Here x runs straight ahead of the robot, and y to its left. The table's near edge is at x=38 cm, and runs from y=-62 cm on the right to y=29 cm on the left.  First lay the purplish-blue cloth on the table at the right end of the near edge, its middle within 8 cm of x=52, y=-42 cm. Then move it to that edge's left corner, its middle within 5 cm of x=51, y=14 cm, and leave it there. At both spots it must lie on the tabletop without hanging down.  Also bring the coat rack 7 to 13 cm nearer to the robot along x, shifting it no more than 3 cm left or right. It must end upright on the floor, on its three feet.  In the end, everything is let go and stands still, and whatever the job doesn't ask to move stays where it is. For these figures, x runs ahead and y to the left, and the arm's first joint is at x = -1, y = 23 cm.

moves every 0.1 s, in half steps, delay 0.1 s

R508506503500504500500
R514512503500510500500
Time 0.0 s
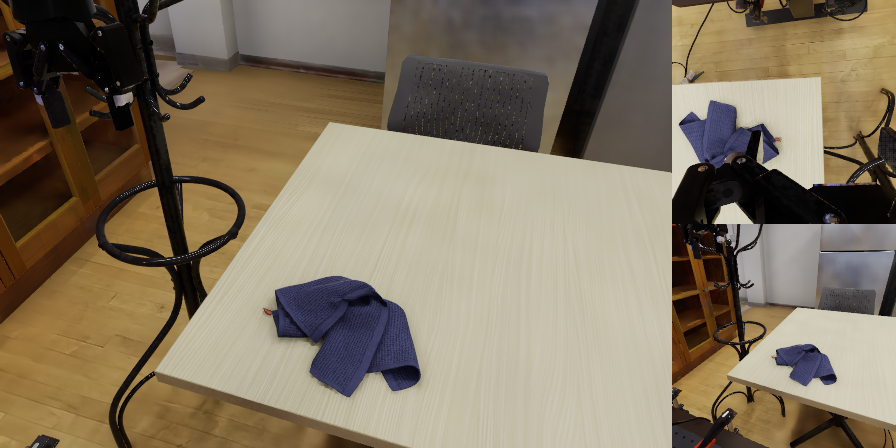C538 R431565377509598482407515535087e409482271

R533530508502524498500
R551544516504534498500
R577566522506550496500
R594582527508560497500
R604592530508568495500
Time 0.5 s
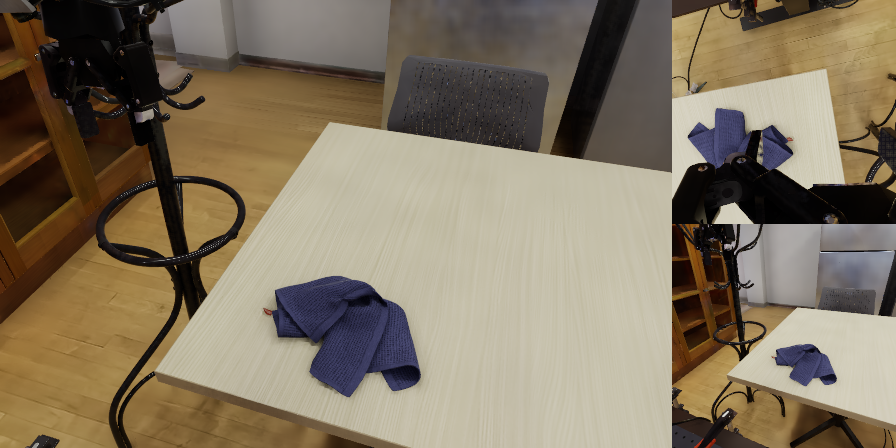C538 R438571379507598482415515550087e410482275

R608598530508572495500
R608598530506574494500
R608596532506574494500
R608594532506574494500
R608592536508574495500
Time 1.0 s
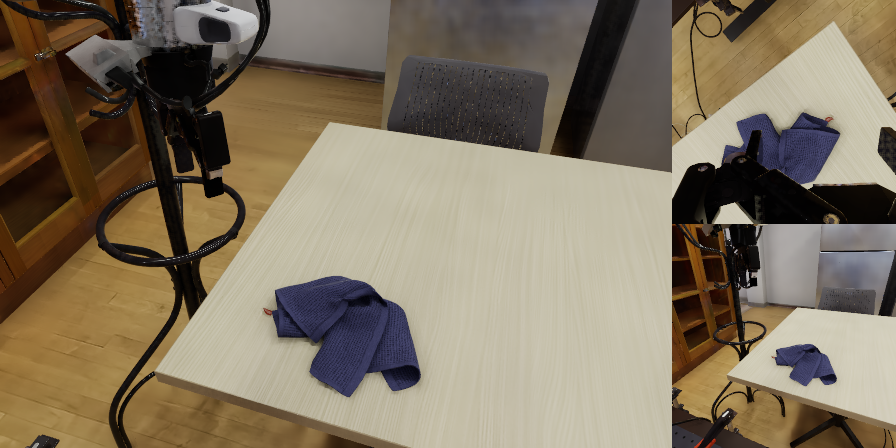C538 R458589383502599485446513583087e417484286

R610590538508574495500
R609590540508574495500
R609590542508576497500
R607590544508576497500
R607592546508576497500
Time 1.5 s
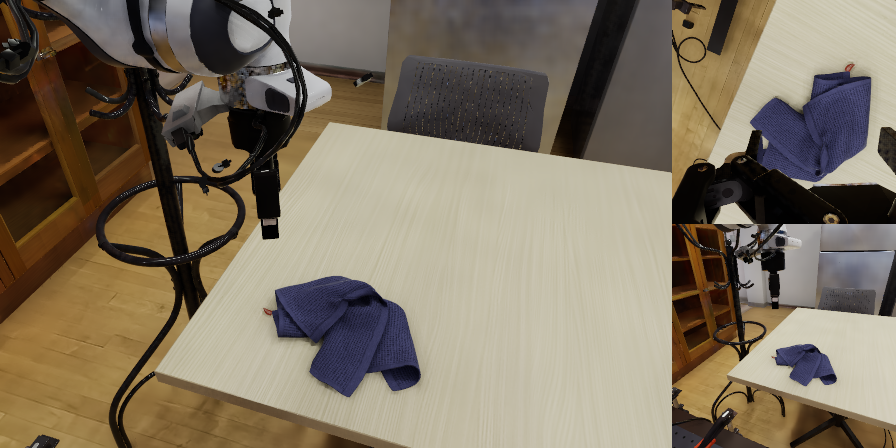C538 R477606387500599490489510599087e426488299

R609592546508576497500
R609594546508576497500
R611594546508576497500
R611592546508574497500
R609590544508572497500
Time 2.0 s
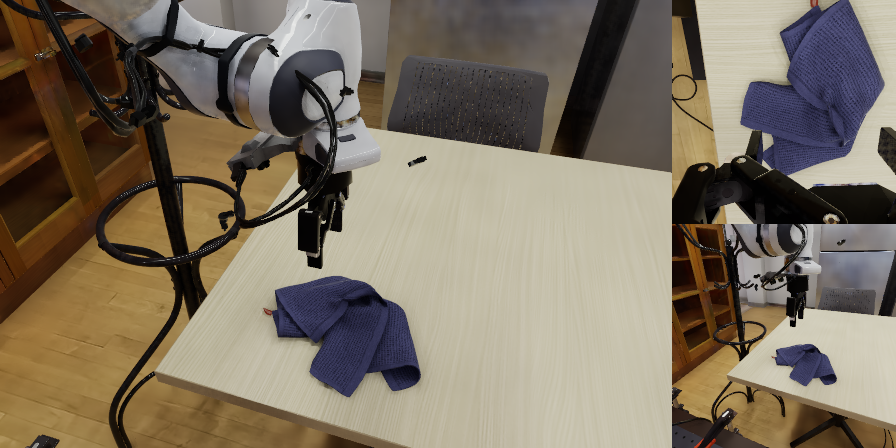C538 R496623393499600495535505594087e437497312

R595578541508562499500
R581566538508552499500
R560546530506538498500
R542530525504528498500
R527514520504518500500
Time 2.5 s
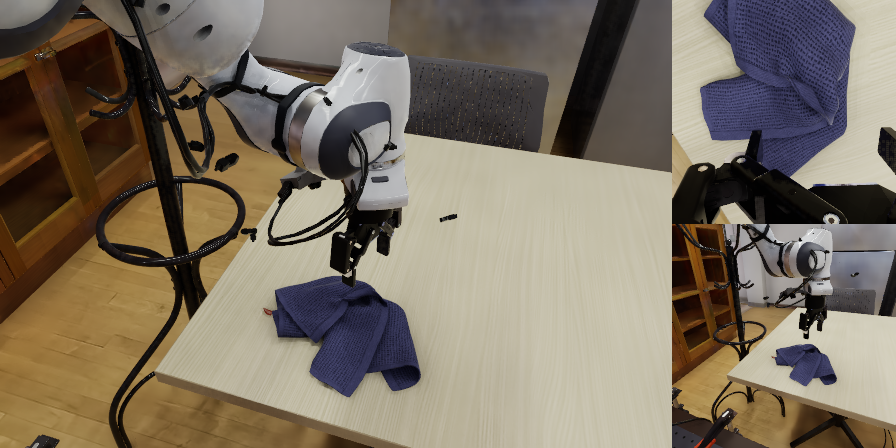C538 R511637397500600498563502577087e445507322

R517504517504510500500
R511498513504506500500
R509498509502506500500
R508498507502506500500
R506500504
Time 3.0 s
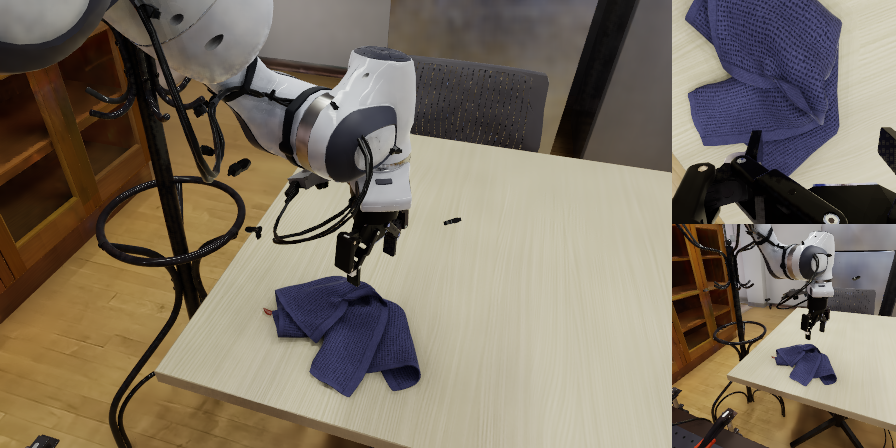C538 R513638399500600499566501575087e446509324

R506500502
R504502502
hold
hold
hold
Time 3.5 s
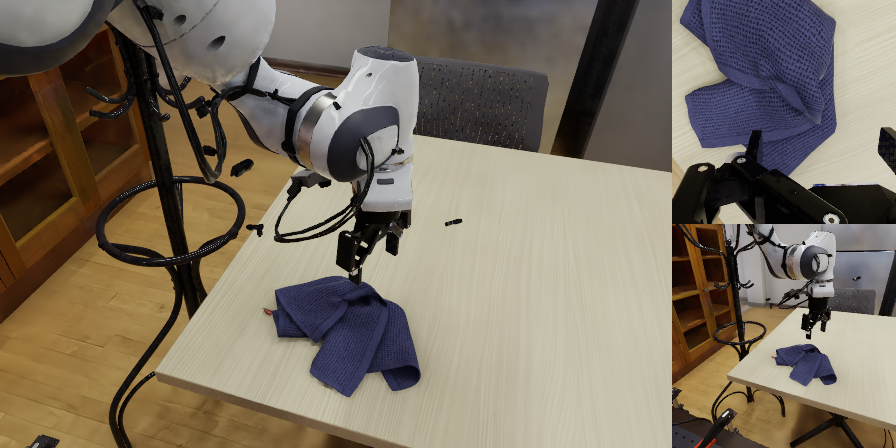C538 R513638399500600499568500573087e446509324

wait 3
R498520502
R496544502500496500500
R494576506
R489602507500492500500
R489608509502492500500
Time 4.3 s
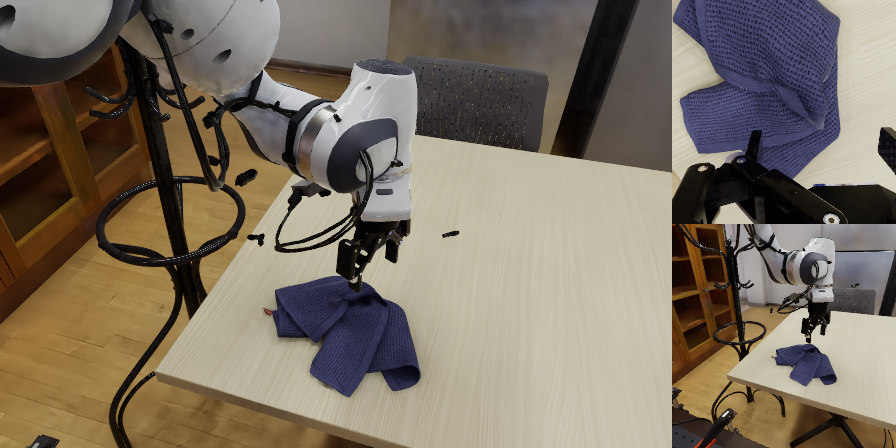C538 R513644399500600499568501573087e447512326

R491604509502492500500
R497586510502492500500
R499568510502492502500
R501540512502492502460
R501520512504494502460
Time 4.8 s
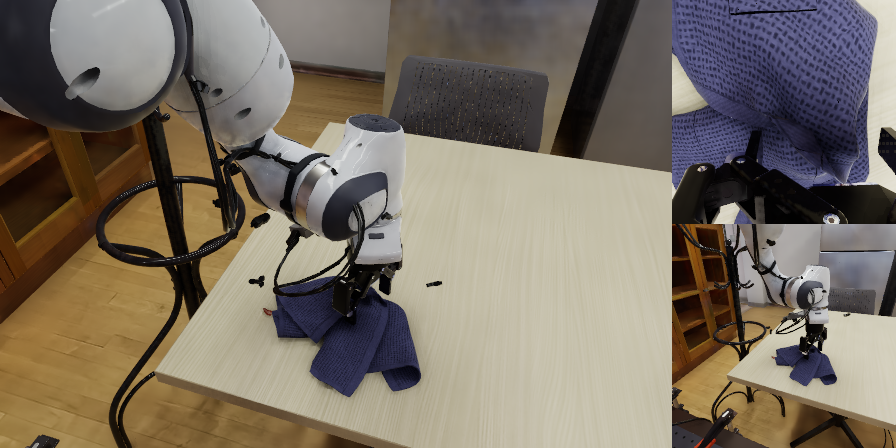C538 R512661399501600498568501574086e450521332

R499518508502494502460
R500520504502494502460
R498524502502494502460
R498526500502494502460
R498524500502494502460
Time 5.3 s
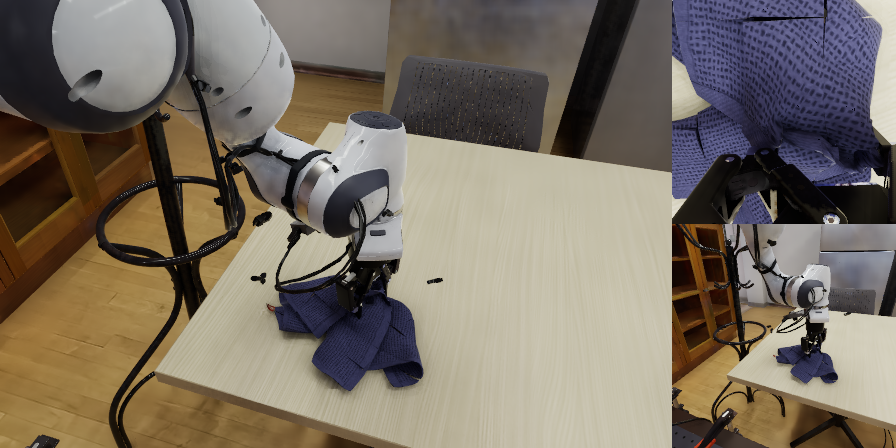C538 R512660400500600499567501574064e450521332

R498526500502494502460
R498526500502494502460
R498526500
R498526500
R496526500
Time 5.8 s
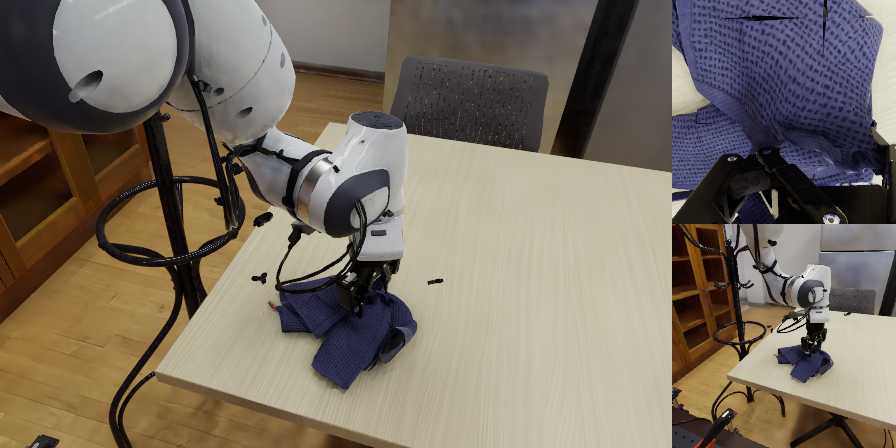C538 R512660400500600499567500574062e451521332

R496526500
R496526500
R496526500
R496526500
R496526500
R496526500
R496526500
R496526500
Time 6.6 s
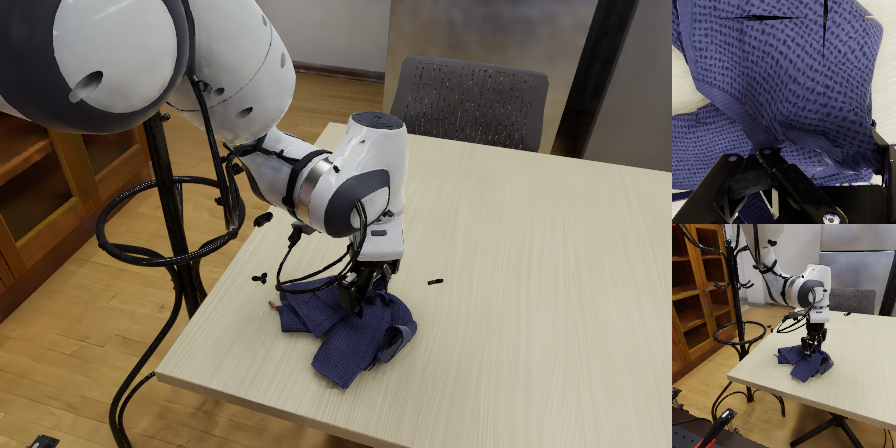C538 R512660400500600499567500574062e451521332

R496526500
R496526500
R496526500
R496526500
R515516493
R531506486502494500490
R570494471500484498490
R607486456500474496490
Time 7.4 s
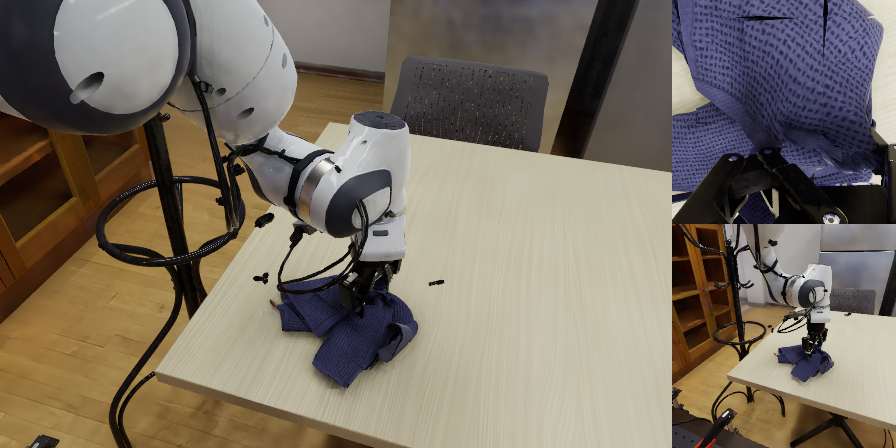C538 R514659400500600500567500574060e452521331

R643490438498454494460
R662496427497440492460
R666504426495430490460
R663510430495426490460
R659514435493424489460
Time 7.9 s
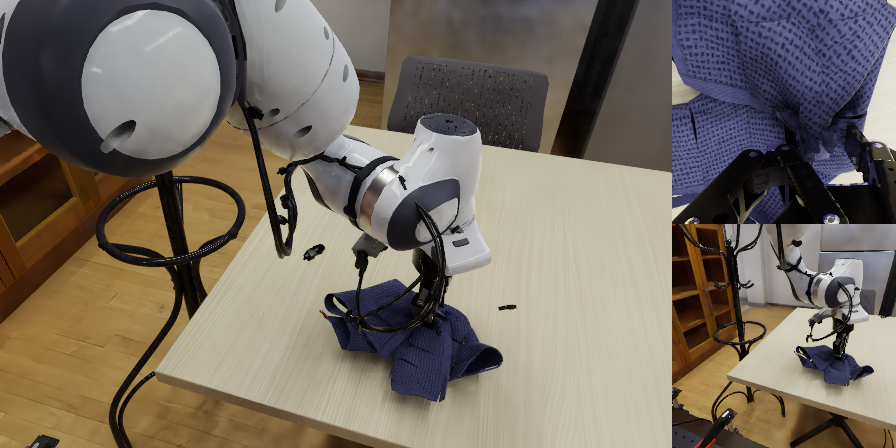C538 R541655389507600502544495589040e461524325

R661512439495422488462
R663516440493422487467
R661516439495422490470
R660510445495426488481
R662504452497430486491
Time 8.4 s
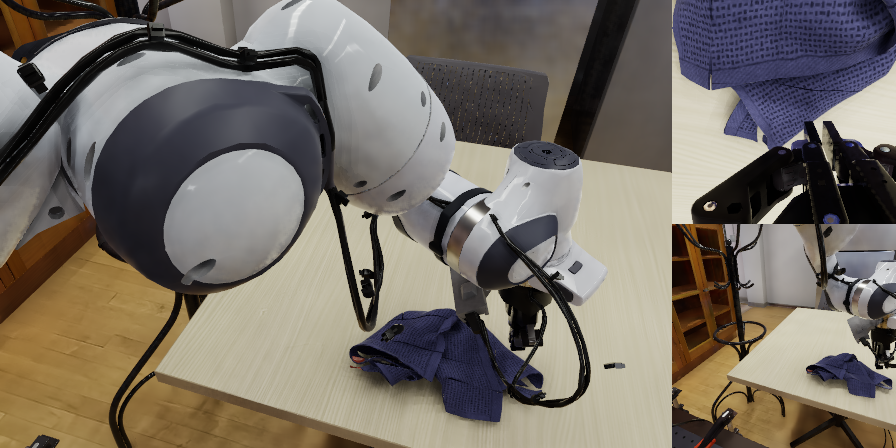C538 R571655376514599505501495600005e474534317

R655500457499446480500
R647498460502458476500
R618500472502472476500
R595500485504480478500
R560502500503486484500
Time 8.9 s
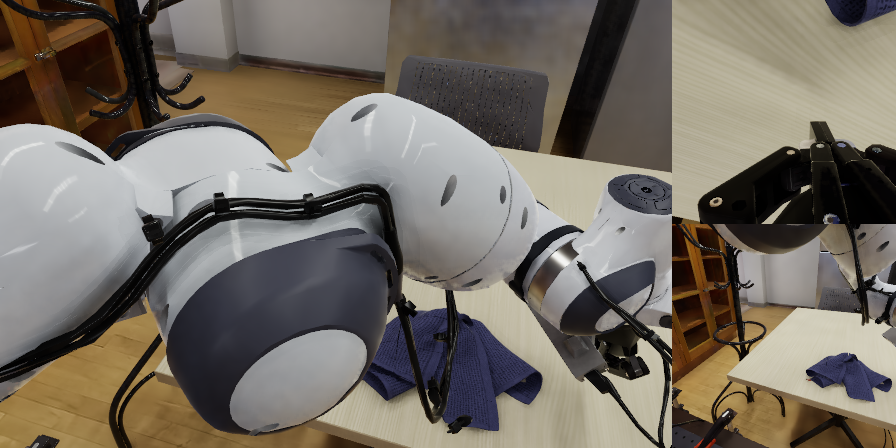C538 R598654365524596511476495597000e483548309

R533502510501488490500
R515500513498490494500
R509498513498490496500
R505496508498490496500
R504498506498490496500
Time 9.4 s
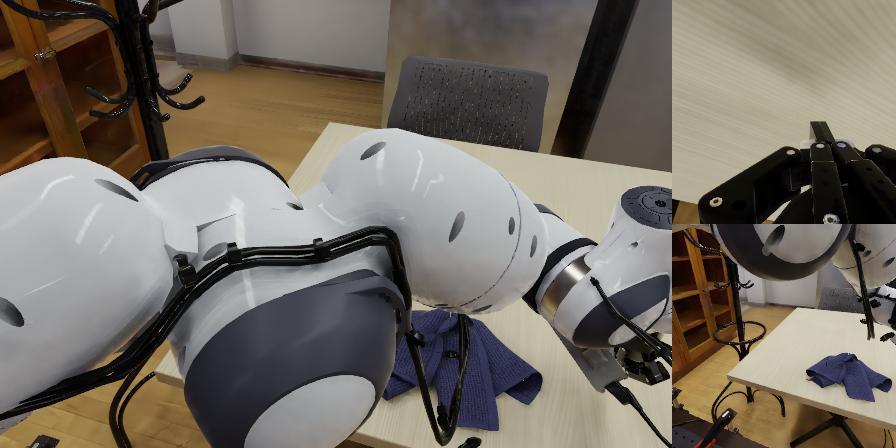C538 R603655365528595513474494596000e485553308

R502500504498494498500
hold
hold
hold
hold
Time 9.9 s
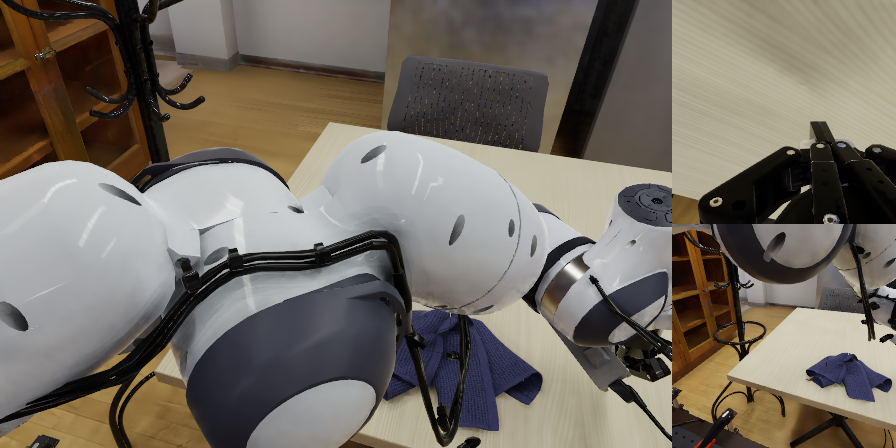C538 R603655365529595513470496595000e485553308

hold
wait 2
R500476500500500500526
R500454500500500500526
R488414503500502502540
R471378506498506504540
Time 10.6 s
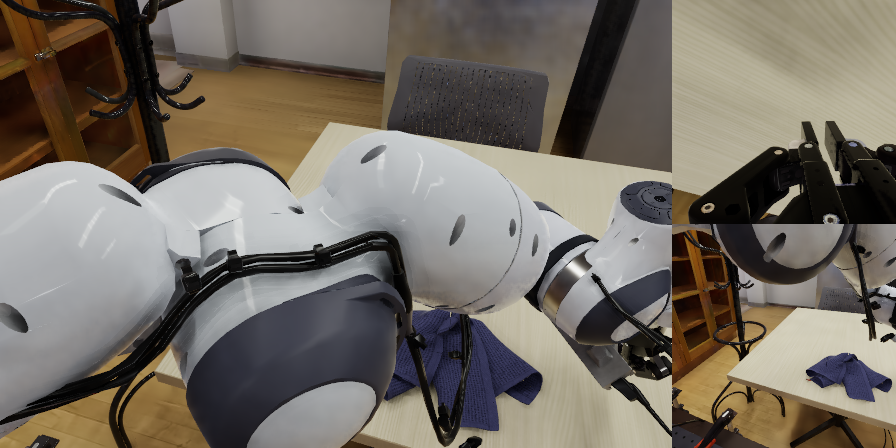C538 R605652366530594514470495595019e484552308

R412388520497520516540
R352414529494536528540
R305450540491548535540
R281476538489554537535
R277488530487558537526
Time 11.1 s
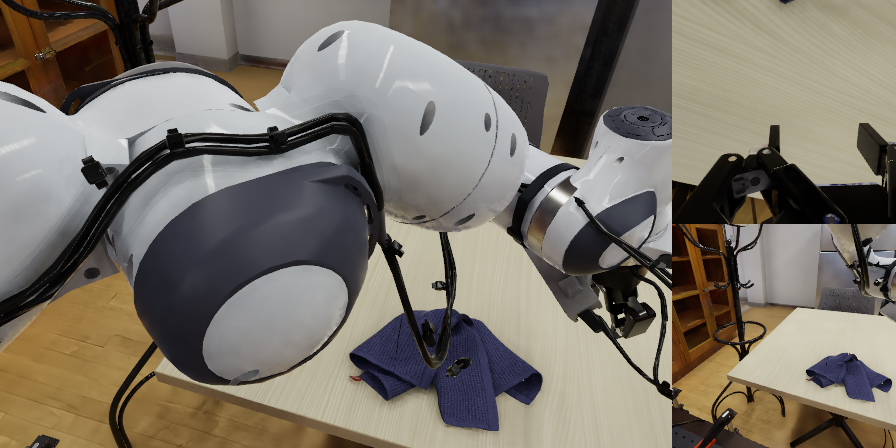C538 R591638376524596512483492598067e479538311

R280490520487560537516
R301488508489558535506
R321484501492554531500
R360482490492544526500
R391480482493536520500
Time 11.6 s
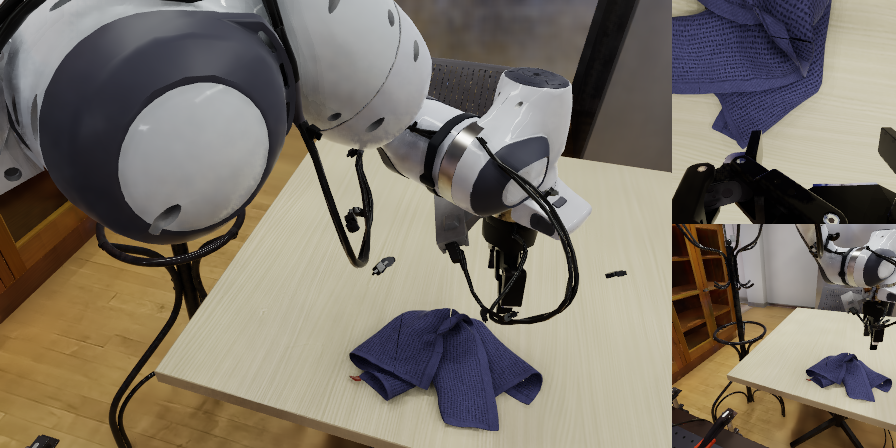C538 R558639388507600503513496599088e468525318

R428482473493526514500
R452482468495520510500
R466484467495516508500
R472484468495514508500
R472484472496512506500
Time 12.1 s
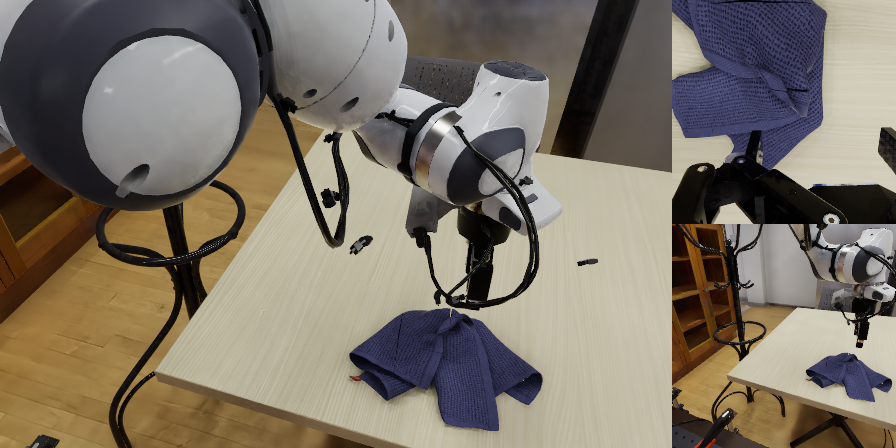C538 R550638389503600502521498598088e464521319

R472484474496510506500
R476484478496508506500
R481488487498506504500
R488494493
R496500498
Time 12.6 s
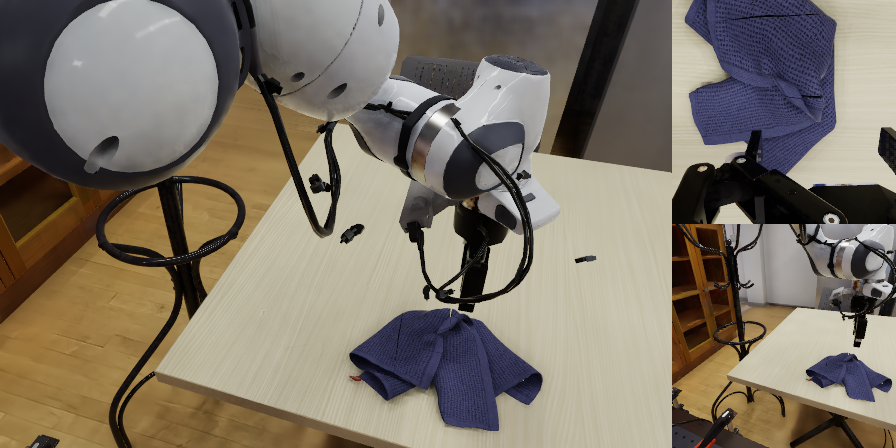C538 R547636385500600500526500597088e463518318

R500506500
R504506502
R506506504
R506504504
R508504505
R508504505
R508504505
R508504505
R508504505
R508504505
R508504505
R506502504
R506502504
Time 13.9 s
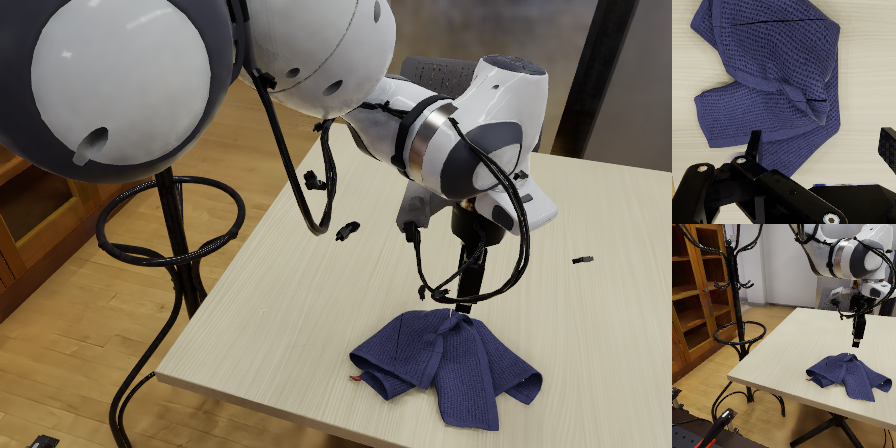C538 R546636385499600499527501596088e462518318

R504502502
hold
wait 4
R498520500
R496544500500496500500
R494576500
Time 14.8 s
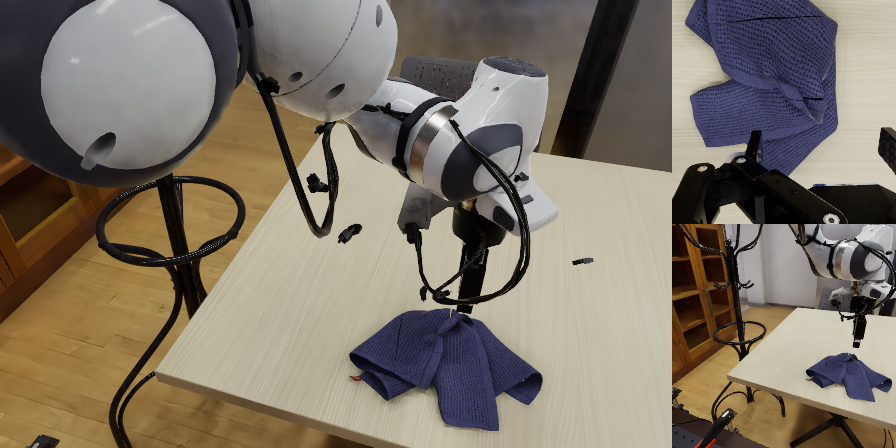C538 R547637385500600500527500596088e463519319

R490602501
R490608501
R490602503500494500500
R494584506
R497566508
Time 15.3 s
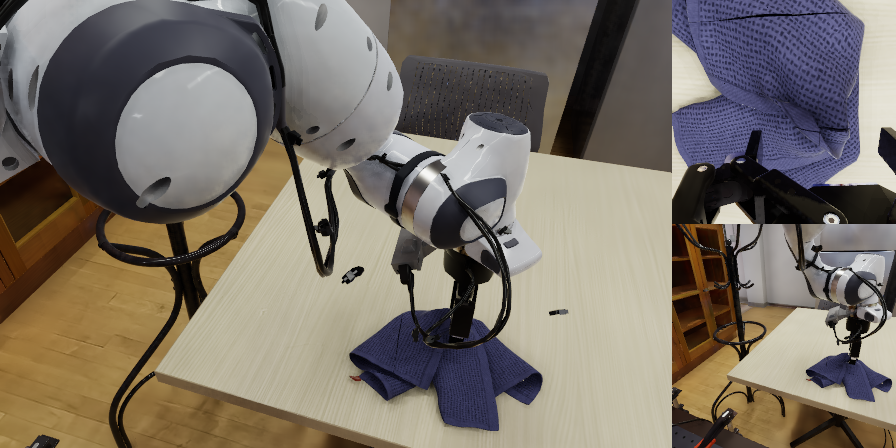C538 R546655384500600499526501597088e466526322

R499538510502496500460
R499516512502498502460
R497502510502498502460
R497498510502498502460
R493502508502498502460
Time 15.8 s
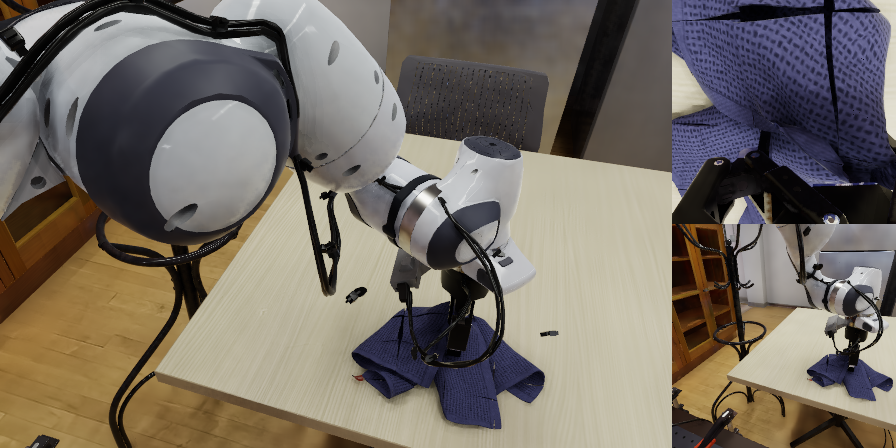C538 R546661385501600499525501597074e468531323

R494502506502498502460
R492502505
R494502506
R494502504
R494502504
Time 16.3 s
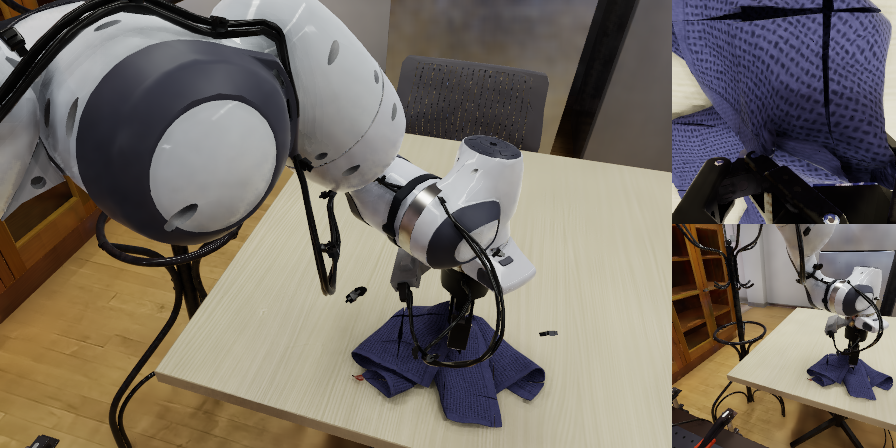C538 R546661385501600500524500597074e468531323

R496502502
hold
hold
hold
hold
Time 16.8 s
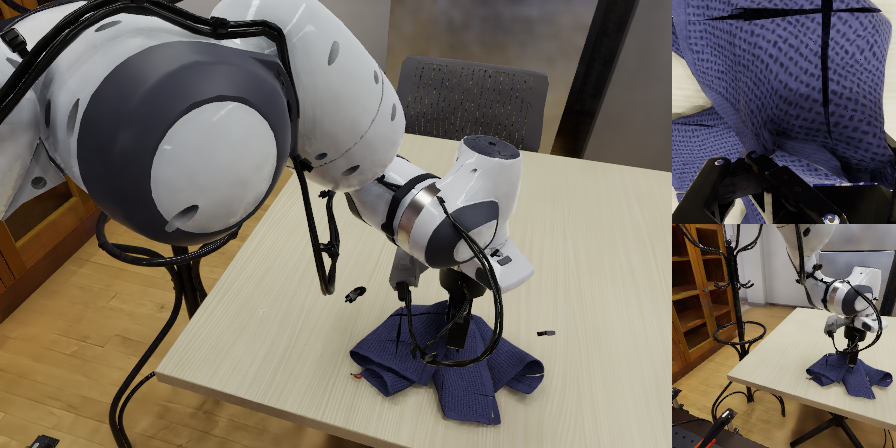C538 R546661386500600500524500597074e468531323

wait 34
R521498491
R543496483498498500490
R589494468500484494490
R627494457501470490490
R660496447503452482490
R676500445504438478460
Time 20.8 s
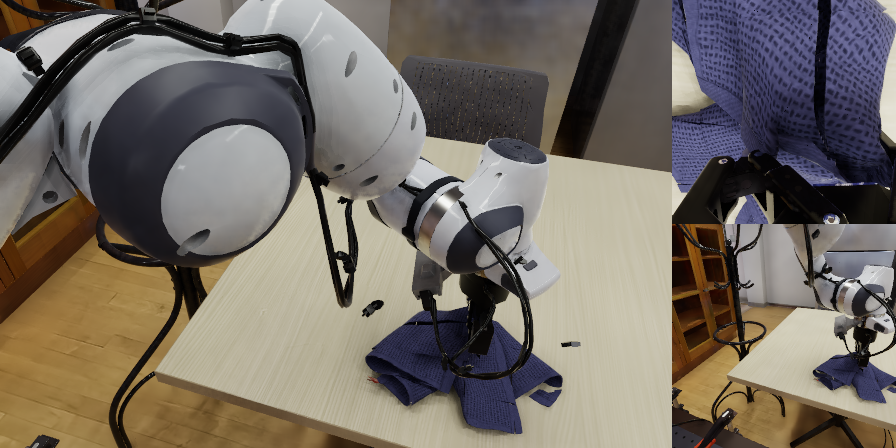C538 R555660381502600501517499599070e471533320

R684502447504432472460
R690504454506432468460
R685504461509444465460
R681502471511458461460
R651498485511472463460
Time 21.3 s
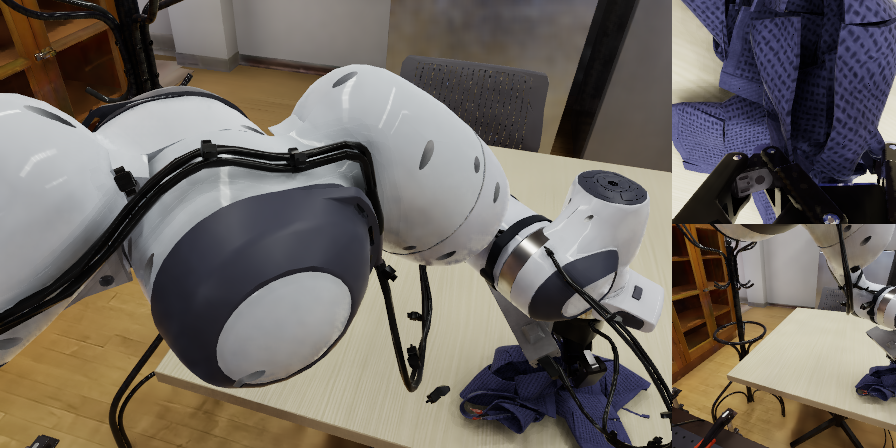C538 R585659367514599507480496598057e481544312

R627498493508482467460
R586498506506488474460
R553496518503492482460
R537496521503494486460
R529496520501494488460
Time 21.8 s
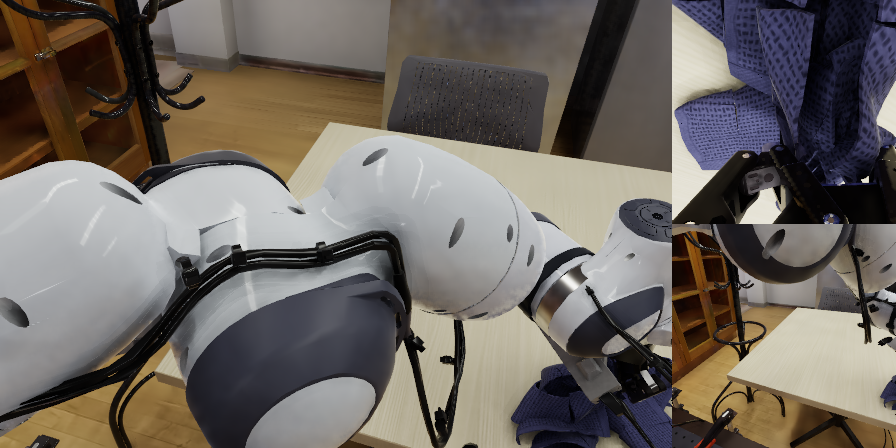C538 R600659363524596512473495596048e485554308

R525496518501494488460
R523496516501494488490
R517498515501496490490
R511500511500498494490
R506500506
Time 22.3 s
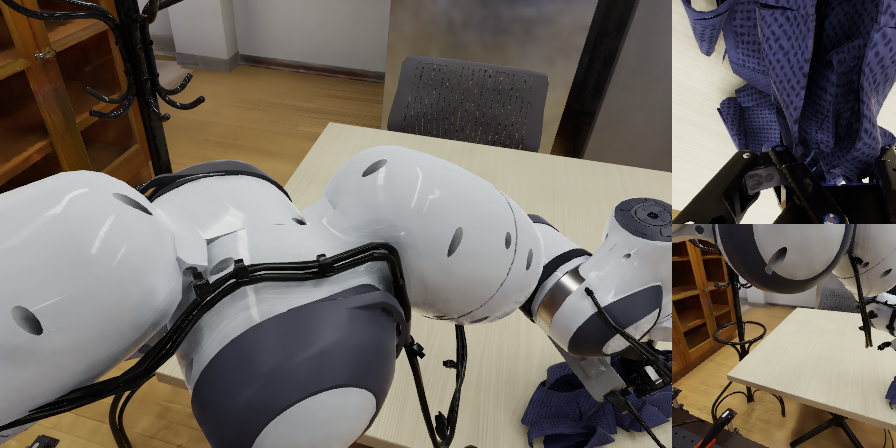C538 R603659364528595513470496595047e485556308

R504500504
R502500504
R502500504
hold
hold
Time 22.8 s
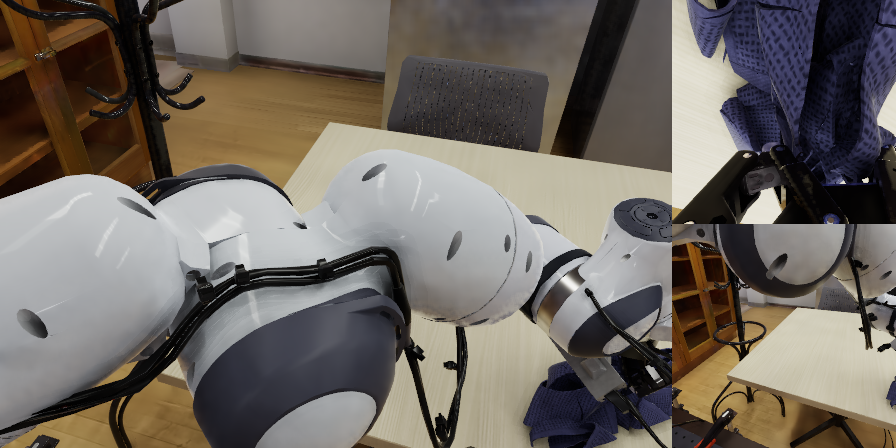C538 R603659365528595513470496595047e485557308

hold
R500500502500500498522
R500500502500500498522
R500500502500500500522
R498498502500500500513
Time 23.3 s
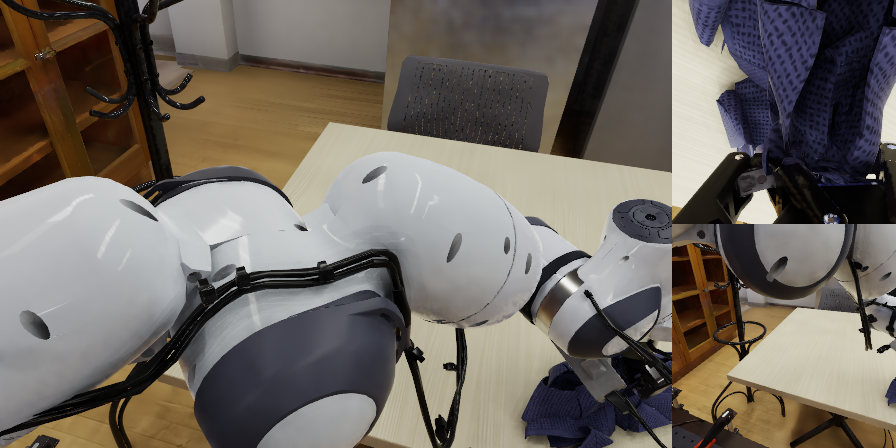C538 R604660365529595513470496595060e485557308

R496494502
R496490502
R496490500
R496492500
R496492500
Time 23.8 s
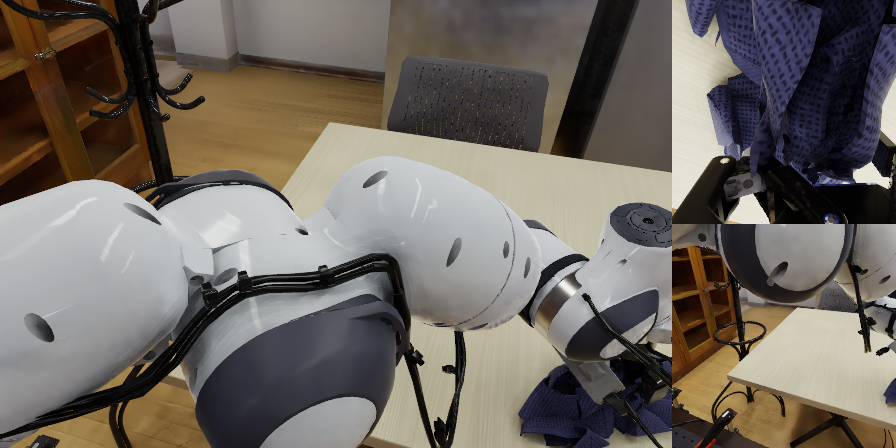C538 R604660365530595514470496595069e485558308

R496492500
R496494500
R494494498
R494482496
R494468496
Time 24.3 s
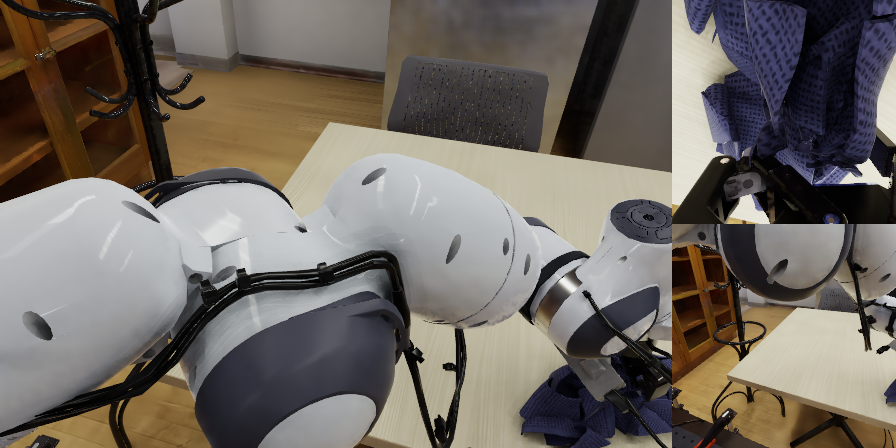C538 R604659366530594514470496595069e485557308

R492440495498500504510
R490416493498500504511
R486402493498500504513
R483396491498500506505
R479416490498500506507
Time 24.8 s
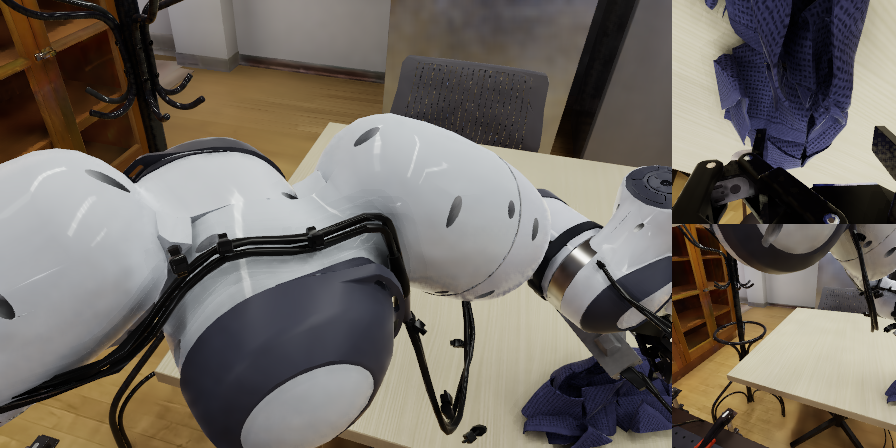C538 R606646366531594514470496595083e484550308

R479436490498500506500
R479468490498500506500
R481492491498500506500
R482506493
R486510493
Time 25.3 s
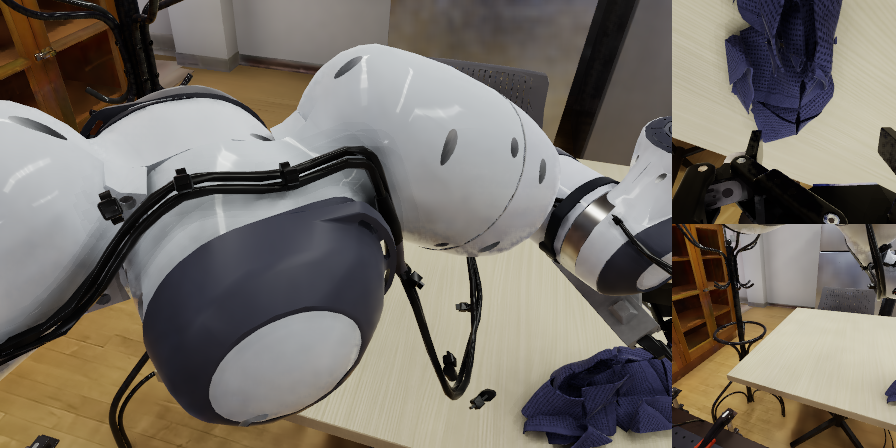C538 R605635366531594514470496595087e482542307

R488508493
R490504495
R492502495
R494500496
R496498498
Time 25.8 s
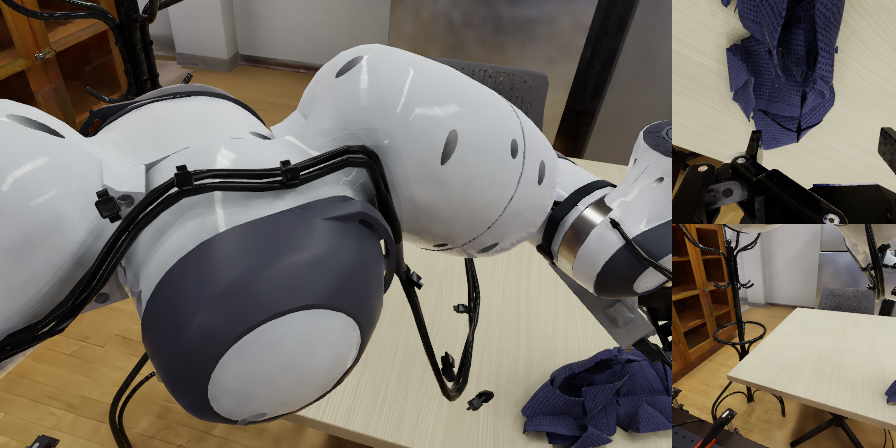C538 R604636365529595513470496595087e482541307

hold
hold
hold
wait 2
R502524498
R502546496
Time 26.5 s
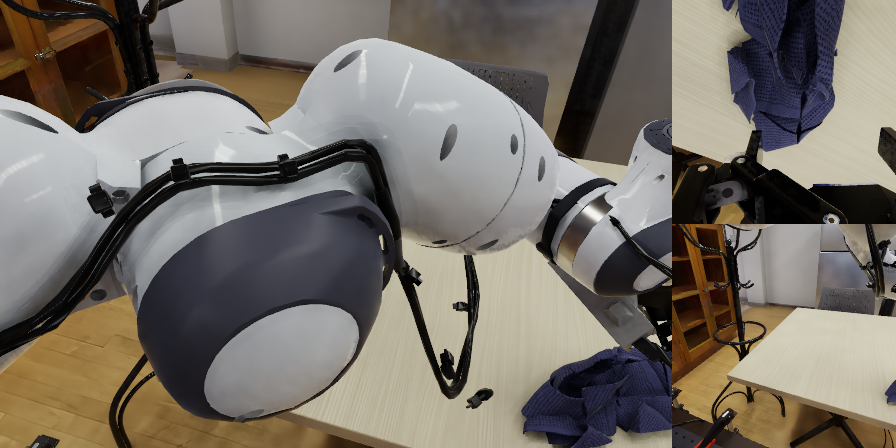C538 R603636365529595513470496595087e482541307

R504578496
R508604497
R516612499
R522610502502500494500
R528594506504500494500
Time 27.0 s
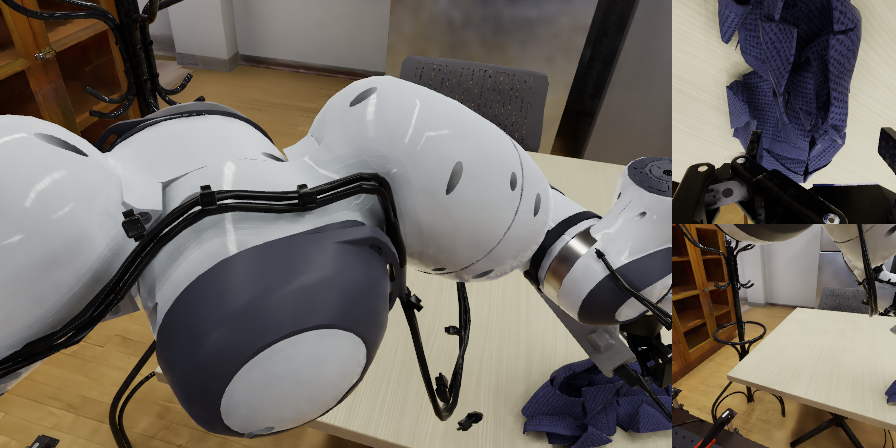C538 R600649363525596511470497595087e483545307

R533576508505500492500
R535548511505500490460
R535528511505500490460
R533516510505500490460
R529512510505500492460
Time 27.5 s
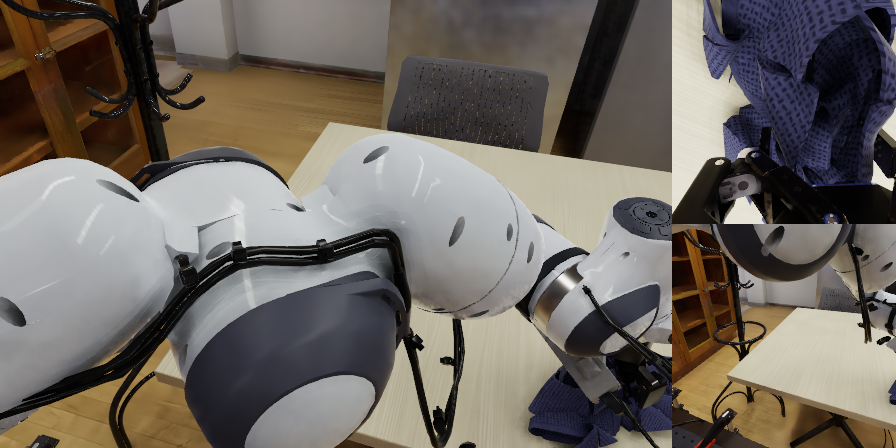C538 R600660363525596511470497595069e485553308

R527512508505500492460
R524516508503500492460
R524512508503500492460
R522510506502500494460
R520510505502500494490
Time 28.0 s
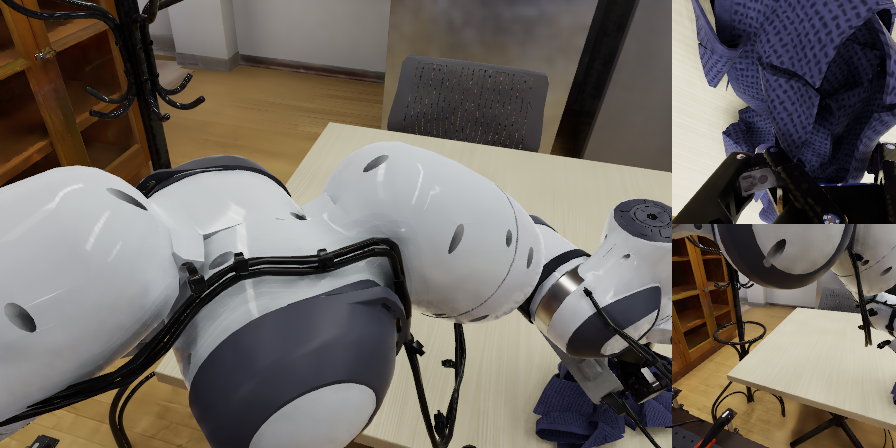C538 R601660363526596512470496595054e485555308

R518510505502500494490
R516510505
R514510505
R514510505
R514510505
R514510505
R514510505
R514510505
R514510505
R514510505
R514510505
R493506510
R475500516
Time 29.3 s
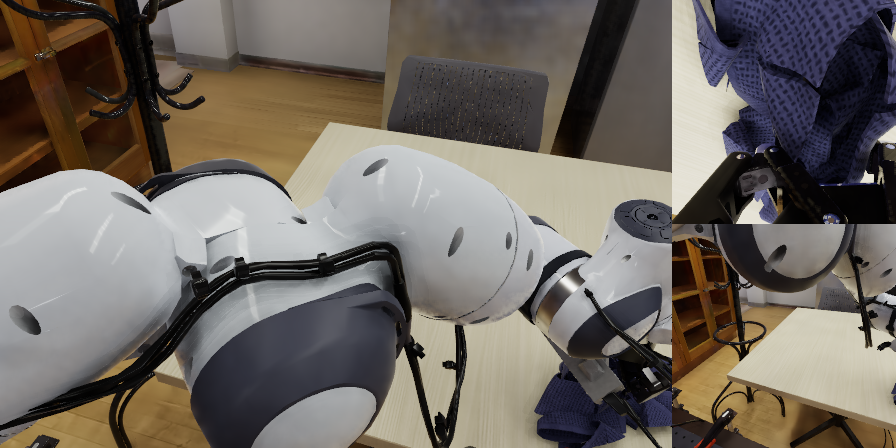C538 R602660364527596512470496595054e485555308

R432496525500500498490
R389492534498500502490
R345492543495500510490
R310490544495504514490
R293490539493506518490
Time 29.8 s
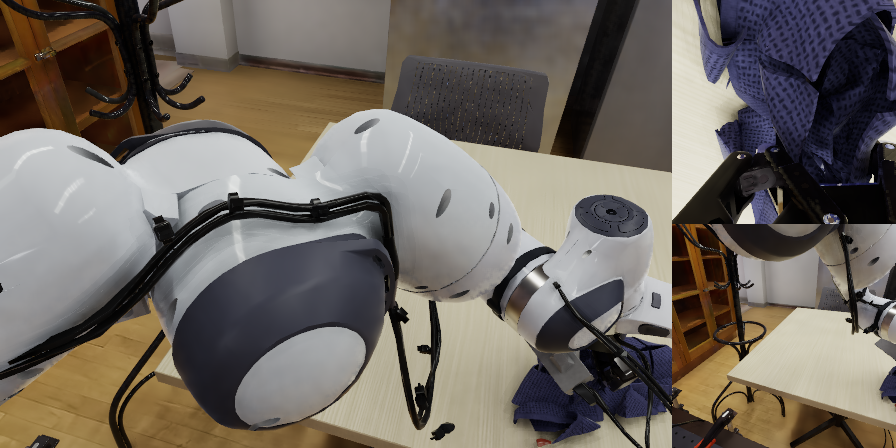C538 R592660370528595513468496595053e482547311

R287488529491506517490
R288488523491506517490
R290486519491506517490
R294486517491506515490
R298484518491506513490
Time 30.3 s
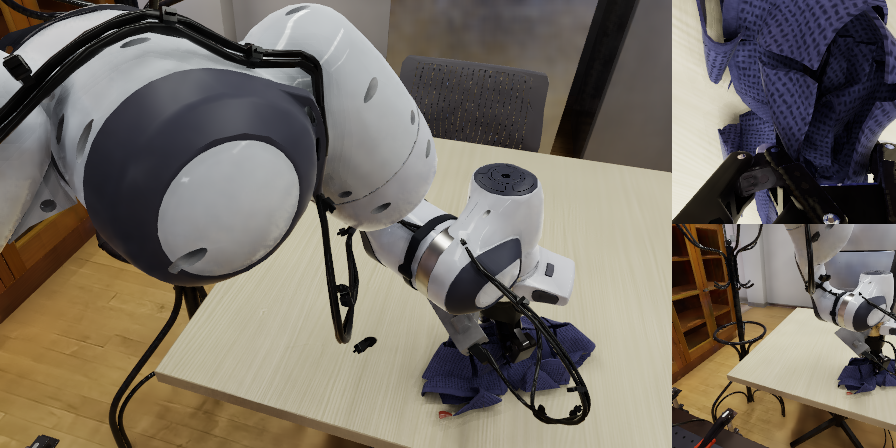C538 R559660380518598509468497595053e471530318

R302484520493506514490
R306482522493506512490
R312482523493506512490
R314480523493506512490
R318480525493506512490
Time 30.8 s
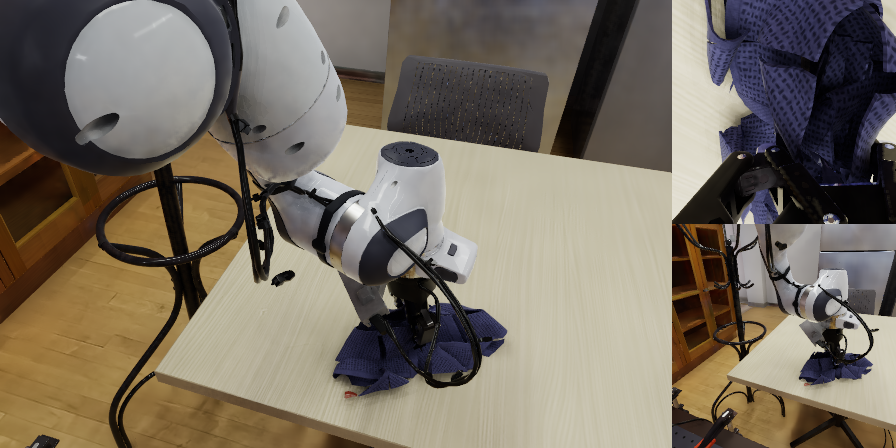C538 R526660388509599505468498595053e459519323

R318480525493506512490
R318478527493506512490
R317478529493506512490
R326478528495506510490
R338476524495508508490
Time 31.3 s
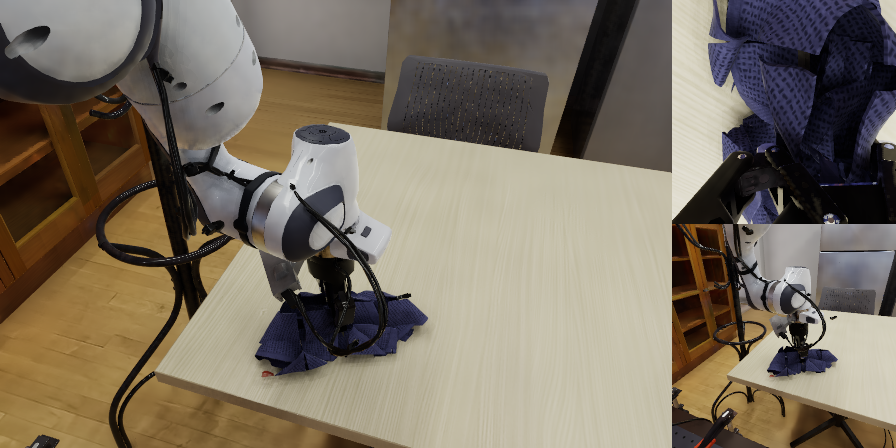C538 R494660395503600502468500595052e447513327

R369476515496508506490
R397476509498506504490
R438476502498506502490
R468476496500506502490
R486478495500508502490
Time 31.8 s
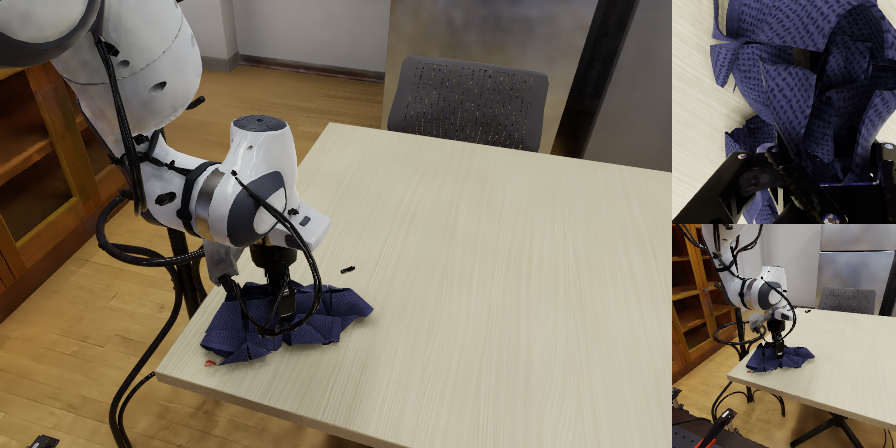C538 R474660400500600500468500595052e440510329

R490478493500508500490
R492478495500506500490
R492478495
R492480495
R492484495
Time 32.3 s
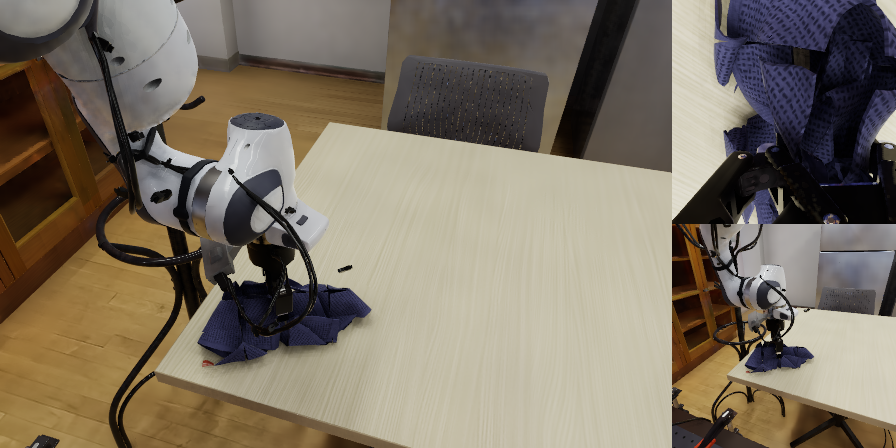C538 R474659399500600500470500595052e439509328

R494490498
R496496500
hold
R500504502
R502504502
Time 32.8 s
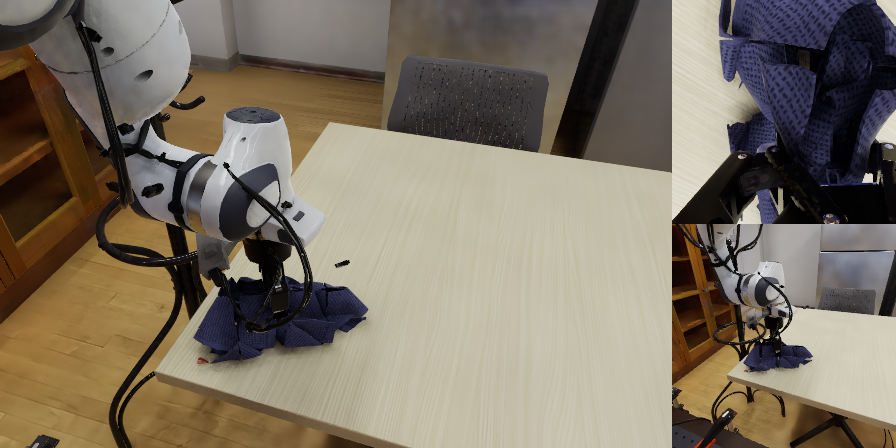C538 R472657399500600500471500596052e438507327

R502504502
R502504502
R502504502
R502504502
R502504502
R502504502
R502504502
R502504502
R502504502
R502504502
R502504502
R502502502
R504502504
R504500504
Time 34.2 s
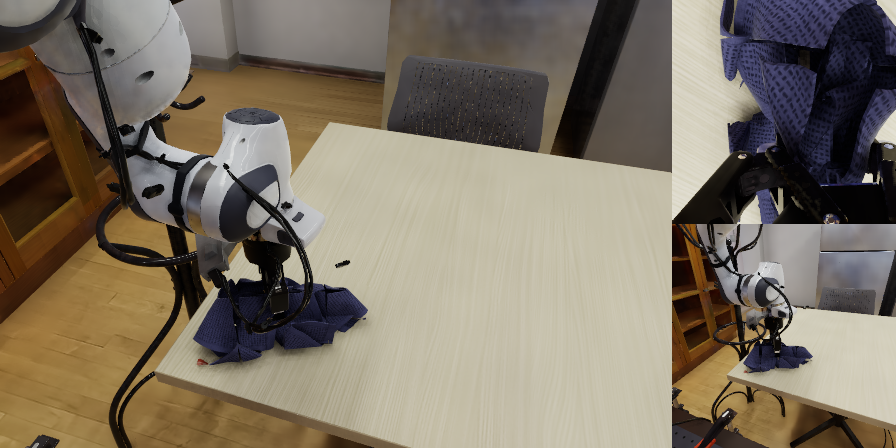C538 R472657399500600500471500596052e438507327

R504500504
R504500502
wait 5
R500500500500500500522
R500500500500500500522
R500500500500500500522
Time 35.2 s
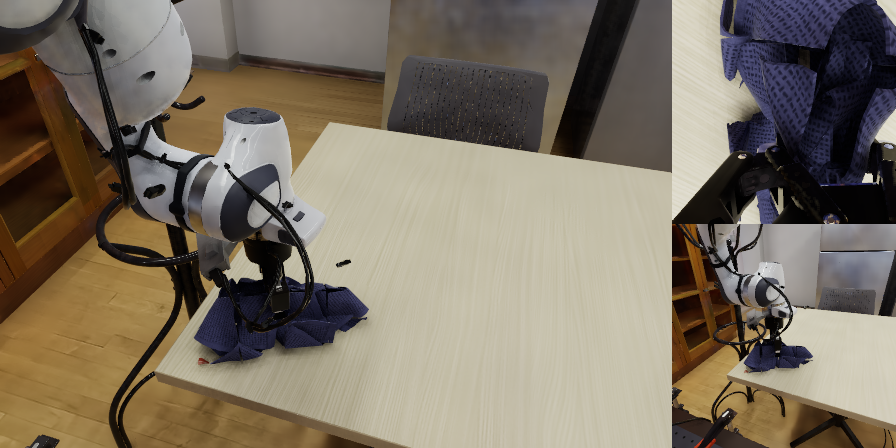C538 R473657399500600500471500596056e438508327

R500500500500500500513
hold
hold
hold
hold
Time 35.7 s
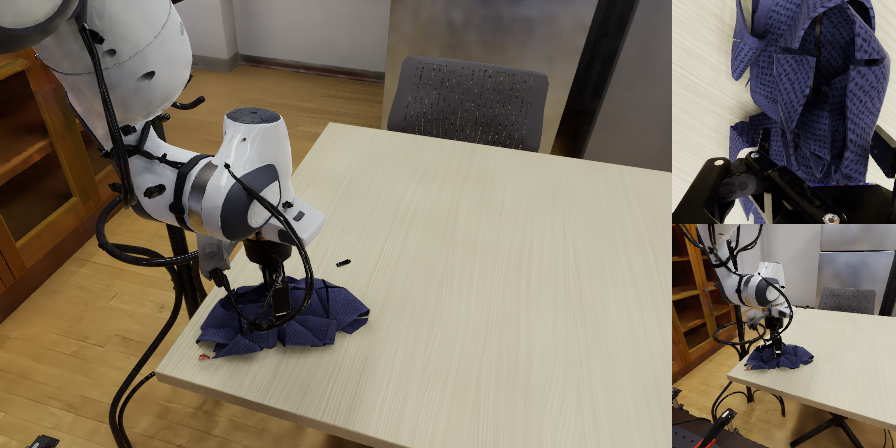C538 R473657399500600500471500596074e438508327

hold
hold
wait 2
R500478500500500500505
R500454500500500500505
R500414498500500500511
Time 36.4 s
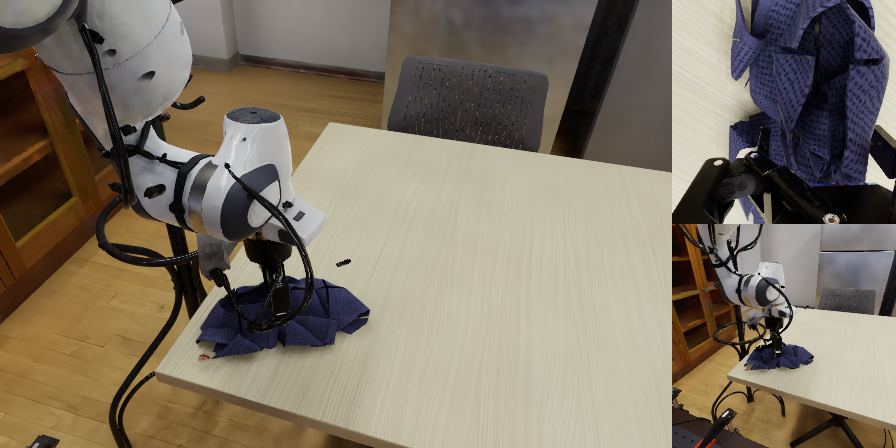C538 R473657399500600500471500596077e438507326

R498378494500500500507
R495370492500500502507
R493378487
R487418483
R483454481
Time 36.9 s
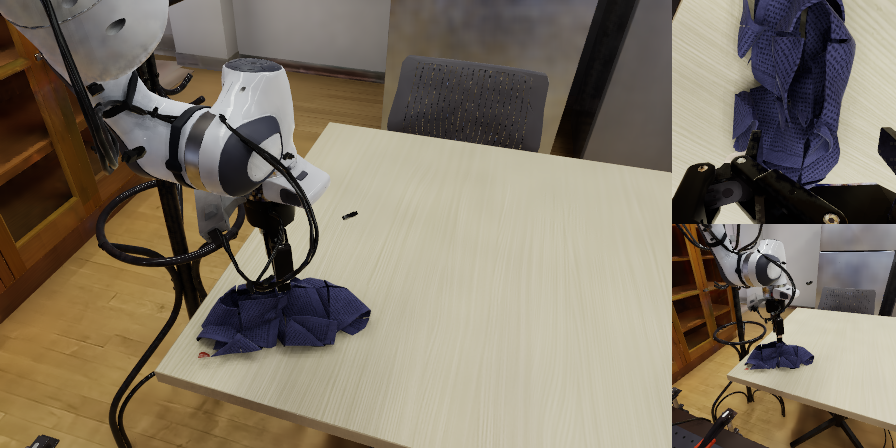C538 R475640402501600500471500596087e435500320

R481482479
R481494479
R483496483
R485492485
R487490489
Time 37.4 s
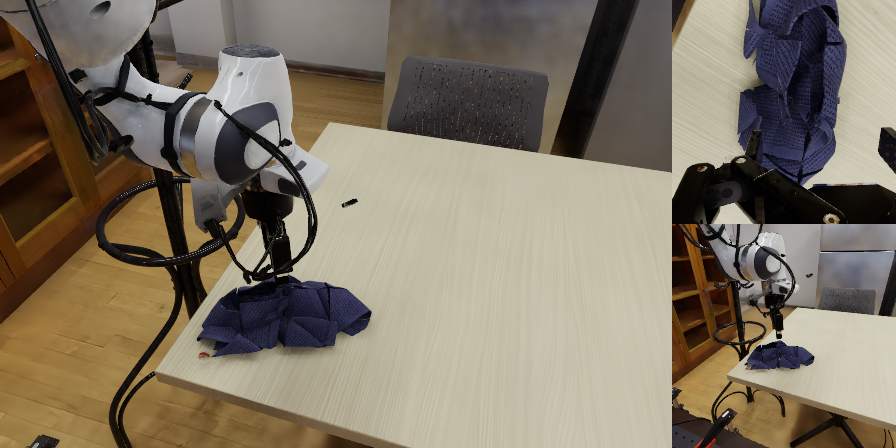C538 R474637400501600500471501596088e434498317

R488488493
R492490495
R496494498
hold
hold
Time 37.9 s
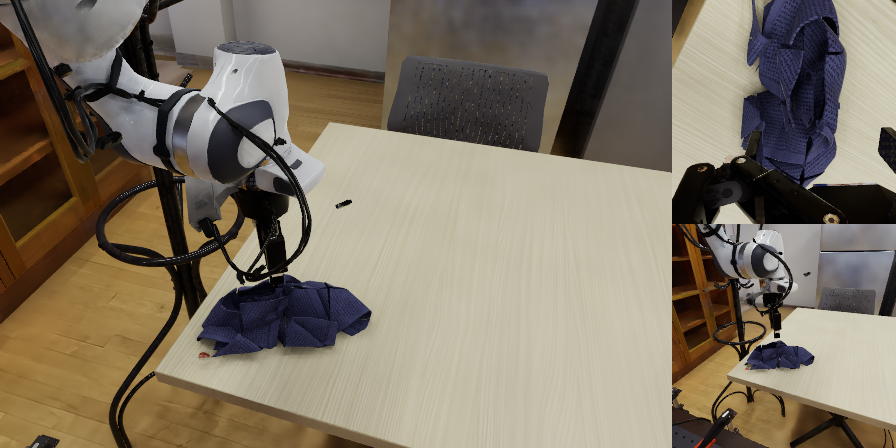C538 R472636399500600500471500596088e433497316

R502504500
R502504502
R502504502
R502502502
R502502502
R502502502
R500502502
R500502502
R500502502
R502502502
R502502502
R502502502
R502502502
R489506511502496496500
R476508522505492492500
R447512544513482483500
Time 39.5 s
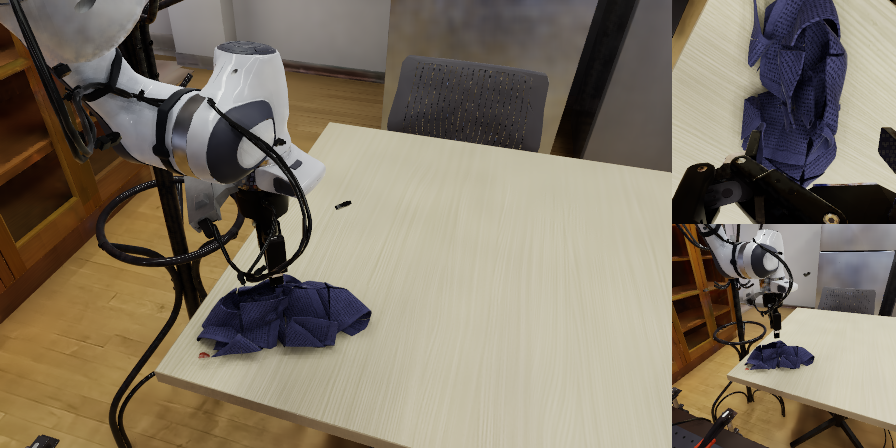C538 R472636399499600500470500595088e432497316

R423516565522474476500
R390522582530466468500
R367526595537460463500
R356526600541456461500
R359526596541458463500
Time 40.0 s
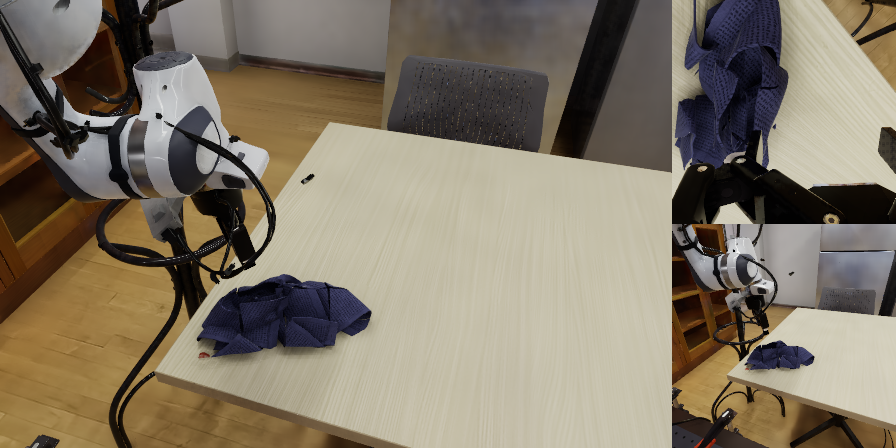C538 R456638413515598516450493586088e425498320

R395520573530470474500
R407518569528472476500
R434508559523476482500
R422510577530470476500
R435506567526476480500
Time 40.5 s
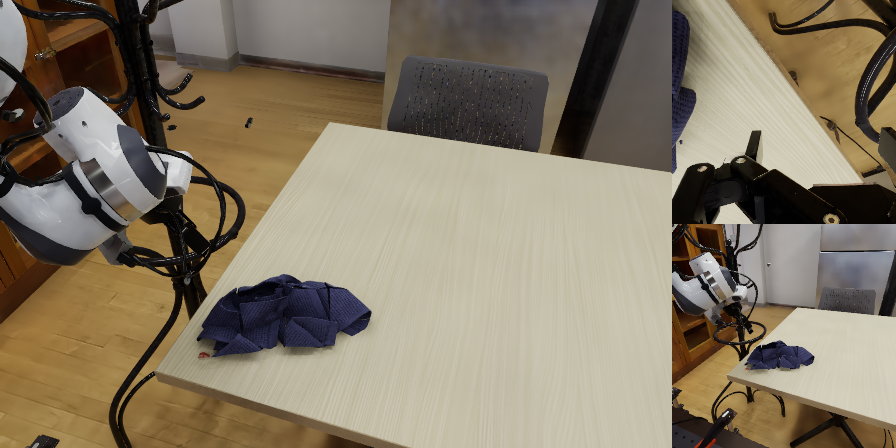C538 R436642425525590536432490573088e403505330

R408510586530468474500
R380514604534460468500
R361516620541454463500
R346520631545448459500
R357520624543450461500
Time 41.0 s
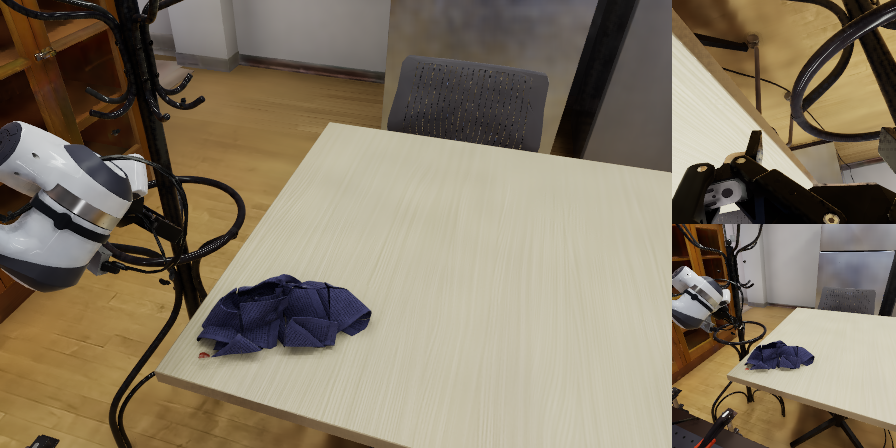C538 R418644438530578555418491556088e373522333

R372516613539452463500
R405508591532462472500
R429496573526468480500
R452486551517478489500
R465478536512484495500
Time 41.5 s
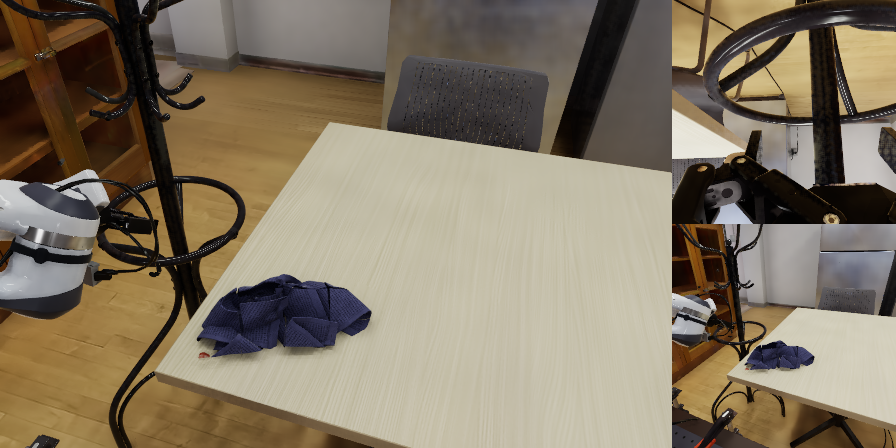C538 R401651452530561573407501538088e350553328

R470474526508488499500
R470472520508490503500
R469474516508492503500
R469476512506492504500
R473482508506494502500
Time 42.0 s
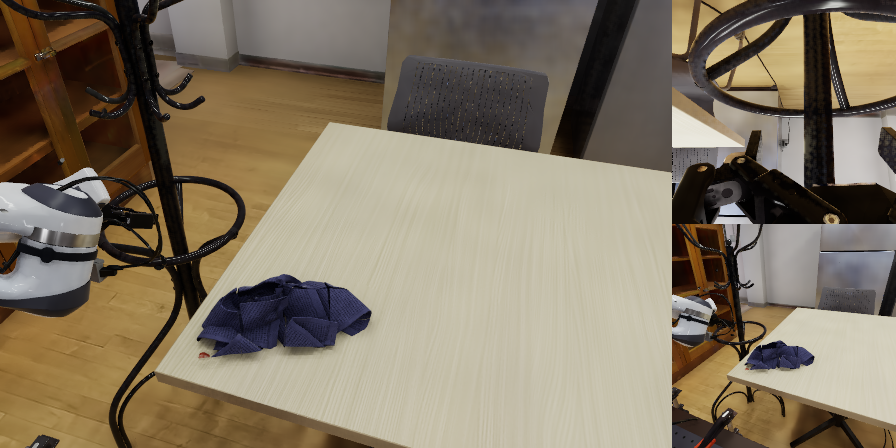C538 R400649455528559576406502534088e349557328

R482490503
R490498499
hold
hold
R504500500
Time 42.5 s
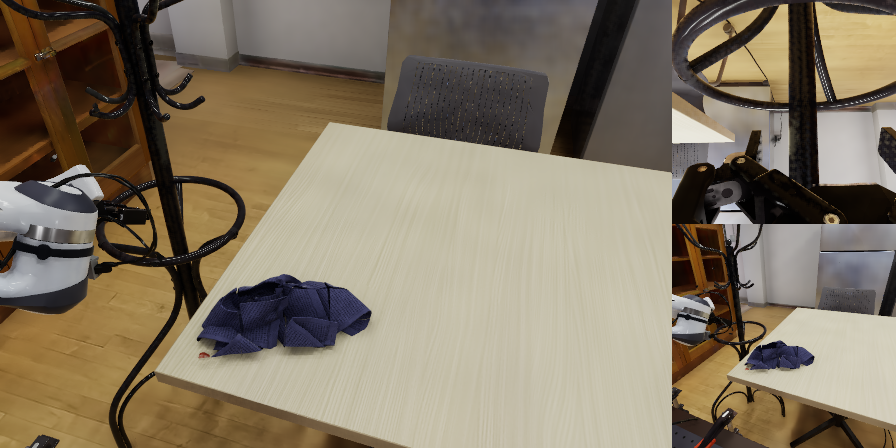C538 R396648455526557578405500532088e348558327

R504498500
hold
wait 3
R507504517
R514508533
R523516564
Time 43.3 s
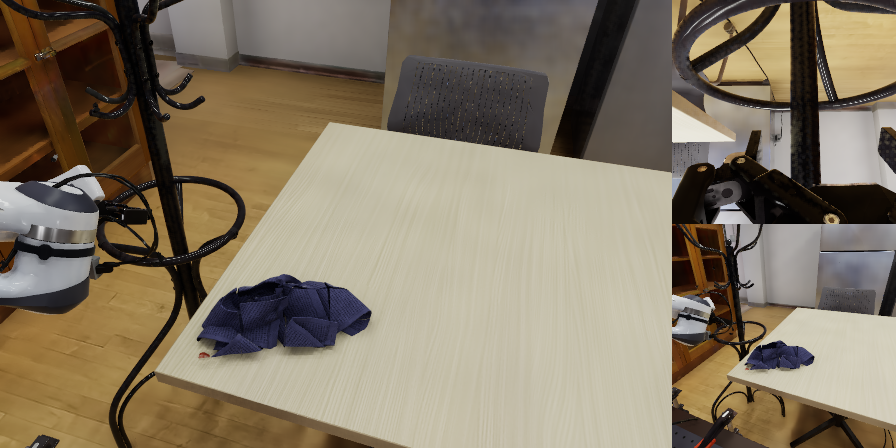C538 R397647456526557578405500532088e349559327

R534524591
R537530601
R535532605
R527526596494498498500
R520520588494496498500
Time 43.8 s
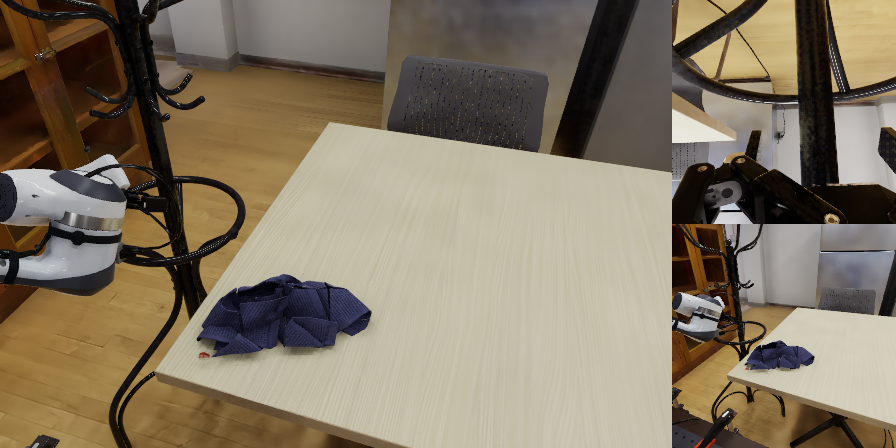C538 R403649469526556579406498533088e358561337

R513514575494496496500
R509510567494496496500
R503510546494498496460
R498510530494498496460
R495510516494498496460
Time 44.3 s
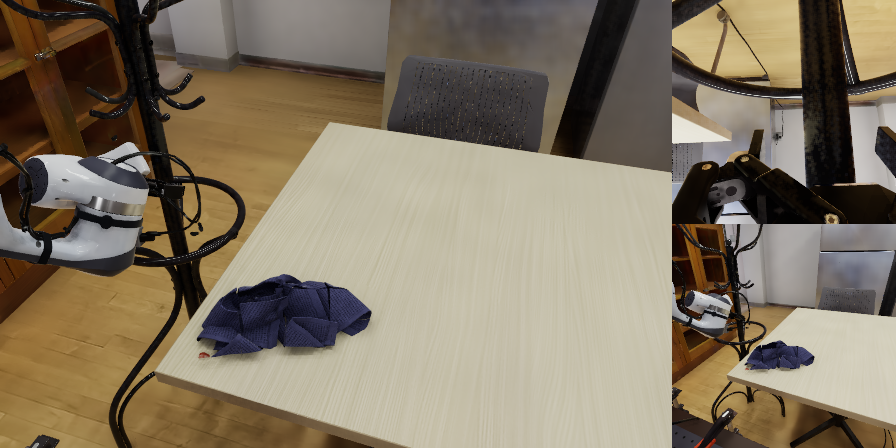C538 R407650481526556579405498533079e368562344

R495510508494498496460
R498512506494498496460
R500512504494500496460
R502510502496500496460
R510508501496502498465
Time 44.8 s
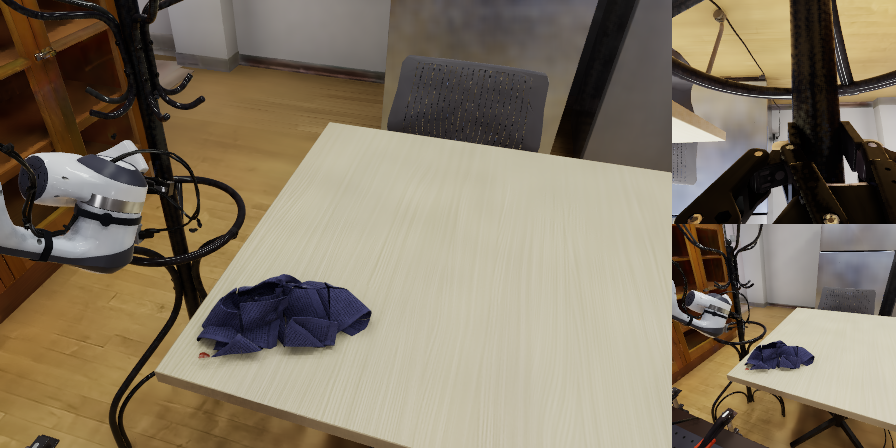C538 R405650482525556579405498531035e369562345

R510508499496502498465
R510508499496502498465
R510508499
R510508499
R510508499
R510508499
R510508499
R510508499
R510508499
R510508499
R510508499
R510508499
R510508499
R510508499
R510492499
R510478499
R510458499
R510440499
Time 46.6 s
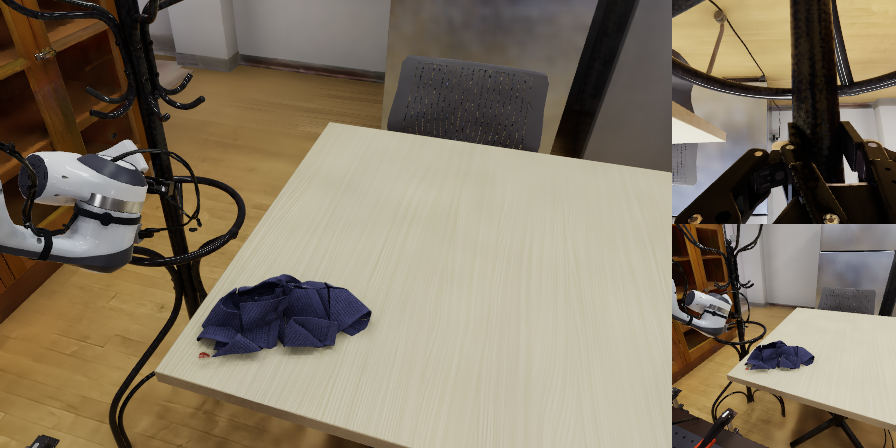C538 R405650482525557578405499531036e369562345

R505424486
R502408476
R493408453
R485408437
R475408424
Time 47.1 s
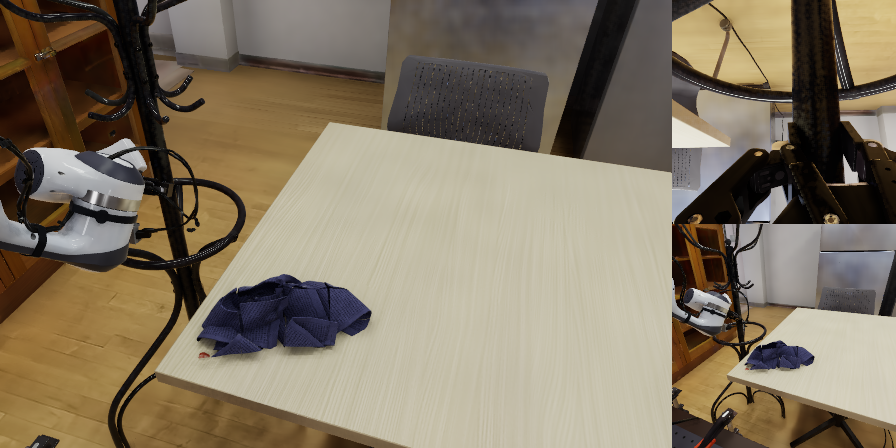C538 R405650479526560576405500533036e368558344

R470408418506498498490
R470408416508498499490
R472408416510498499490
R479418424510498499490
R485428433512498499490
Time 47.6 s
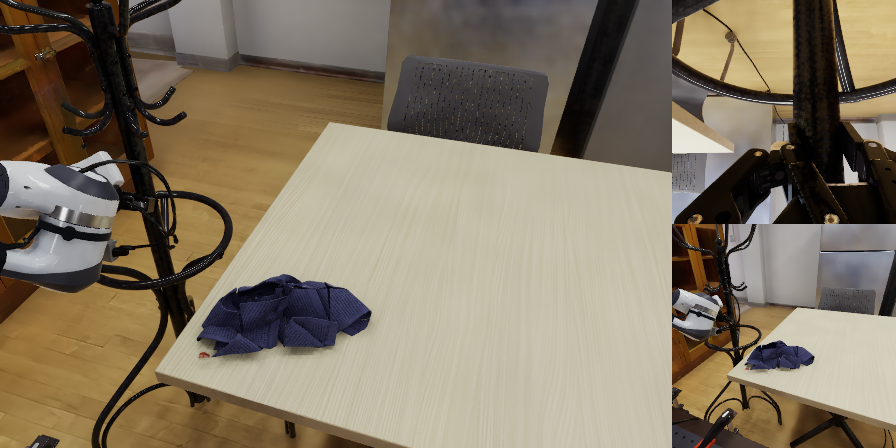C538 R400650464526561574405501532036e358554336

R493442453512500499490
R500456472512500499490
R505456486510498499490
R504466494510498499490
R506474498510498499490
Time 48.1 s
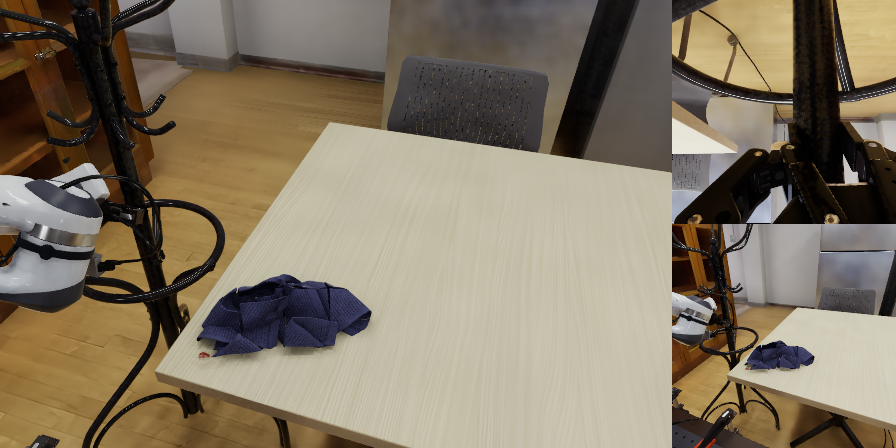C538 R397650457527561575406501533036e352553331

R506480498510498499490
R506482498510498499490
R506488498508498499490
R506494498508498499490
R506500498508498499490
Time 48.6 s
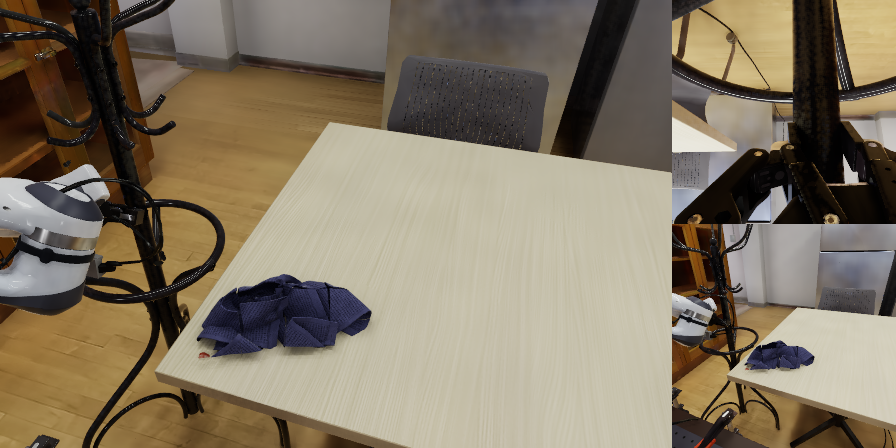C538 R397650457526560575405501533036e352554330

R506506498508498499490
R506506498506498498490
R506506498506500498490e494522496
R506506498
R506506498
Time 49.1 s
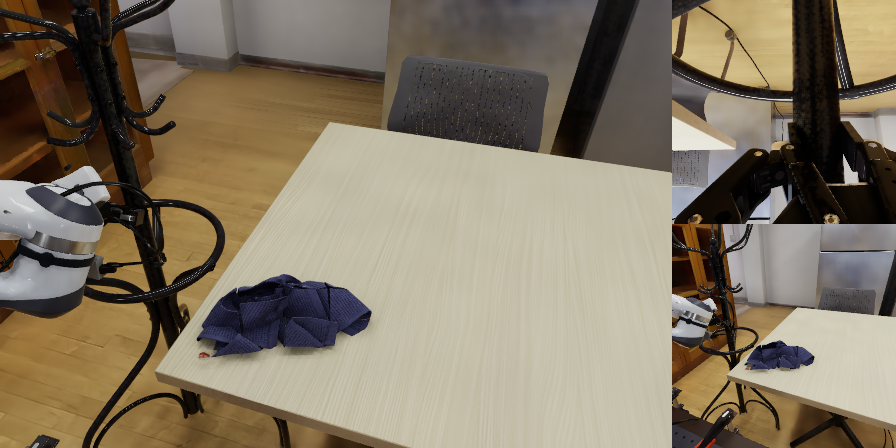C538 R397650457526559576405500532036e351555330

R506506496
R506506496
R506506496
R506506496
R506506496504498500540
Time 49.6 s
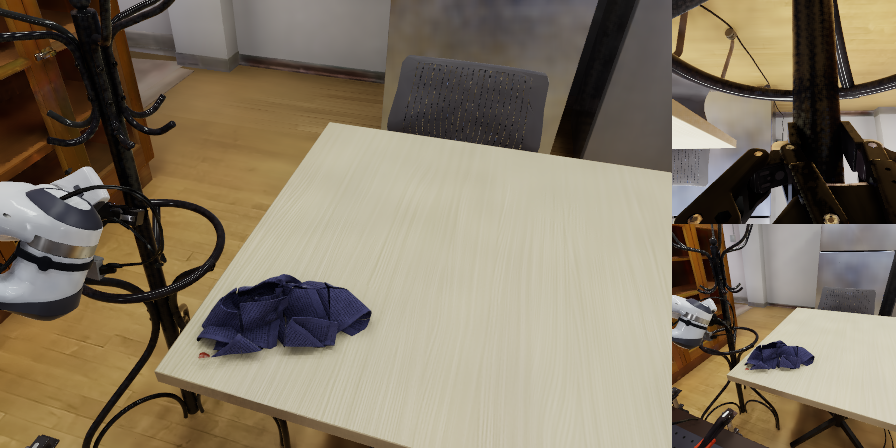C538 R397650457526559577405500532036e351556330

R506506496504498500540
R506506496504498500540
R504500500504500500540
R502490504506498500533
R498486506504498500523
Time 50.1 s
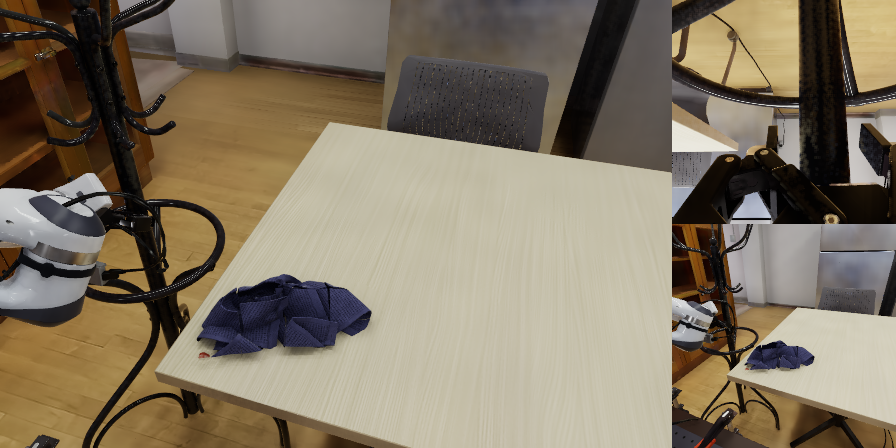C538 R399653456527559576405501533069e351558330

R498486506502498500513
R498488504
R500490502
R500492502
R500494500
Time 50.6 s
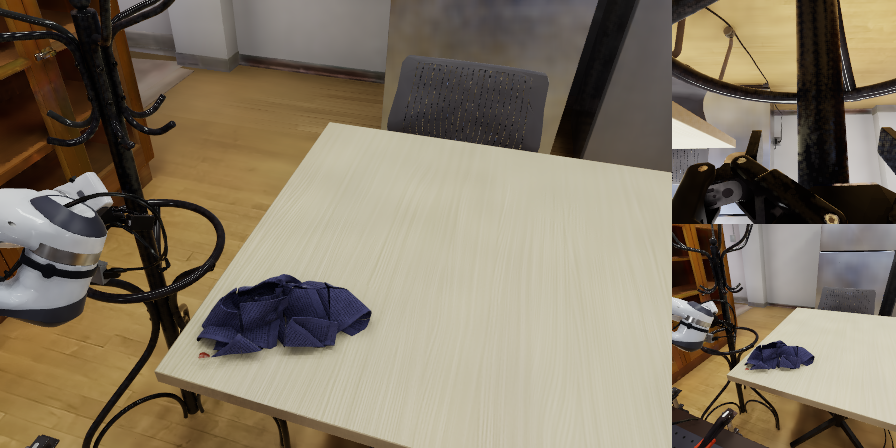C538 R398652457526558578405500532087e351558330

R498496498
hold
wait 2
R493494483496500502500
R488490469494500502500
R482482441486502505500
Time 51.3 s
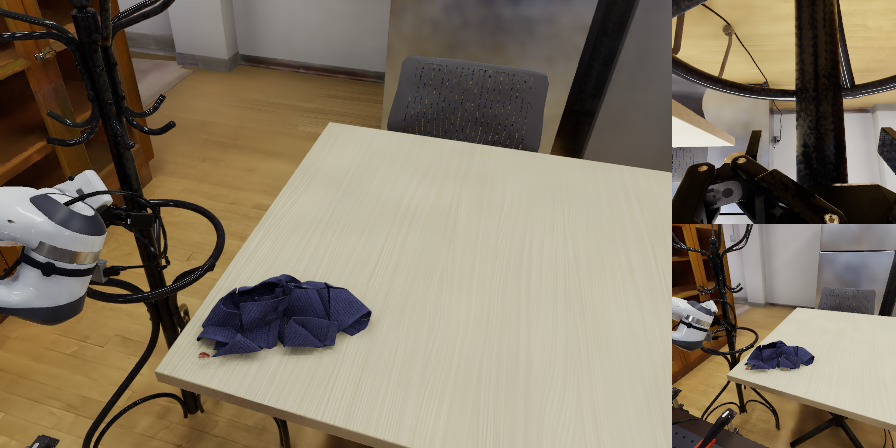C538 R398651457526557578405500531087e351556330

R476474414479502507500
R473468396475504508500
R472466386473504510500
R479474396475506508500
R485482409477506506500
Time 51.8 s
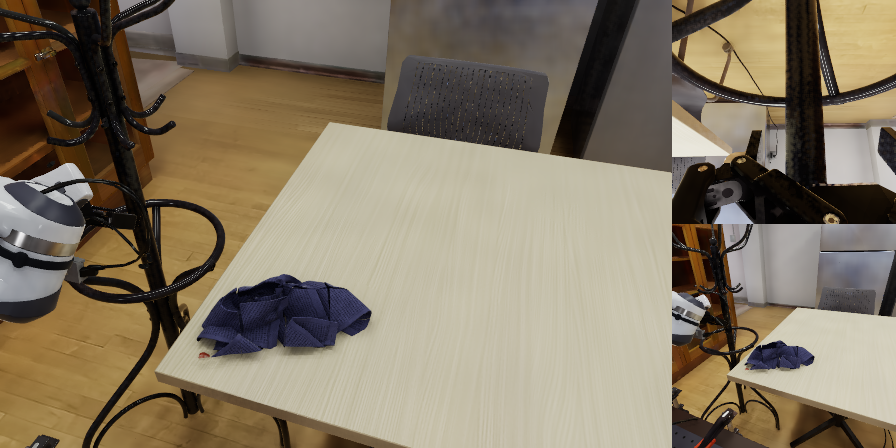C538 R393646446523564573405500530087e350544325

R493492433484506505500
R499502454488504503500
R506506468492504501500
R510510479494504500500
R509510483494504500500
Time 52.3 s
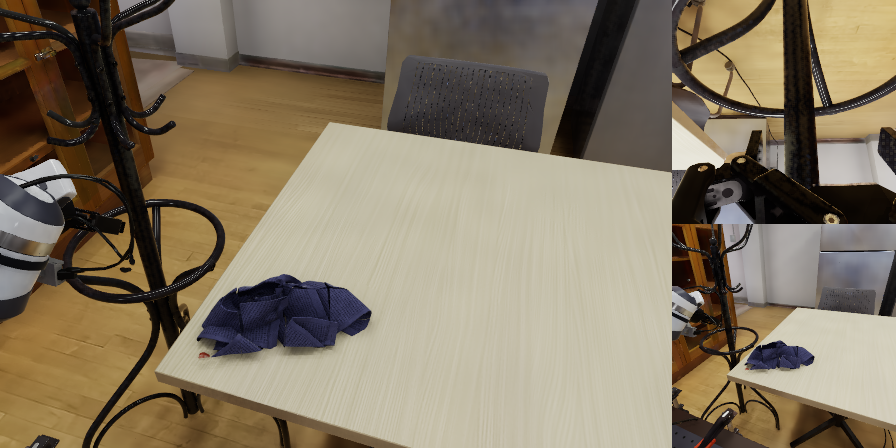C538 R390643438521569569405499530087e352532322

R507508486494504500500
R507506488496504500500
R504502494
R502500496
hold
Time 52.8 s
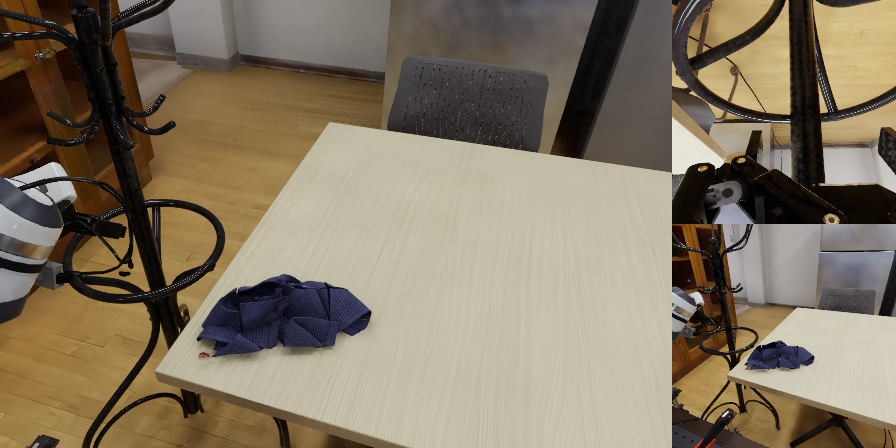C538 R391644436522571567405500532087e352532321

hold
hold
hold
hold
hold
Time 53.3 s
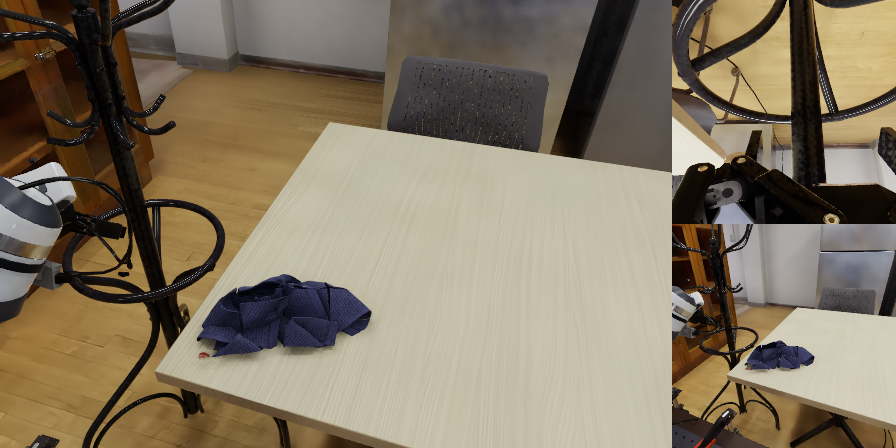C538 R391644436522571567405500532087e352531321

hold
hold
hold
hold
hold
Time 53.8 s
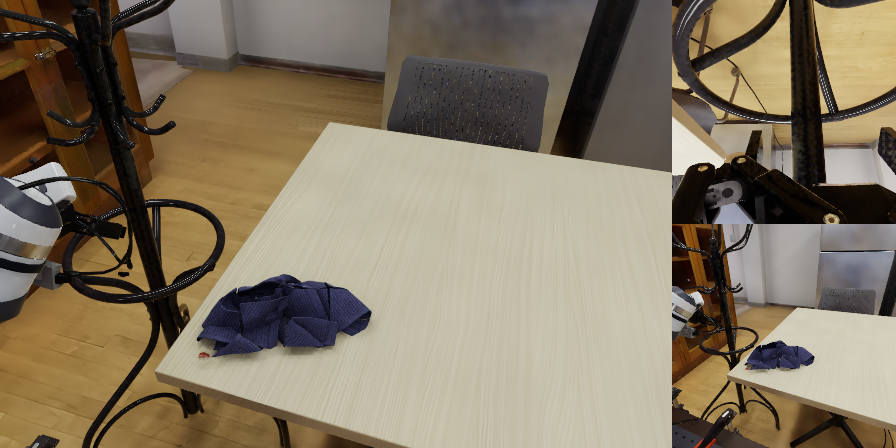C538 R391644436522571567405500532087e352531321

hold
hold
hold
hold
hold
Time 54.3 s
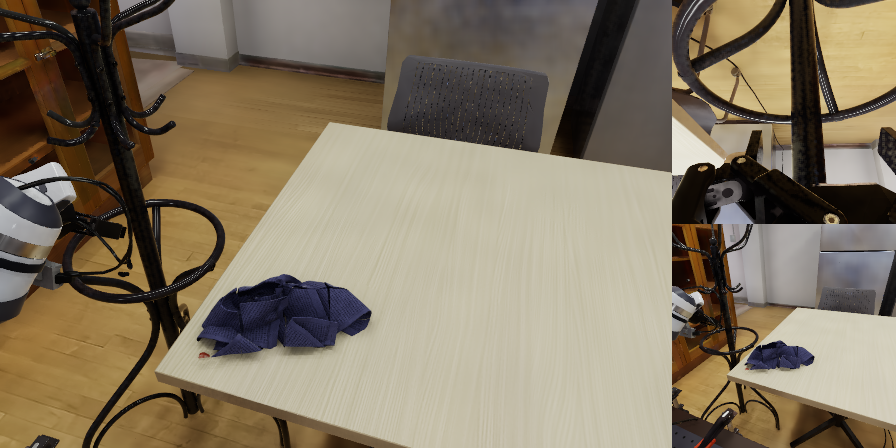C538 R391644436522571567405500532087e352531321

done
